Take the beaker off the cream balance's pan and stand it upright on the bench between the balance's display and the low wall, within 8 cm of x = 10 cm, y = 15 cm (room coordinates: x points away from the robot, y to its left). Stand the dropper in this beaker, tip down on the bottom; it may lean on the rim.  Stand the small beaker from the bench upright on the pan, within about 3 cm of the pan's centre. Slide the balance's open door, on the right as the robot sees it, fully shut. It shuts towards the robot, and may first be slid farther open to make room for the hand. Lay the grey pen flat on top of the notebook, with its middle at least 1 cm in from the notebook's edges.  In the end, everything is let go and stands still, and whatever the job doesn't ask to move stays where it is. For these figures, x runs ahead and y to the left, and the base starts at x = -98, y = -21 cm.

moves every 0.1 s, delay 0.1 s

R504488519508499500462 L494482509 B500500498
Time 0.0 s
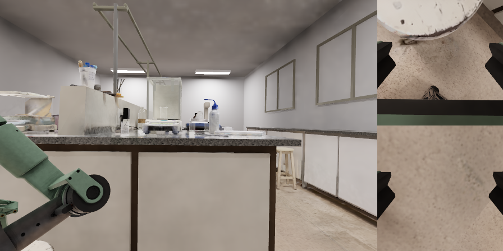C501 R612627360500595532574479564075e654610324 L387569347497596529575483563078e436540348 E500500

R509475538516499499462 L487464516
R513471543517501498471e526478495 L485458518e498457490
R514471543516501497490e525479493 L485458519e502453485
R519471541516503495505 L486456519
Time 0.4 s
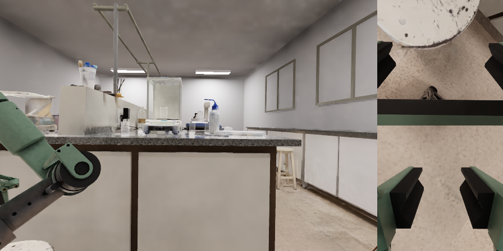C501 R615617375500586551572464559033e660604322 L382554353497596529574483565077e433528347 E500500

R522471539516504494500 L485457519
R526471537515505493500 L485458519e490458484
R529471535514506492500 L485458519e491456480
R530471532514507491500 L486457519
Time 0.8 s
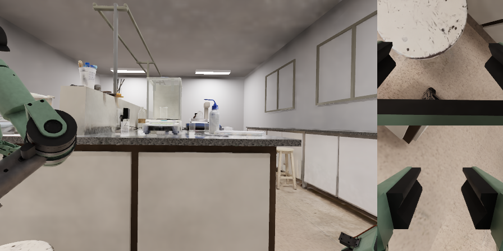C501 R624604392511571570571445544035e666599320 L376536362497596528575483564077e429511341 E500500

R532472529514508491500 L485457519
R532472526514507491500 L485457519
R532472524514507490500 L485457519
R532473521514507489500 L484458519
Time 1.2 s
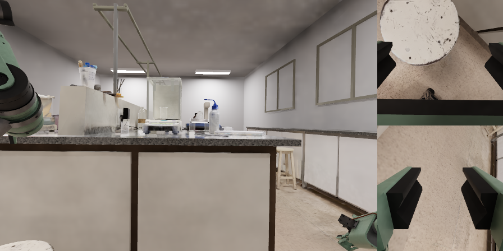C501 R636591405527551582566429523035e670596318 L370518370497596528574484565077e417496334 E500500

R531473518514506489500 L484458519
R530472515513505489500 L485457519
R528472513513505489500 L485456518
R525471509512504488500 L490466509
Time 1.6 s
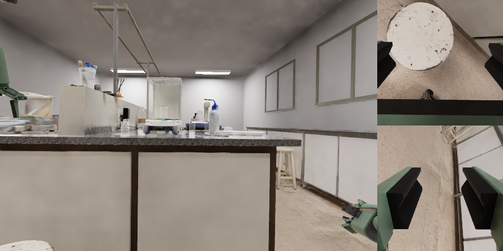C501 R648578413540527587554416501035e675593313 L363500379496596528574484565077e396482326 E500500

R522468506510502486500e514481481 L496474502e455481486
R518467504509500485500 L498478500
R516466502508499484500 L500477501
R511465501508497485500 L501477501
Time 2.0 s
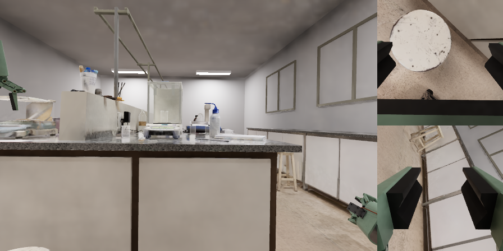C501 R656572416545504589536408486035e681593303 L361496381497596529575483564077e378481321 E500500

R507465500507495485500 L500476501e506475496
R502464499506493484500 L500476501e506475496
R498465498505492484500 L501476500
R495465498504491485500 L501477501
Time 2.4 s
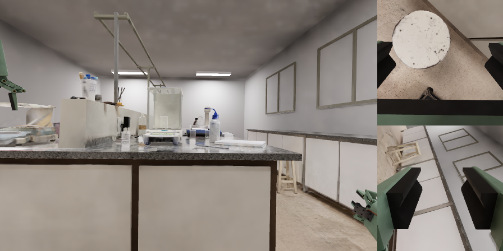C499 R656566416535485592516404478035e688587292 L360497380497596528575484564077e378481321 E500500

R493464498503489486500 L500477501
R490464498501488486500 L500476501
R489464498500488486500e512439474 L500476501
R487464497499487487500 L500477501
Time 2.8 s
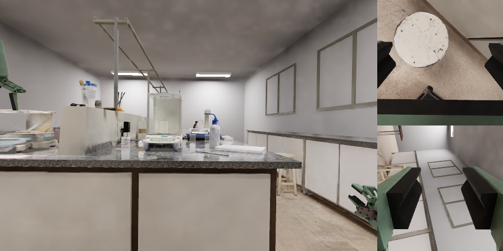C501 R652559414514476596500403476035e696571279 L361497379497596528575484564077e379480320 E500500

R485467496497487488500 L500477501e507477500
R486466496495488488500 L501476501e508477501
R486465495494488488500 L501476501
R486465492492488488500 L501477501
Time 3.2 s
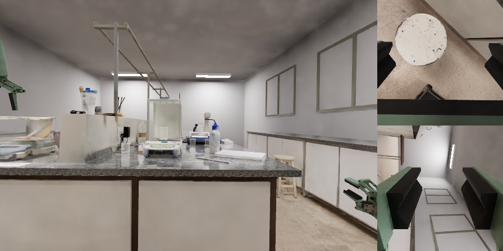C501 R645556412490480597488403479035e698553269 L361499378497596528575483564077e380483318 E500500

R486466491491489488500 L500477501
R487467488490490490500 L500477501
R488469485489491490500 L500476501
R490468482488492490500 L500476501
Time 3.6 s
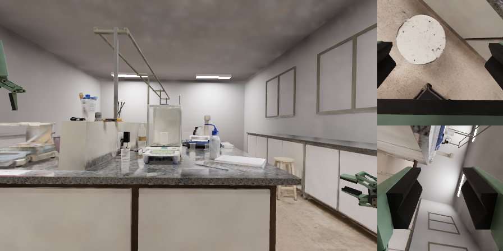C501 R636547407470498595474404490035e693524260 L360494377497596528575483564077e380478318 E500500

R492469479487493492500 L500477501
R493470477486494492500 L500477501e508478504
R494470476485495493500 L501477501e509478505
R495471474485497494500 L501476501e509478505
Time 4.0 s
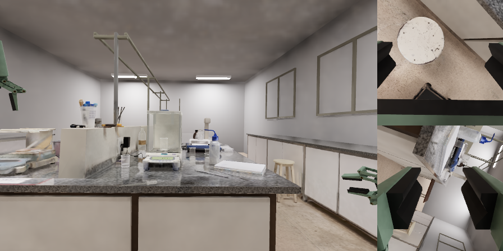C500 R634545400461522589463407507035e686504252 L363494379497596529575483564077e383478321 E500500

R496474472484498494500 L500477501
R497475472483499494500 L500477501
R497475472484501494500 L500477501
R497475471483502495500e455446489 L500476501e469475481
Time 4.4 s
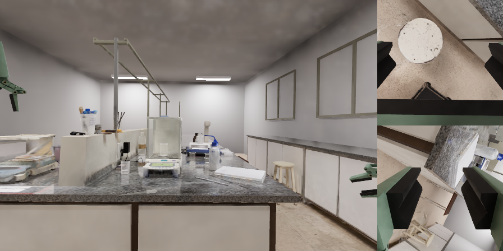C500 R631540386461546580456415528035e670483243 L362491380497596529575483564077e383475321 E500500

R498475470483502495500e455450493 L501476501e469475481
R498476471483503495500 L499477499
R498476471483505495500 L500477500
R498476471483505495500 L500477501
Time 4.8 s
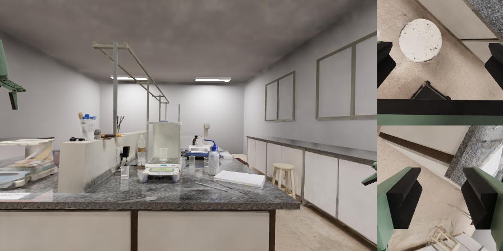C500 R627543375467568565452429550035e652473243 L360493379497596529574483565077e375477317 E500500

R498475471483505495500 L500476501
R497474471484506494500 L501476501
R497475472484506494500 L501477501e507478503
R497474473484506495500 L500476501e508478503
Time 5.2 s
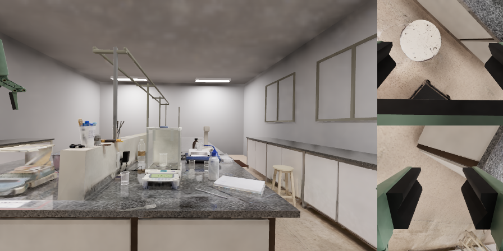C500 R629542361477585547452448570035e638464244 L363493379497596529574483565077e379477317 E500500

R496474472484507494500 L500476501
R498484485492504496500 L500485501
R501494498 L501495501
L501498501
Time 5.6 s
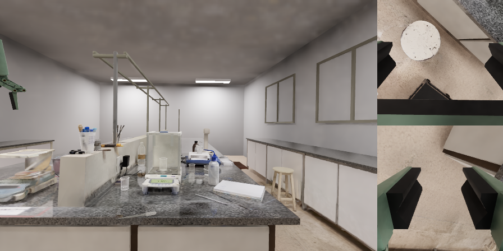C501 R625544350485593533455464581035e624463245 L362496380497596529575483564077e379480318 E500500

L500498501
L500498501
L500498501
hold
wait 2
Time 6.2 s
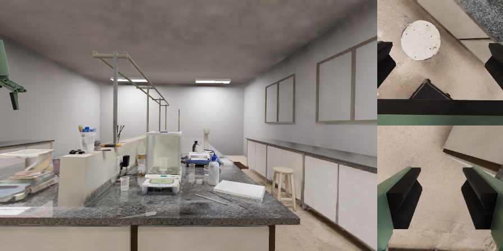C501 R625544350486593533455464582035e624463246 L362496380497596529576483563077e379480318 E500500

B505500503
B510500507
B515499510
B518499512
B519499513
B520498514
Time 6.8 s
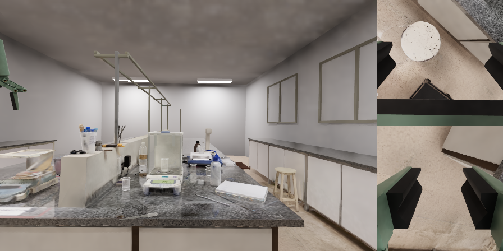C501 R625543354485593533453464580035e627462249 L362495377496596528574483565077e380479316 E500500

B520498514
B520498514
B519497514
B519497514
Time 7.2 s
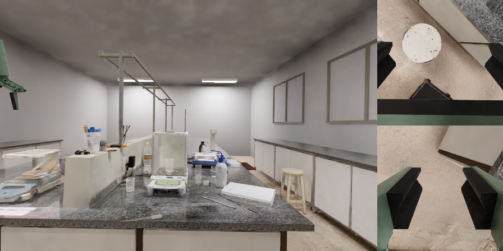C500 R626543354485593533454464581035e626462249 L363496381497596529575483564077e380479320 E500500

B519497514
B519497514
B519497514
B519497514
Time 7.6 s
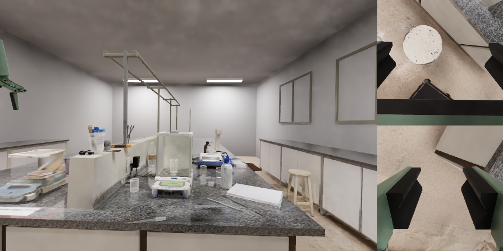C500 R626542351486593533455464581035e625461246 L363494380497596529575483564077e380478318 E500500

B519497515
B519497515
B519497515
B519497514
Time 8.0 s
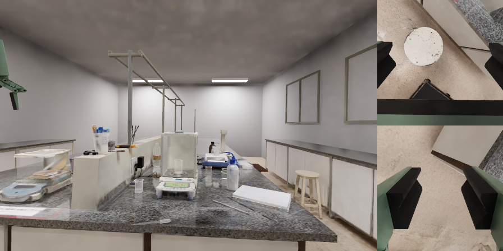C500 R628546352485593533454464581035e628465247 L365498378497596528575483564077e382482316 E500500

B519497514
B519498514
B520498514
B520498514
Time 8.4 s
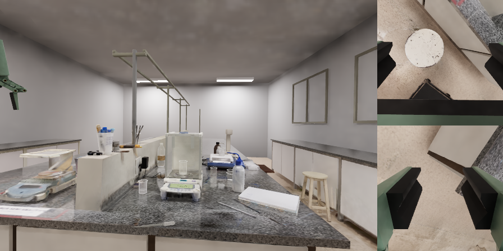C501 R622543352485593533454464581035e622462247 L359495378497596529575483564077e376479317 E500500

B520498514
B519498514
B519498514
B519499514
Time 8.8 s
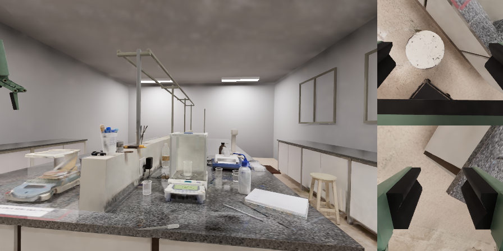C501 R623543354485593533454464581035e623462249 L360495382497596529575483564077e377479321 E500500

B519499514
B520499514
B520500514
B520500515
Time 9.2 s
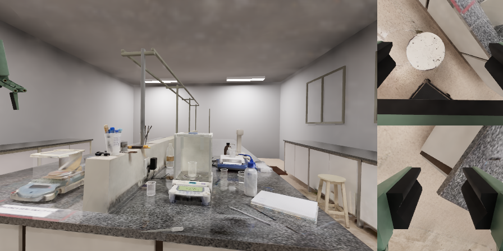C502 R622542354486593533455464582035e621461249 L359495383497596529576483563077e376478322 E500500

B520500514
B519500514
B519500515
B519501514
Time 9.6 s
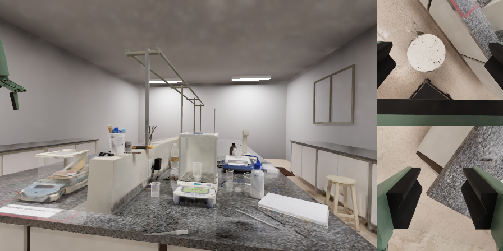C500 R627544354485593533454464581035e627463249 L364496380497596529575483564077e381480319 E500500

B520501514
B520501514
B520500514
B520500514
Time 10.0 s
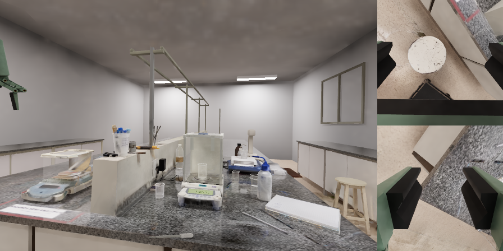C501 R626545354485593533454464581035e626464249 L363497381497596529575483564077e380481320 E500500

B520500514
B520500514
B520500514
B519500515
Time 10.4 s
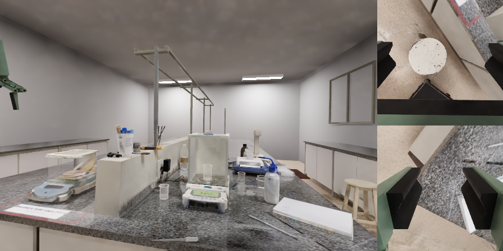C500 R624544358485593533454464581035e624463253 L360497383497596528575483564077e378480322 E500500

B519500515
B519500514
B520500514
B520500514
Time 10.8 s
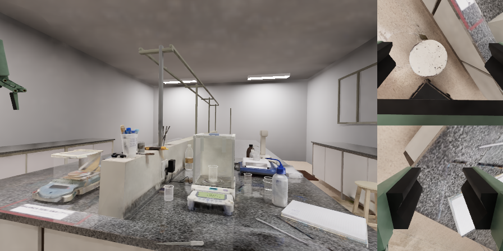C501 R623545357485593533454464581035e623464252 L359497382497596528575483565077e377481321 E500500

B520500514
B520500514
B520501514
B520501514
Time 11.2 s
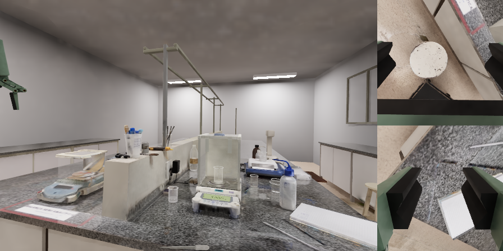C500 R628541353485593533453464581035e629460248 L364493377497596528574483565077e382477316 E500500

B520501514
B520500514
B520500514
B520500514
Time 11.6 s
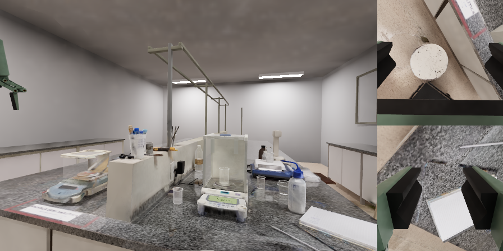C501 R627542354485593533454464581035e627461249 L363494379497596528575483564077e381478318 E500500

B520500515
B520500515
B520500515
B519500514
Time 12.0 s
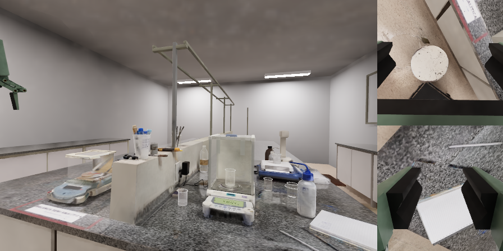C500 R624544347485593533454464581035e623463242 L360496374497596529575483564077e378480313 E500500

B519500514
B519500514
B520500514
B520500514
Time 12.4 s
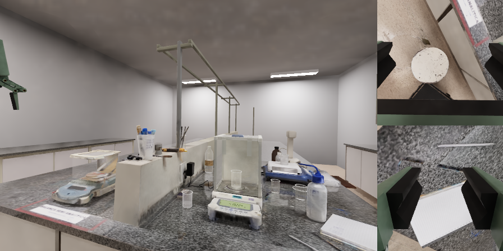C500 R626544354485593533454464581035e627463249 L362496379497596528575483565077e380480318 E500500

B520500514
B520500515
B520500514
B520500514
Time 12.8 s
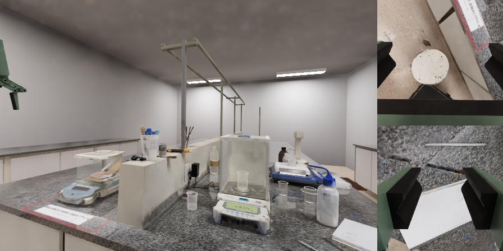C500 R626542357485593533454464581035e626461252 L363495383497596529575483564077e380478322 E500500

B520500514
B520500514
B520500515
B520500515
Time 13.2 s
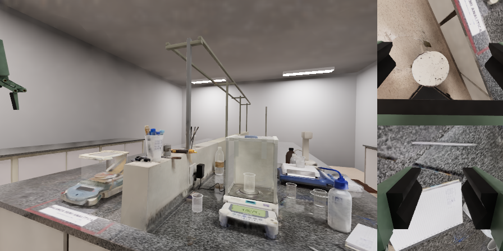C500 R623544353485593533454464581035e623463248 L360496380497596529575483564077e377480319 E500500

B520500514
B520500514
B520500514
B520500514
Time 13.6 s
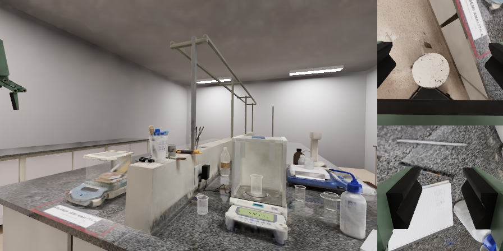C500 R623545353485593533454464581035e622464248 L359498380497596529575483564077e376481319 E500500

B520500514
B520500514
B520500514
B520500514
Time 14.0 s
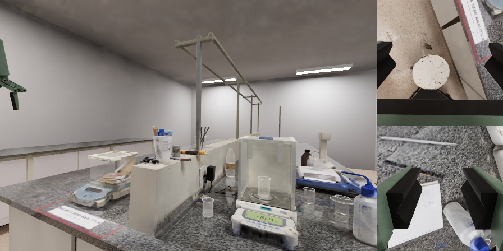C500 R626543354485593533454464581035e626462249 L362495380497596529575483564077e380479319 E500500

B520500514
B520500515
B520500515
B520500514
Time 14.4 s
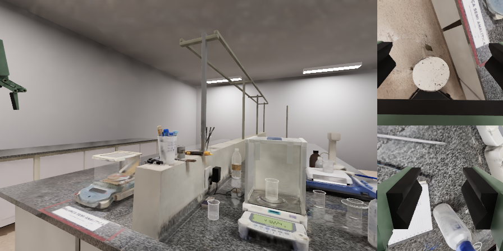C500 R628543353485593533454464581035e627462248 L364495381497596529575483564077e382479320 E500500

B515500511
B510500507
B506501504
hold
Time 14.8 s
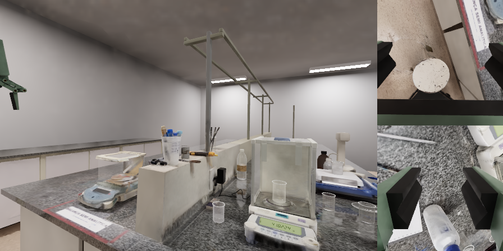C501 R625546352485593533454464581035e624465247 L361498379497596529575483564077e379482318 E500500

hold
hold
E342645
E342645
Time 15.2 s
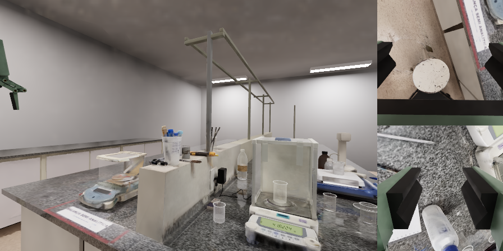C501 R625546352485593533454464581035e624465247 L361498379497596529575483564077e379482318 E496504

E389597
E460526
E494502
hold
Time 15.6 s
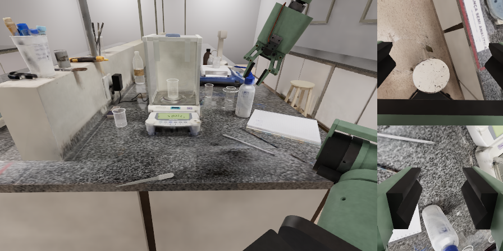C529 R551538396470593521419464546035e605457306 L312491282483596523531483594077e359474238 E469529

hold
R500502499498502500500e495498500
R502509497495508499500e486496501
R504517494491516498500e475493502
R506524490487523498500e463492503
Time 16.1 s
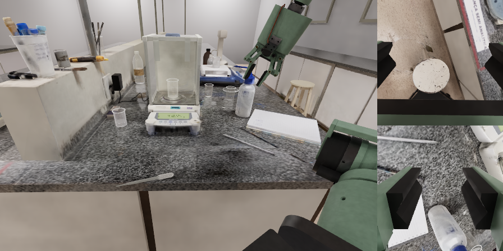C530 R552541395473594519423467555035e601456306 L312491282483596523531483594077e359474238 E469529

R508528488486529497500e452492504
R508530487485534496500e444494506
R507529487485538496500e438498509
R505528488487540495500e434502510
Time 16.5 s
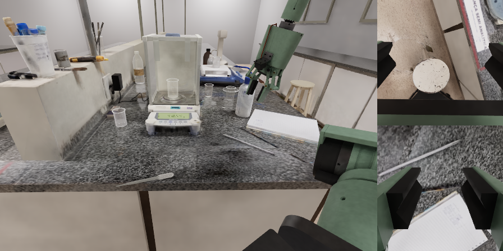C530 R555553390483598508458485590035e580454308 L312491282483596523531483594077e359474238 E469529

R503526489490540494500e432507510
R502524491492539494500e433512509
R500521495494538495500e438516510
R498518497497535495500e444519509
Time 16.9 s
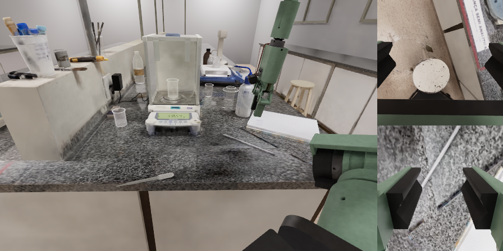C529 R557568387493600500520501598035e552461313 L311494285483596523532483593077e358478241 E469529

R497516499499529495500e451520506
R497513500500523496500e460519506
R497509501500517497500e471515504
R498505501500510498500e484509503
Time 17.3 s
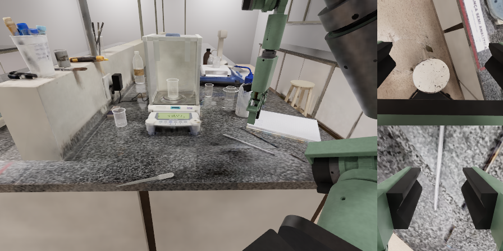C529 R556574386499600500558501581035e533468316 L311494285483596523532483593077e357478241 E469529

R499502500500503500500e494503501
hold
hold
hold
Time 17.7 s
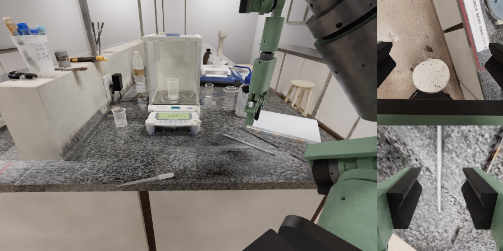C529 R556575386499600500563500578035e530470317 L311494285483596523532483593077e357478241 E469529

hold
R499513501e500500504
R498542501e502501514
R498560498e504501520
R499547495e504501517
R500519497e502500507
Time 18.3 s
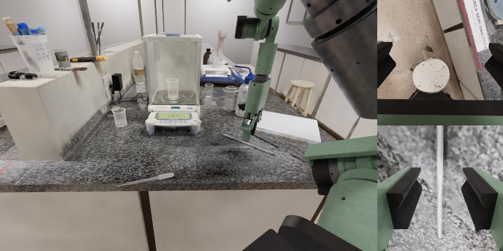C529 R555592386499600500563500578035e530471321 L311494285483596523532483593077e357478241 E469529

R500503499
hold
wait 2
R500504500
R500508500
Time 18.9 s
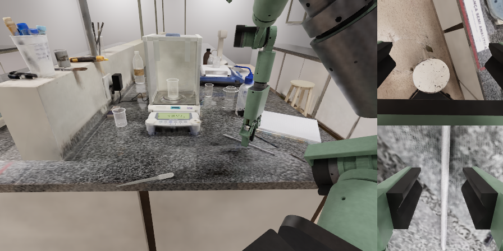C529 R555596385499600500563500578035e530471323 L311494285483596523532483593077e357478241 E469529

R501504500500500500464
R500501500500500500464
R500500500500500500475
R500499500500500500494
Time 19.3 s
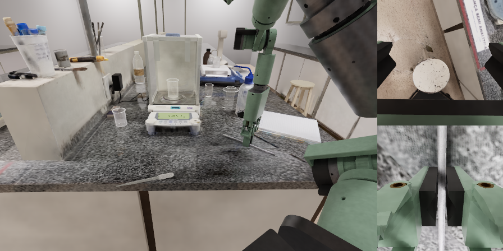C529 R555597385499600500563500578006e530471324 L311494285483596523532483593077e357478241 E469529

R500500500500500500494
R500500500500500500494
R500495500
R500491500
R500483500
R500477500
R500468500e513490483
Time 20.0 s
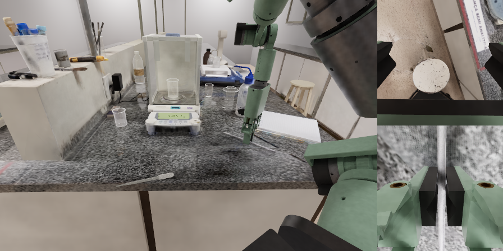C529 R555593385499600499563501577006e531470322 L311494285483596523532483593077e357478241 E469529

R500461500e516488481
R500477501
R500495500
hold
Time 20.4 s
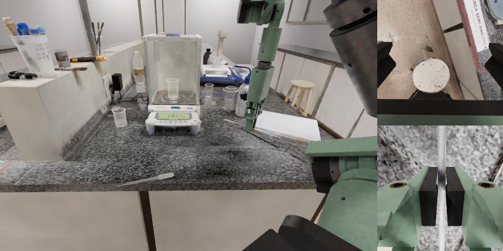C529 R555581386499600500563500578006e536467317 L311494285483596523532483593077e357478241 E469529

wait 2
R506500507e503499508
R523502524500501501494e515497529
R545506541500503501494e530496551
R565512548500504501494e541500564
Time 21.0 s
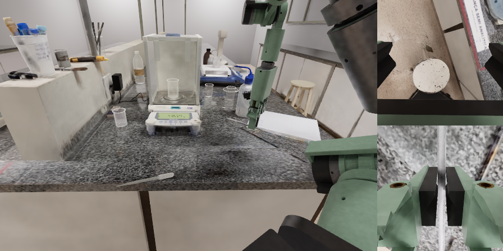C529 R561582392498600500564501577006e540467325 L311494285483596523532483593077e357478241 E469529

R576516544500504500494e545505564
R572517532499505499494e541508552
R549513517499504499494e528507532
R519506505e511503512
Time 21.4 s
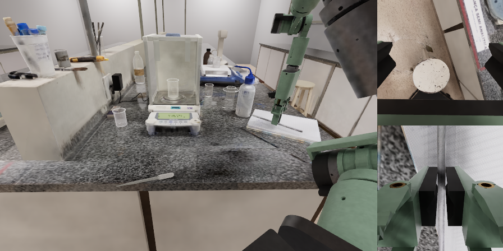C529 R591588409499600501568500573007e556468347 L311494285483596523532483593077e358478241 E469529

R503501501
hold
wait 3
R500503500
R500507500
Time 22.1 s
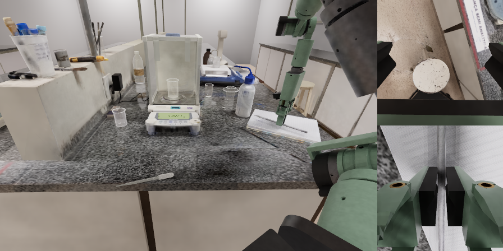C529 R594589410499600500569500572007e559469350 L311494285483596523532483593077e358478241 E469529

R500507500
R500506500
R500503500500500500514
R500501500500500500512
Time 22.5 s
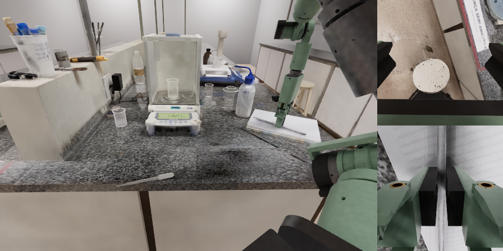C529 R594592410499600500569500573007e559470351 L311494285483596523532483593077e358478241 E469529

R500500500500500500510
hold
hold
hold
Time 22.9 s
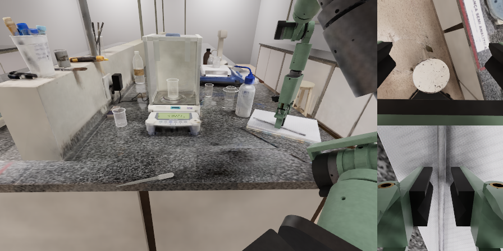C529 R594592410500600500569500573016e559470351 L311494285483596523532483593077e358478241 E469529

hold
R500494500500500500514
R500488500500500500514
R500477500500500500510
R499469500
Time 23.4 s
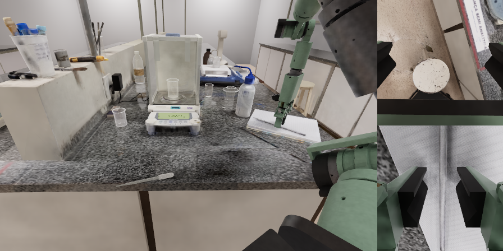C529 R593589410499600500569501573026e559469350 L311494284483596523532483593077e358478241 E469529

R500464500500500500510
R500461500500500500510
R488462506501498502508
R476463511502496505500
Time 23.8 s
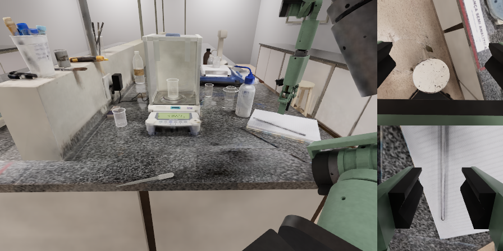C529 R593573410499600500569501573034e560466345 L311494284483596523532483593077e358478241 E469529

R466468514504493508500
R460472516505491511500
R476484510503494507500
R495496502
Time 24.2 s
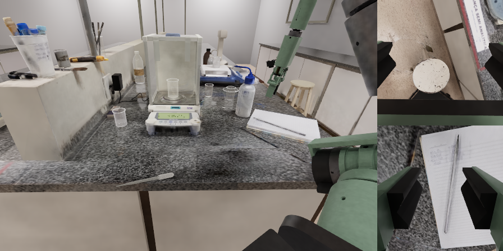C529 R579560416487599505561504579035e563464341 L311494284483596523532483593077e358478241 E469529

hold
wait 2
R484502509500496504500e502503508
R441507529502484515500e509510526
R396505546506472528500e517518544
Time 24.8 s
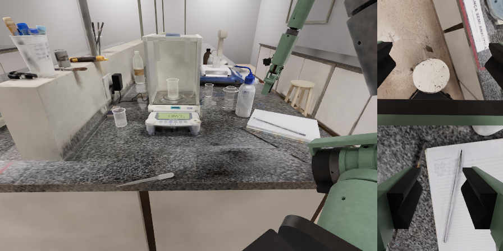C529 R571560420479598505553507584035e566465344 L311494285483596523532483593077e358478241 E469529

R374491550511468537500e524526552
R379470545514471541500e527529550
R407457535514479537500e525528541
R449466521509489524500e516518525
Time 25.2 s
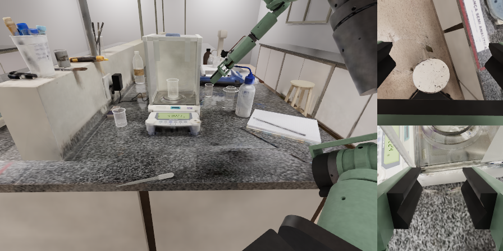C529 R521552440430572501506504600035e574475363 L311494284483596523532483593077e358478241 E468529

R483485508503497509500e506507509
R498498501
hold
hold
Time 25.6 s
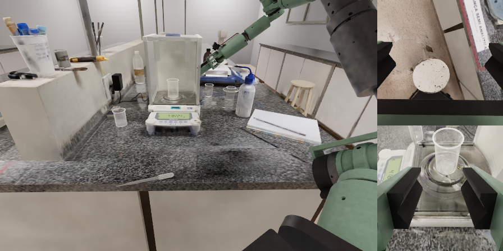C529 R512546443420561500499499600035e577479369 L311494284483596523532483593077e358478241 E468529

hold
R495499513500503500500e495504506
R487500537500509500500e487513515
R486502540500509500500e486514516
R493502519500504500500e493508509
R498501503
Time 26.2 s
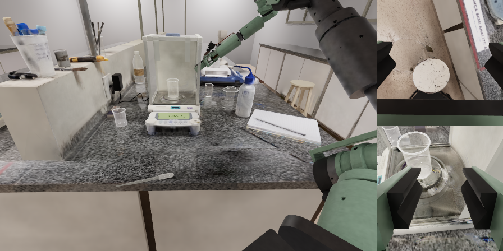C529 R509546455421561507509500600035e574483373 L311494284483596523532483593077e358478241 E468529

hold
hold
hold
R499501494500498500511
R498503489500495500511
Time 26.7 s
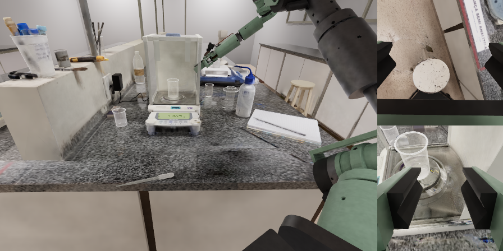C529 R508547456421561507509500600036e574483373 L311494284483596523532483593077e358478241 E468529

R497503487500495500508
R498503489500496499500
R498503490500496499506
R497503488500495500506
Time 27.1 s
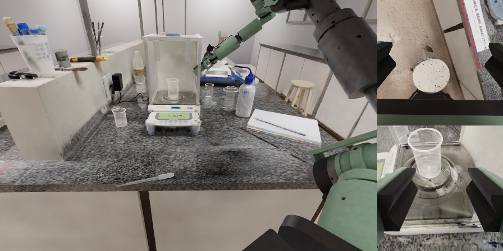C529 R507548451421561502503500600044e573483373 L311494284483596523532483593077e358478241 E468529

R497504487500495500505
R498503491500497500500
R499501494500497500500
R499501493500497500500
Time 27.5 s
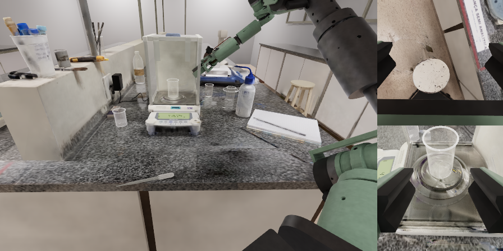C529 R506550446421561497497500600047e573483373 L311494284483596523532483593077e358478241 E468529

R494505495
R489507499
R488507500
R489507500
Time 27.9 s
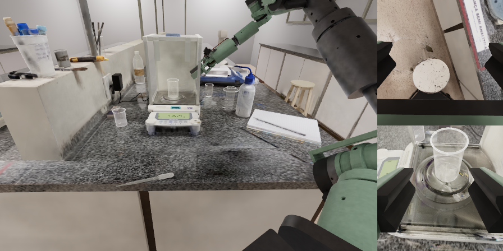C529 R503551445421561496494500600047e572483373 L311494284483596523532483593077e358478241 E468529

R488507499
R491506499
R491505500500500500507
R489506500500500500507
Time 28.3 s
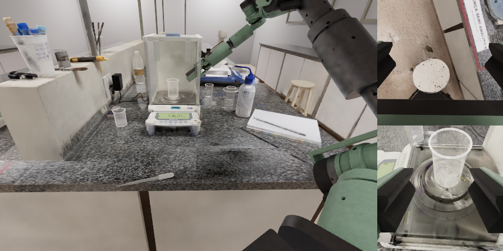C529 R499554444421561496494500600047e569484373 L311494284483596523532483593077e358478241 E468529

R488507500500499500505
R488507500
R489508500
R489507499
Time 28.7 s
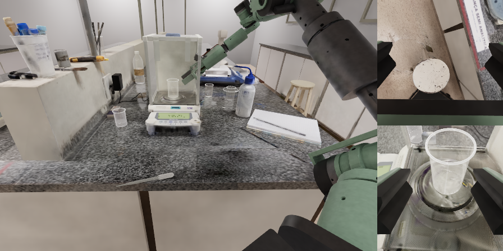C529 R494557444421561495493500600051e566485374 L311494284483596523532483593077e358478241 E468529

R489506500500500500507
R488507502500500500507
R488507502500500500506
R488507501
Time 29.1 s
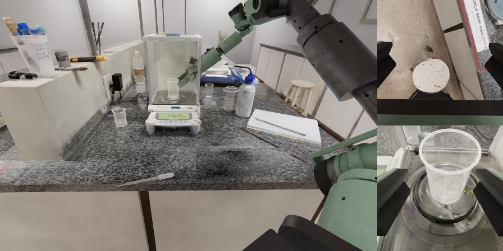C529 R489560445421561495493500600055e562487375 L311494284483596523532483593077e358478241 E468529

R489508501
R489508501
R493504501
R493504501
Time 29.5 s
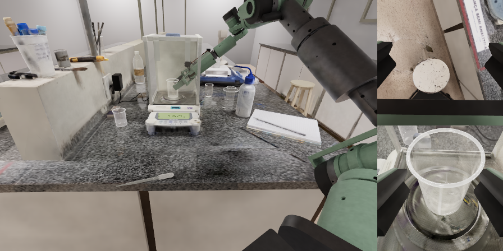C529 R484563445421561495493500600056e559489376 L311494284483596523532483593077e358478241 E468529

R490506501
R492505501
R495503501
R498501501500500500485
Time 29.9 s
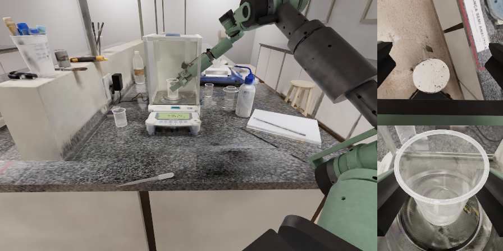C529 R481565446421561495493500600056e557490377 L311494284483596523532483593077e358478241 E468529

R499500500500500500485
R499500500500500500488
R500500500500500500492
R500499499500500500492
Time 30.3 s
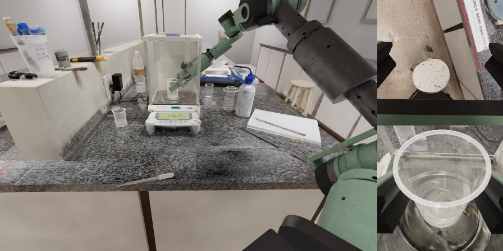C529 R480565446421561495493499600049e557491377 L311494284483596523532483593077e357478241 E468529

R500499500500500500492
R500497500
R500494500
R515485499
R531479497
R531479498
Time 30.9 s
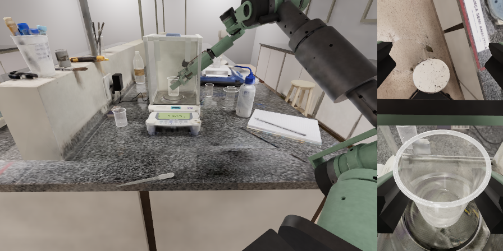C529 R483562445421561495493500600049e559489376 L311494284483596523532483593077e357478241 E468529

R526482498
R524483498
R524483499
R534478500
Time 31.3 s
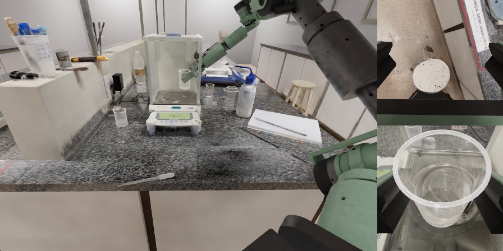C529 R495554445421561495493500600049e567485374 L311494284483596523532483593077e358478241 E468529

R543472500
R546470501
R546471501
R532472488500504500490
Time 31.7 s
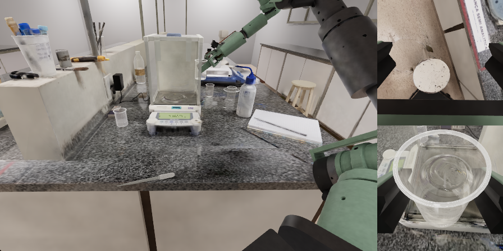C529 R513543445421561495493500600049e577481371 L311494284483596523532483593077e358478241 E468529

R517472475500507500490
R505470463501511500490
R499470458501515500490
R497468455501515500490
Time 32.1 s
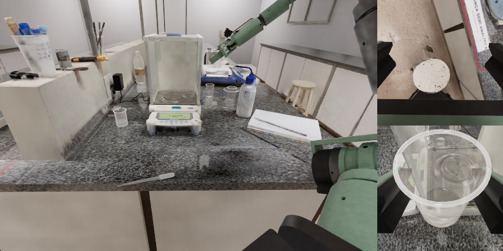C529 R521532433422562505507501600049e582469352 L311494284483596523532483593077e358478241 E468529

R496469455501515500490
R496470455501513500490
R497470456501511500490
R497470456501506500490
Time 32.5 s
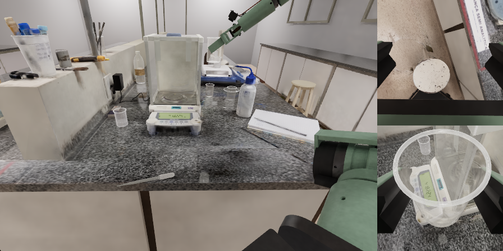C529 R519520413425562522528501596049e578458319 L311494284483596523532483593077e358478241 E468529

R497471455
R497472455
R497472455
R498483474
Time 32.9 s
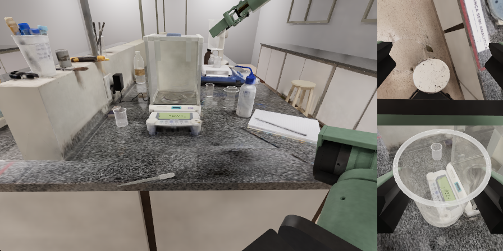C529 R518508394425562525532500595049e575457298 L311494284483596523532483593077e358478241 E468529

R499495494
hold
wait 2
R492500503501500500490e495500501
R467503510504499501490e481500506
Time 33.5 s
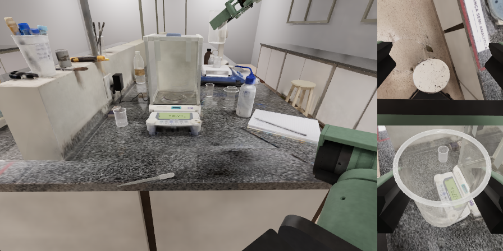C529 R517505390425561525531499595049e573458292 L311494284483596523532483593077e358478241 E468529

R436509518506497501490e463502513
R409520521506496501490e447506520
R391536521506496501490e435512524
R381555517504496501490e428520527
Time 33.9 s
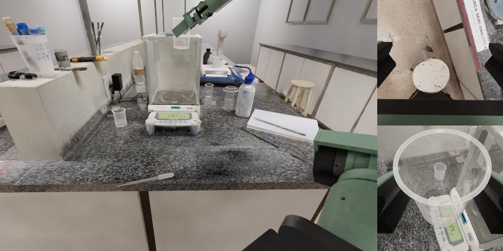C529 R486511398423558527528492596049e557460298 L311494284483596523532483593077e357478241 E468529

R382575510500498502490e426528529
R392594502497500501490e428536527
R409606493495502499490e434541524
R430608486493504498490e444542519
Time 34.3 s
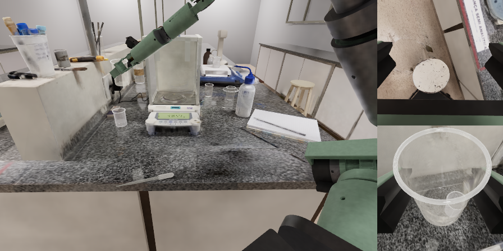C529 R437544402421556526526492596049e527472309 L311494284483596523532483593077e357478241 E468529

R451599483493505498490e455539515
R469580483494504497490e468531510
R485548489496503498490e482519506
R495517495e493507501
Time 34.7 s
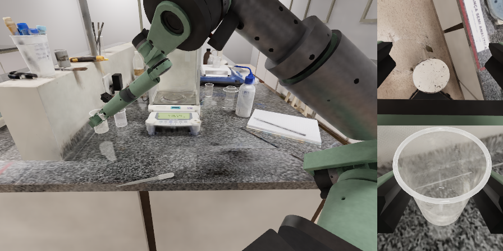C529 R418583395425561525531500595049e509487316 L311494284483596523532483593077e357478241 E468529

R499502499
hold
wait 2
R500504500
R500509500
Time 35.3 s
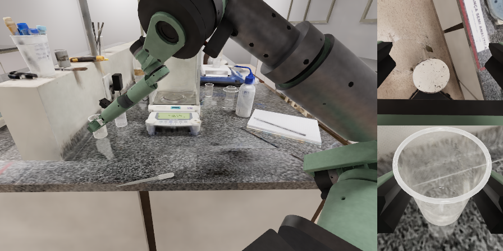C529 R417585394425561525532500595049e508488317 L311494284483596523532483593077e357478241 E468529

R500508500e509494516
R500506500e513491520
R500502501499500500514
R501500501500500500512
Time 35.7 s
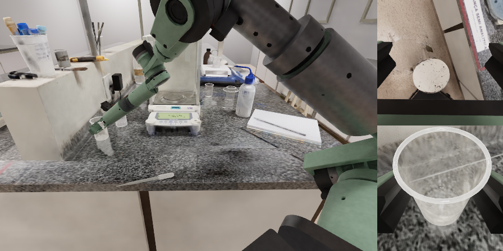C529 R417588395425561526533500595049e510487321 L311494284483596523532483593077e357478241 E468529

R500500500500500500509
hold
hold
hold
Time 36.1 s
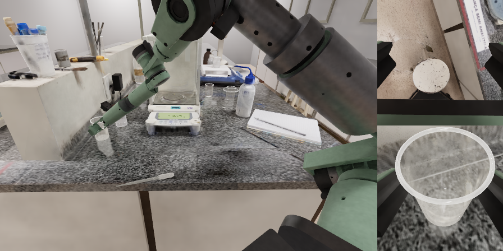C529 R417589395425561525532500595058e511486322 L311494284483596523532483593077e357478241 E468529

hold
R506495498500500500508
R512490496500500500508
R518481494500500500507e525478501
R523475492e534471501
R525466492
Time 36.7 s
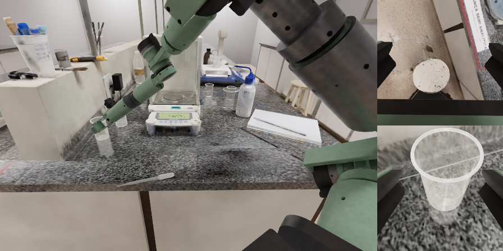C529 R423583393425562525532500595063e517481320 L311494284483596523532483593077e357478241 E468529

R525462492
R514477495e520485491
R503494499e511493503
hold
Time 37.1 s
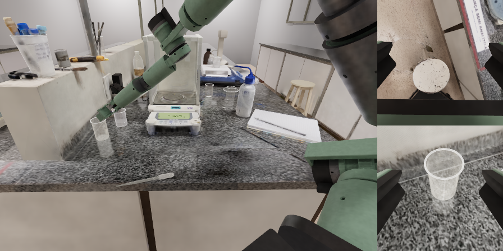C529 R431571390425561525532500595063e527473316 L311494284483596523532483593077e357478241 E468529

hold
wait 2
R505506515500506499500e492504497
R517517546500519499500e474516493
R526521565500526500500e463525490
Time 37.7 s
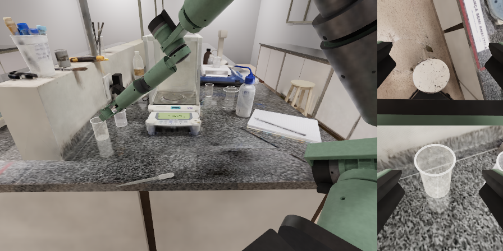C529 R433574396428561531540500592063e525474316 L311494284483596523532483593077e357478241 E468529

R521515550501520500500e470522492
R508506519501508500500e487510496
R501501502
hold
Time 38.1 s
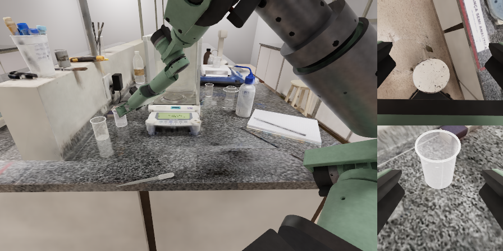C529 R441580413437562548560500580063e515481314 L311494284483596523532483593077e357478241 E468529

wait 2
R495502503
R490505505
R489506506e505498518
R490506506e509496522
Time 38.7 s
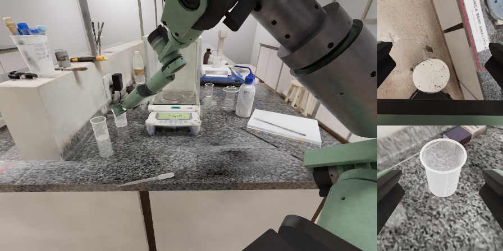C529 R437580413436561547560500580063e514482315 L311494284483596523532483593077e357478241 E468529

R492504505
R492506504
R492508506e505500520
R492509507e508499524
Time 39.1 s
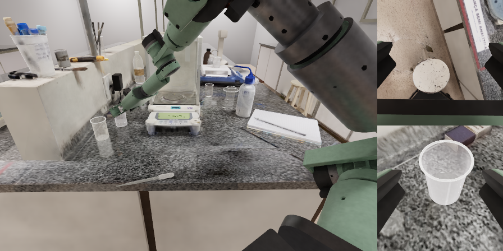C529 R433582416436561547560500580063e515482322 L311494284483596523532483593077e357478241 E468529

R492508508
R495506505
R495506504e504501514
R493507506e503503517
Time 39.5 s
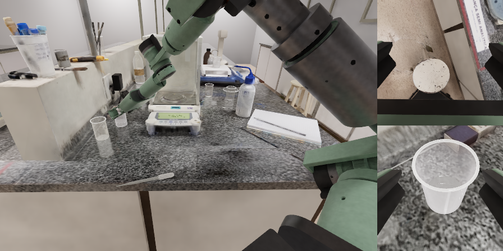C529 R430586418436561547560500580063e516483328 L311494284483596523532483593077e357478241 E468529

R492508507
R494507505
R498503502500500499476
R500500500500500500476
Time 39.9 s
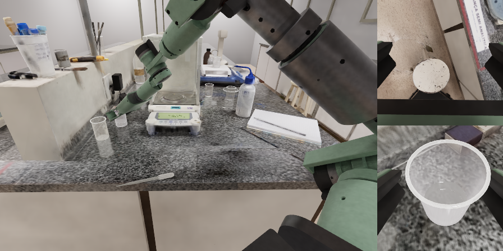C529 R427588421437561547560500580061e516485333 L311494284483596523532483593077e357478241 E468529

R500500499500500500483e507497507
R500499501499501500492
R500499500500500499492
R500500499500500500492e504498504
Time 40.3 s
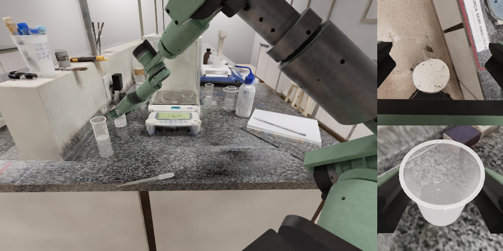C529 R427588421437561548561500580049e516485333 L311494284483596523532483593077e357478241 E468529

R501497500e507496505
R502492500
R504484497
R506477495
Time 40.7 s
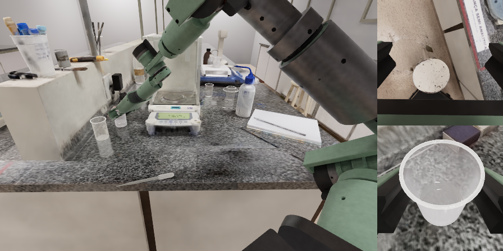C529 R428587420437562547561501579049e516485331 L311494284483596523532483593077e357478241 E468529

R507469494
R509465492e507487472
R518464486501496499490e526476485
R527464481501492499490
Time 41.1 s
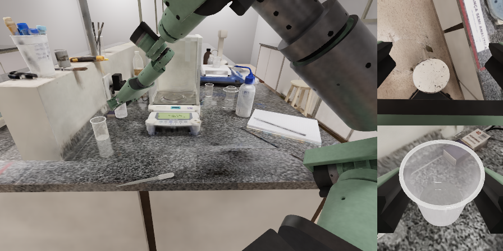C529 R432574417436562546560501580049e519480321 L311494284483596523532483593077e357478241 E468529

R533466479500489500490
R536469477500486500490
R537471476499486501490
R537471475499486501490
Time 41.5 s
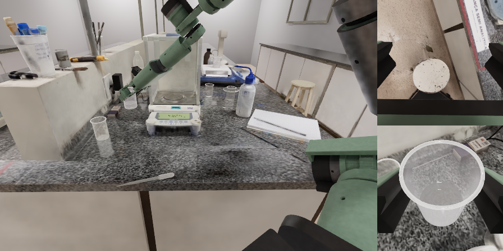C529 R446560407429562534543500590049e539467321 L311494284483596523532483593077e357478241 E468529

R538472475500485500490
R538472476500485499490
R539473476499485499490
R539474475500485499490
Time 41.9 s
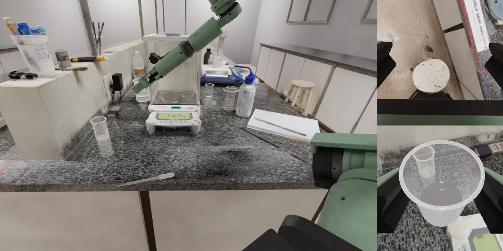C529 R462549395423561516520500598049e560460321 L311494284483596523532483593077e357478241 E468529

R539474476500486500490
R539474476500486499490
R524486488500493499490
R508498499
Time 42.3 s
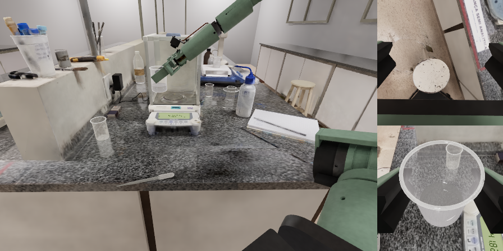C529 R476537385420560499499500600049e575458320 L311494284483596523532483593077e357478241 E468529

R503502501
R502503501
R502503502
R502502501
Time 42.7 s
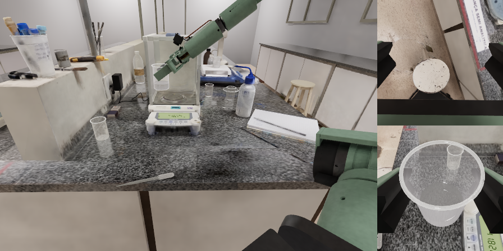C529 R477536384420560499498499600049e577458320 L311494284483596523532483593077e357478241 E468529

hold
hold
hold
R512495508e508500504
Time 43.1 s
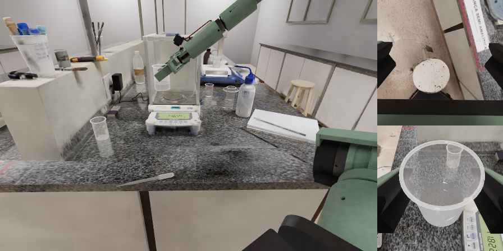C529 R478537385421561499499500600049e579458321 L311494284483596523532483593077e357478241 E468529

R543484526501499501490e530502513
R580479543e553507522
R601488547e564512525
R598501537499501500490e559516522
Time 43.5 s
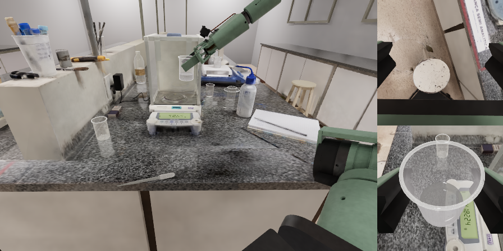C529 R502531397420561499498499600049e591460326 L311494284483596523532483593077e358478241 E468529

R567507521e540512514
R525504507e516505506
R503499501
hold
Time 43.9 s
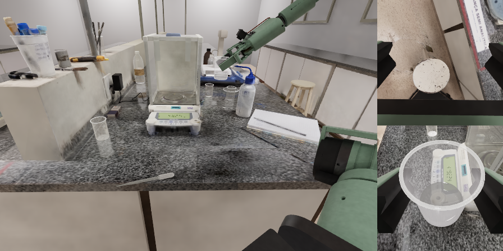C529 R525534406421561500500500600049e606464332 L311494285483596523532483593077e358478241 E468529

hold
hold
R499502507500499499490e496501509
R496509527e491508531
R496519550499498500490e488518555
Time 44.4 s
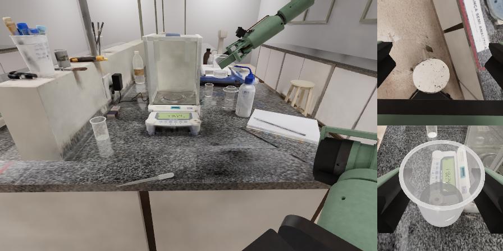C529 R524533408421561499498499600049e605466336 L311494284483596523532483593077e358478241 E468529

R501528565e488528568
R510534568499501500490e492534565
R516533558499503499490e496533551
R514523537e499522531
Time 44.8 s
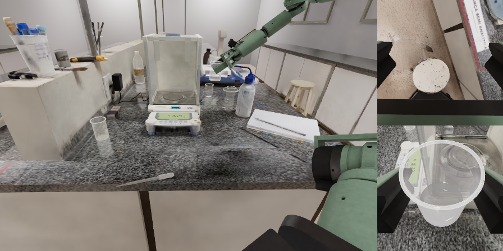C529 R526544435421561499498499600049e601476359 L311494284483596523532483593077e358478241 E468529

R507510514e500509512
R502502502
hold
hold
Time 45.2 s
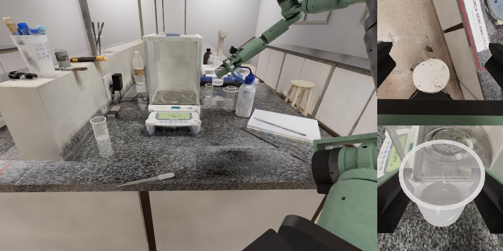C529 R529549442421562499499500600049e598482367 L311494284483596523532483593077e358478241 E468529

hold
R472503506502500500490e482499504
R407515514e438501515
R361535509e407512523
R385542497498499500490e423516518
R452523495e467510508
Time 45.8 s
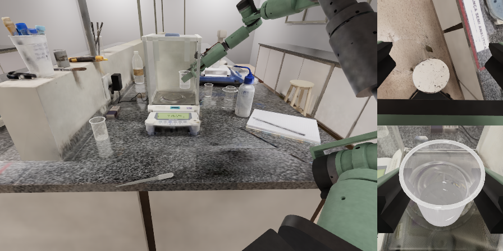C529 R488557445421561499498499600049e577483372 L311494284483596523531483593077e357478240 E468529

R493506499
hold
hold
hold
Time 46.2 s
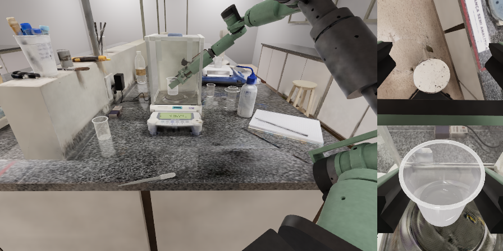C529 R481561444421561498498500600049e570486375 L311494284483596523532483593077e357478240 E468529

hold
R500504500
R500508500
R500507500
R500506500
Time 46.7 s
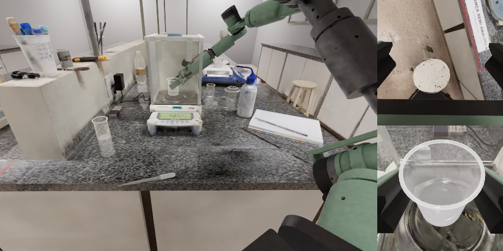C529 R481562444421561499498500600049e570486375 L311494284483596523532483593077e357478240 E468529

R500503500500500500514
R500500501500500500507
R500500500500500500505
hold
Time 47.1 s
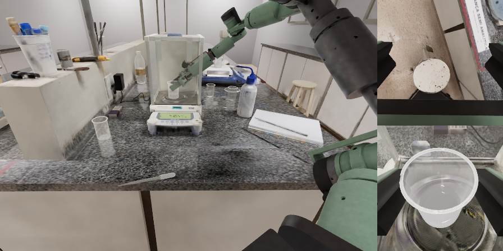C529 R481564444421561499498500600054e570486375 L311494284483596523532483593077e357478240 E468529

hold
hold
R507496500
R514491500
R521487501
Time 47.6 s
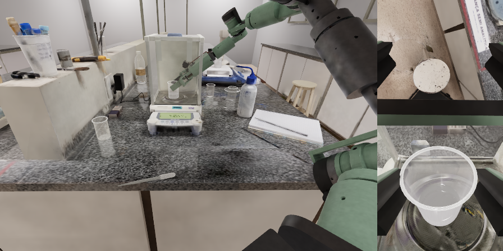C529 R483563444421561499499500600054e571486375 L311494284483596523532483593077e357478240 E468529

R527483500
R537477500500500500485
R545471501500500500485
R547470501500500500479
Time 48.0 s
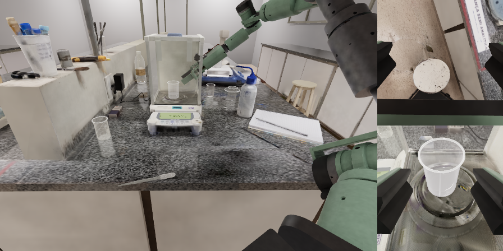C529 R497555444421561499498500600045e580483372 L311494284483596523532483593077e357478240 E468529

R547470501501500500491
R547470501501500500485
R547470501500500500490
R526483501500500500494
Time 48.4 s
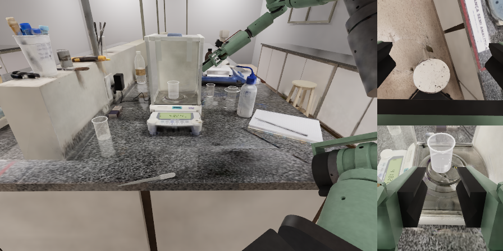C529 R517542445421561499498500600023e591481369 L311494284483596523532483593077e358478241 E468529

R506496500
hold
hold
hold
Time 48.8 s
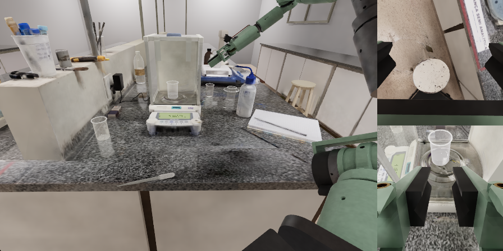C529 R523539445421561499499499600019e595482369 L311494284483596523532483593077e358478240 E468529

R497502510500503501500e499502503
R491506535500511502500e497508510
R487510559501518503500e495514516
R488511570501521505500e495518520
R493509565501519506500e495518519
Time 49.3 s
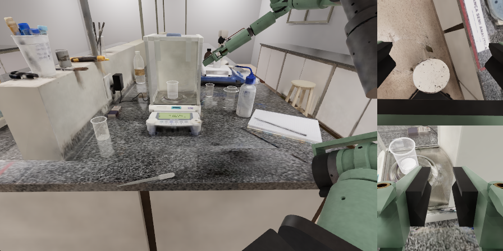C529 R517541463420558515518499598019e593485373 L311494284483596523532483593077e358478240 E468529

R498506543501512504500e497512512
R500502516500505501500e499505505
R500500503
hold
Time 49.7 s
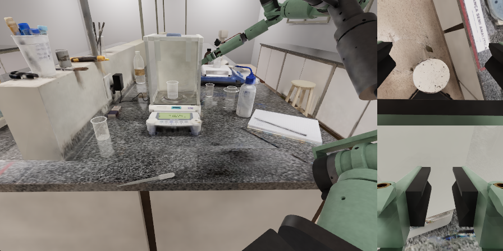C529 R516543478420554528533500594019e592489377 L311494284483596523532483593077e358478240 E468529

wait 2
R499500500
R498500500
R498500500
R498500500
R497500500
R497499500
R498499500
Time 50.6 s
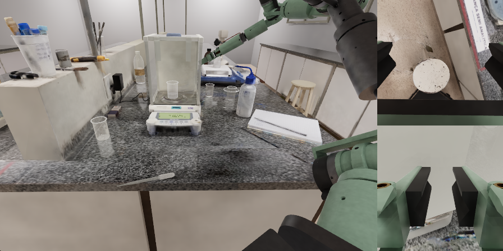C529 R516543478420554528533500594019e592489377 L311494284483596523532483593077e358478240 E468529

R497500500
R497500500
R497499500
R497500499
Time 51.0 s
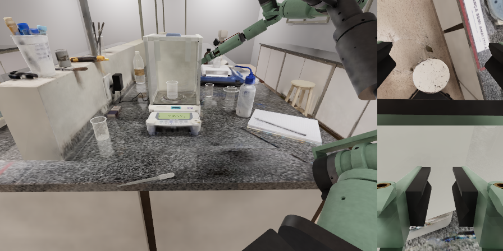C529 R515543478421554528533500594019e591489377 L311494284483596523532483593077e358478241 E468529

R497500499
R497499500
R500500500
R500500500
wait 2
R497499494
R495499489
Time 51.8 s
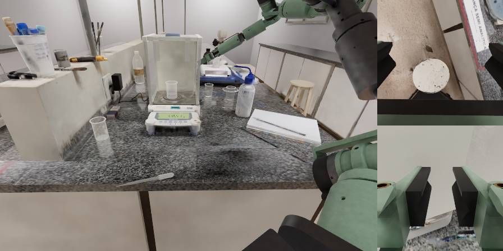C529 R515543478421554529534499594019e591489377 L311494284483596523532483593077e358478241 E468529

R496500487
R498499486
R499499485
R499499485
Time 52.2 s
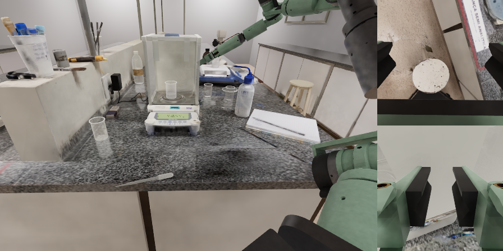C529 R514543473421554529534499594019e593485373 L311494284483596523532483593077e358478240 E468529

R499499486
R499499485
R499499485
R499499485
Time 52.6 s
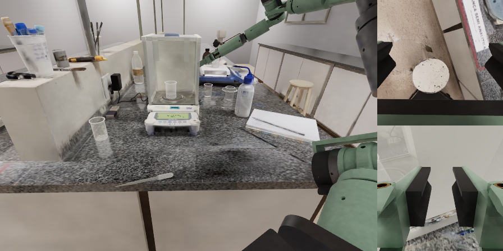C529 R514543467421554530535499594019e596481368 L311494284483596523532483593077e358478240 E468529

R499499490
R499499490
R499499487
R499499485
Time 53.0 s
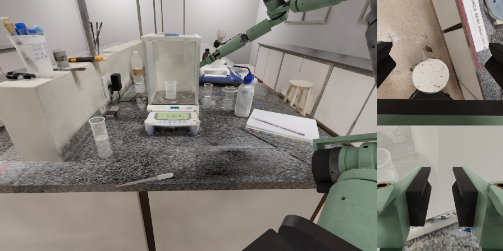C529 R514543462421554529534499594019e598478364 L311494284483596523532483593077e358478240 E468529

R499499486
R499499485
R499500485
R499499485
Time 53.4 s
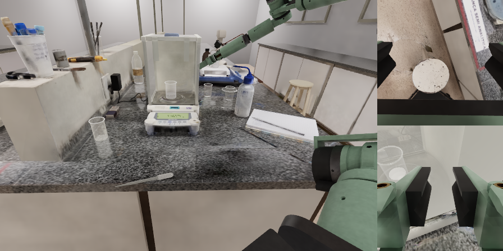C529 R514543457421554530535499594019e600476359 L311494284483596523532483593077e358478240 E468529

R499499485
R499499490
R499499490
R499499486
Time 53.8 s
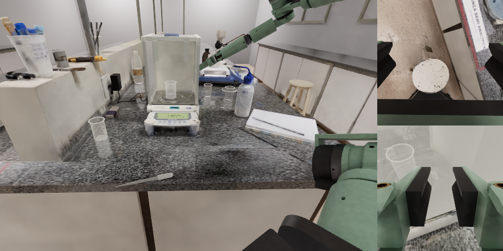C529 R514543452421554530534499594019e602474355 L311494284483596523532483593077e358478240 E468529

R499499485
R499500485
R499499485
R498499485
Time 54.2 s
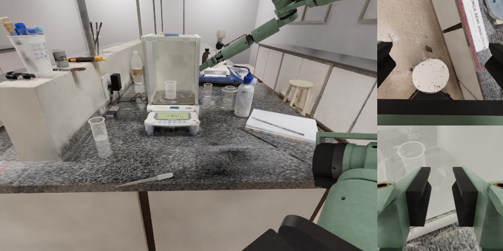C529 R514543446421554530535499594019e604472351 L311494284483596523532483593077e358478240 E468529

R498499485
R499499485
R499499489
R508493495
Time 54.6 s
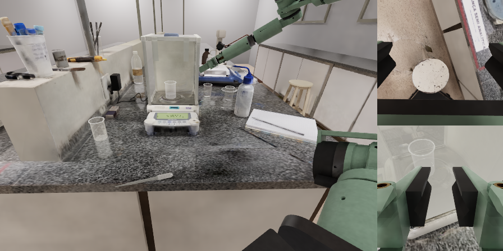C529 R514543441421554530535499594019e605470347 L311494284483596523532483593077e358478240 E468529

R518487498
R527482497500500500519
R533477497500500500519
R522473485500498497514
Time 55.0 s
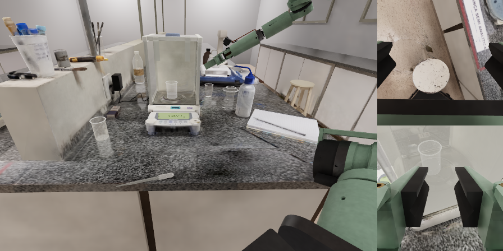C529 R521538438421554528533500594028e608469342 L311494284483596523532483593077e358478240 E468529

R511472473500496494500
R500472463500493491500
R493472457500491488500
R495484475501495493500
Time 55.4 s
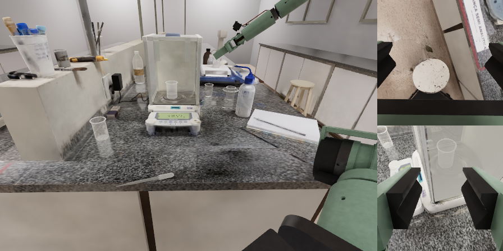C529 R525526425425563521526498597035e606465333 L311494284483596523532483593077e358478240 E468529

R499496495
hold
hold
hold
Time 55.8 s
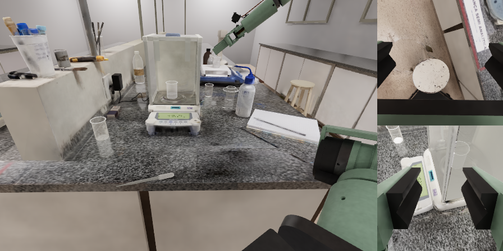C529 R524523420426565519522496597035e602462328 L311494284483596523532483593077e358478240 E468529

R491501492500498498500e494498498
R467506470500494494500e479492488
R441516441500488490500e460488476
R427532416500484485500e445487466
R429553400500483480500e436491458
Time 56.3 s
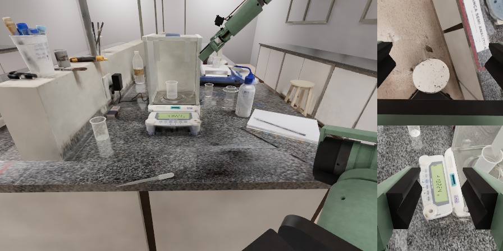C529 R506529402433573511510494599035e591460321 L311494284483596523532483593077e358478240 E468529

R443570393500482476500e432497453
R465580398500484474500e433504454
R487579413500487476500e442509457
R502566435500490481500e455511466
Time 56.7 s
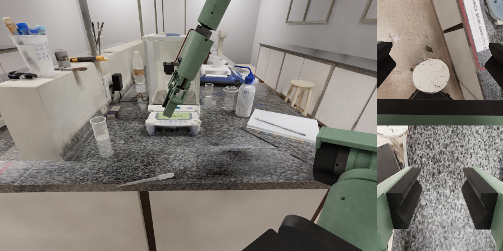C529 R485559358461592496483497598035e565459303 L311494284483596523532483593077e357478240 E468529

R506540463500494488500e474508480
R503514487501498495500e490503492
R500502498
hold
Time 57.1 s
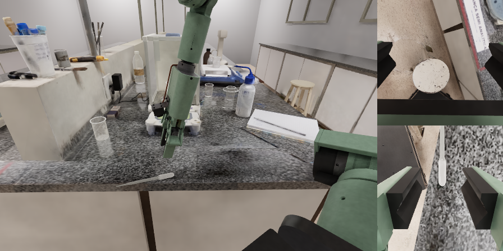C529 R486574344476597494475500597035e554462295 L311494284483596523532483593077e357478240 E468529

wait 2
R500506501e500499506
R501522503e499499518
R500536503e497499528
R499541499e496500533
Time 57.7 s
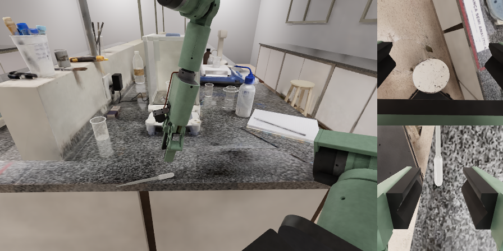C529 R487580345476597495476499597035e554461299 L311494284483596523532483593077e357478240 E468529

R498536496e497501531
R498523496499498500500e497501521
R499508498e499500509
hold
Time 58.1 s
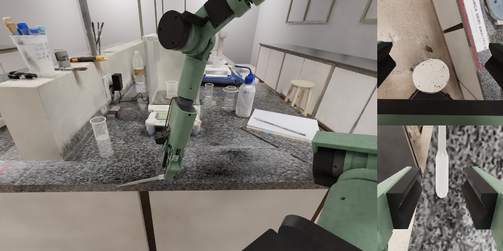C529 R486593344477597494475500597035e552462310 L311494284483596523532483593077e357478240 E468529

hold
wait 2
R500506500
R500512500
R501508499500500500471
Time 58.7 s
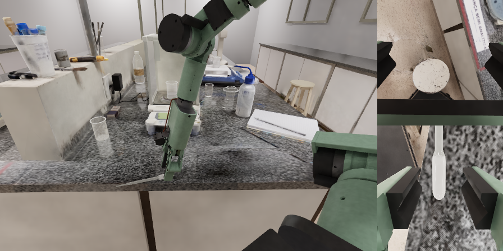C529 R486595345476597494475500597035e552462311 L311494284483596523532483593077e357478240 E468529

R500501500500500500471
R500499500500500500480
hold
hold
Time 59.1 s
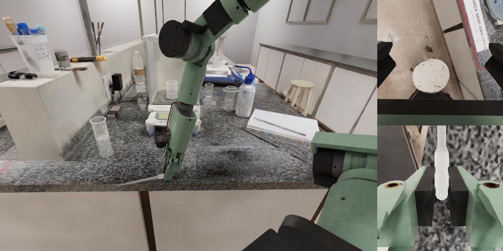C529 R486596345476597494475500597010e551462312 L311494284483596523532483593077e357478240 E468529

hold
R500496500500500500504
R500492500
R500483500
R500476500
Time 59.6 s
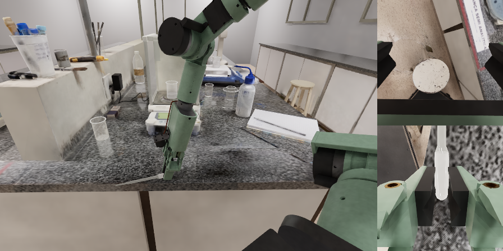C529 R486594344477597493474500597010e552462311 L311494284483596523532483593077e357478240 E468529

R499468500
R500461500
R500477500
R500495500
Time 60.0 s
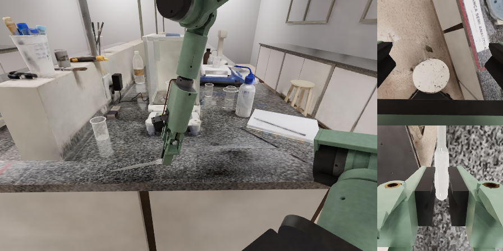C529 R486581344476597494474500597010e558460307 L311494284483596523532483593077e357478240 E468529

hold
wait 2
R499500505502499500500e499500499
R495499519507495501500e497500500
R490498537513490502500e493501501
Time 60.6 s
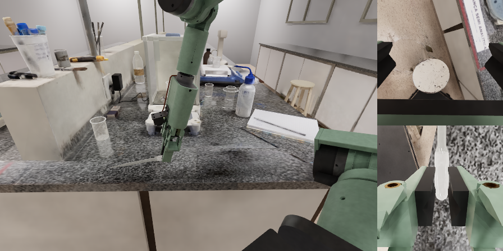C529 R485580346476597496473497596010e558460306 L311494284483596523532483593077e357478240 E468529

R484496552519486502500e490502502
R479491563525481502500e487503502
R473483570529476501500e485503502
R466475572532472499500e483505504
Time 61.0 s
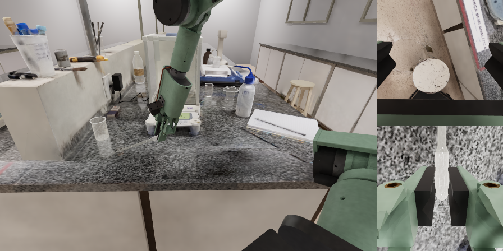C529 R478577370471593520450467580011e554461307 L311494284483596523532483593077e357478240 E468529

R458468570534469497500e481505505
R452462562536467495500e480506505
R447459550537465494500e480507504
R442458536536463492500e480507504
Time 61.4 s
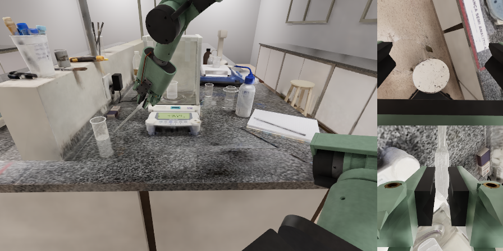C529 R458561399457575550421442520010e546464309 L311494284483596523532483593077e357478240 E468529

R440460521535463490500e480508504
R441466507533465490500e482508504
R445473495531467490500e483507503
R451480486528469491500e485507503
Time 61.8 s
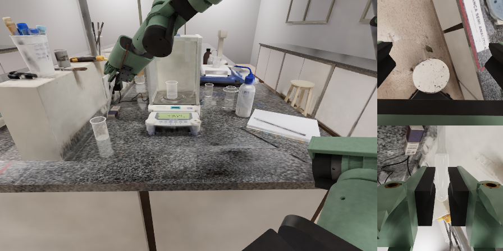C529 R432544407436554555423463447010e538467310 L311494284483596523532483593077e357478240 E468529

R459487481523473492500e488506503
R468493481518479493500e490505502
R478497484514484494500e492504502
R488499490507491497500e496502501
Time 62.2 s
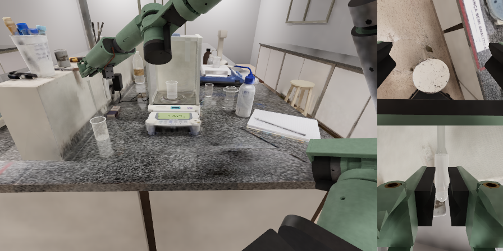C529 R416539399423546545447495415010e533469311 L311494284483596523532483593077e357478240 E468529

R496500497503497499500e498501500
hold
hold
hold
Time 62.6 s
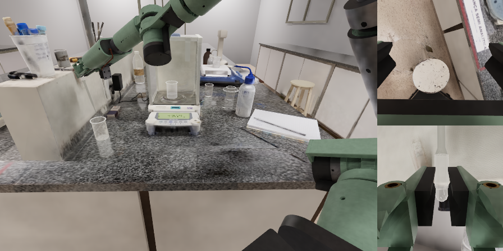C529 R414539398422545543452500412010e532470311 L311494284483596523532483593077e357478240 E468529

hold
R498523501498500497500e492505508
R496567502495500491500e475517517
R498575501494500489500e471520517
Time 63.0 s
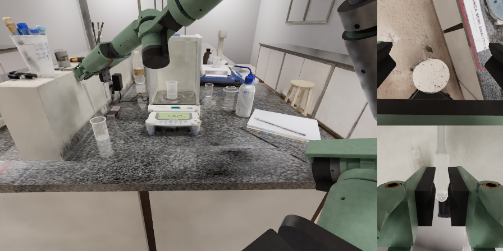C529 R413546398423548542452500412010e530471313 L311494284483596523532483593077e357478240 E468529

R500538500497500494500e486510508
R500508500
hold
hold
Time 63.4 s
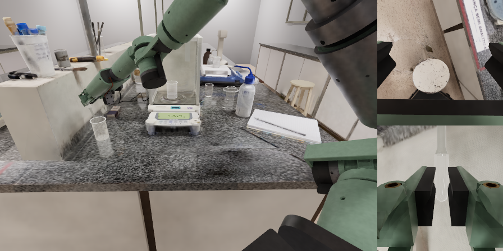C529 R413563398428557539452500412010e523476317 L311494284483596523532483593077e357478240 E468529

hold
R500500500500500500524
R500499500500500500524
R500499500500500500519
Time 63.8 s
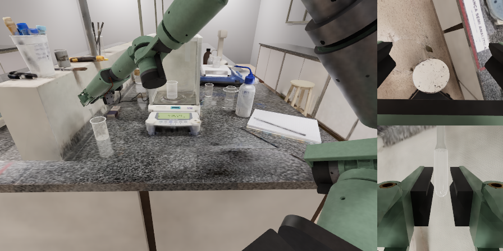C529 R413563398428557539452500412021e523476317 L311494284483596523532483593077e357478240 E468529

R500500500500500500506e498501496
Re498501496
hold
hold
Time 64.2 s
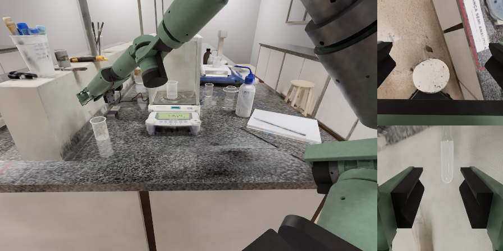C529 R413562399428556540452500413032e523476317 L311494284483596523532483593077e357478240 E468529

R506496497500500500508
R511492494500500500508
R520484489500500501506
R527477485
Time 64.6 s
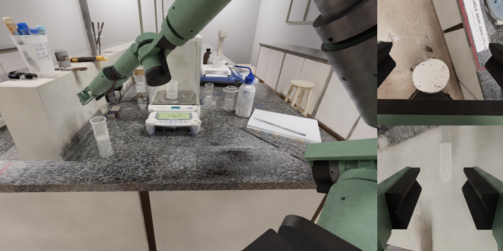C529 R417560396428556540452500412037e527473315 L311494284483596523532483593077e357478240 E468529

R531471482e549474499
R533467481e560473506
R525472486
R516478492
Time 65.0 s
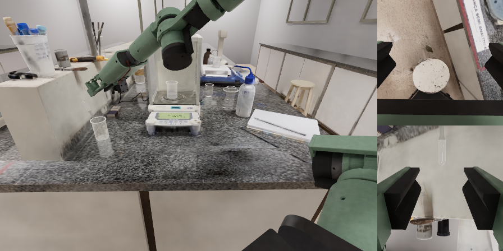C529 R429548389427556540452500412037e544464313 L311494284483596523532483593077e357478240 E468529

R508488497
R502496500
hold
hold
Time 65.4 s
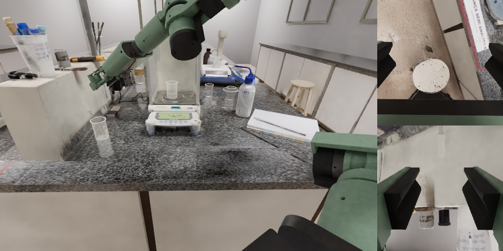C529 R432545387427556539452499412037e552462315 L311494284483596523532483593077e357478240 E468529

hold
hold
hold
hold
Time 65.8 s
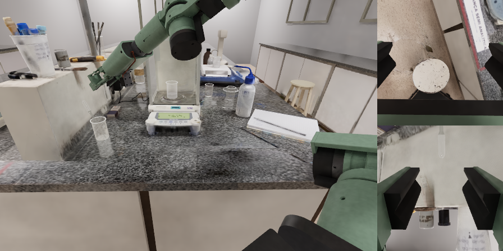C529 R432545387427556539452499412037e552462315 L311494284483596523532483593077e357478240 E468529

hold
hold
hold
hold
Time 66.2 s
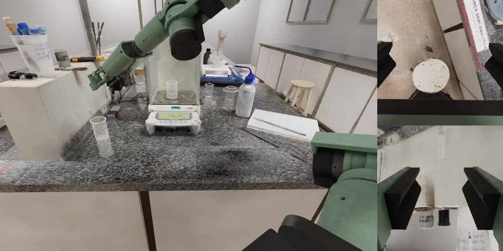C529 R432545387427556539452499412037e552462315 L311494284483596523532483593077e357478240 E468529

hold
hold
hold
hold
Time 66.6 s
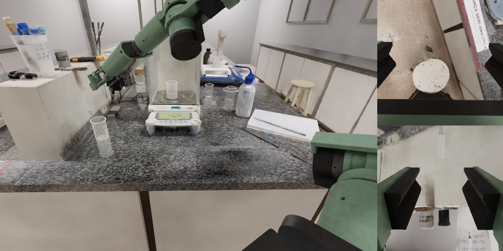C529 R432545387427556539452499412037e552462315 L311494284483596523532483593077e357478240 E468529

done
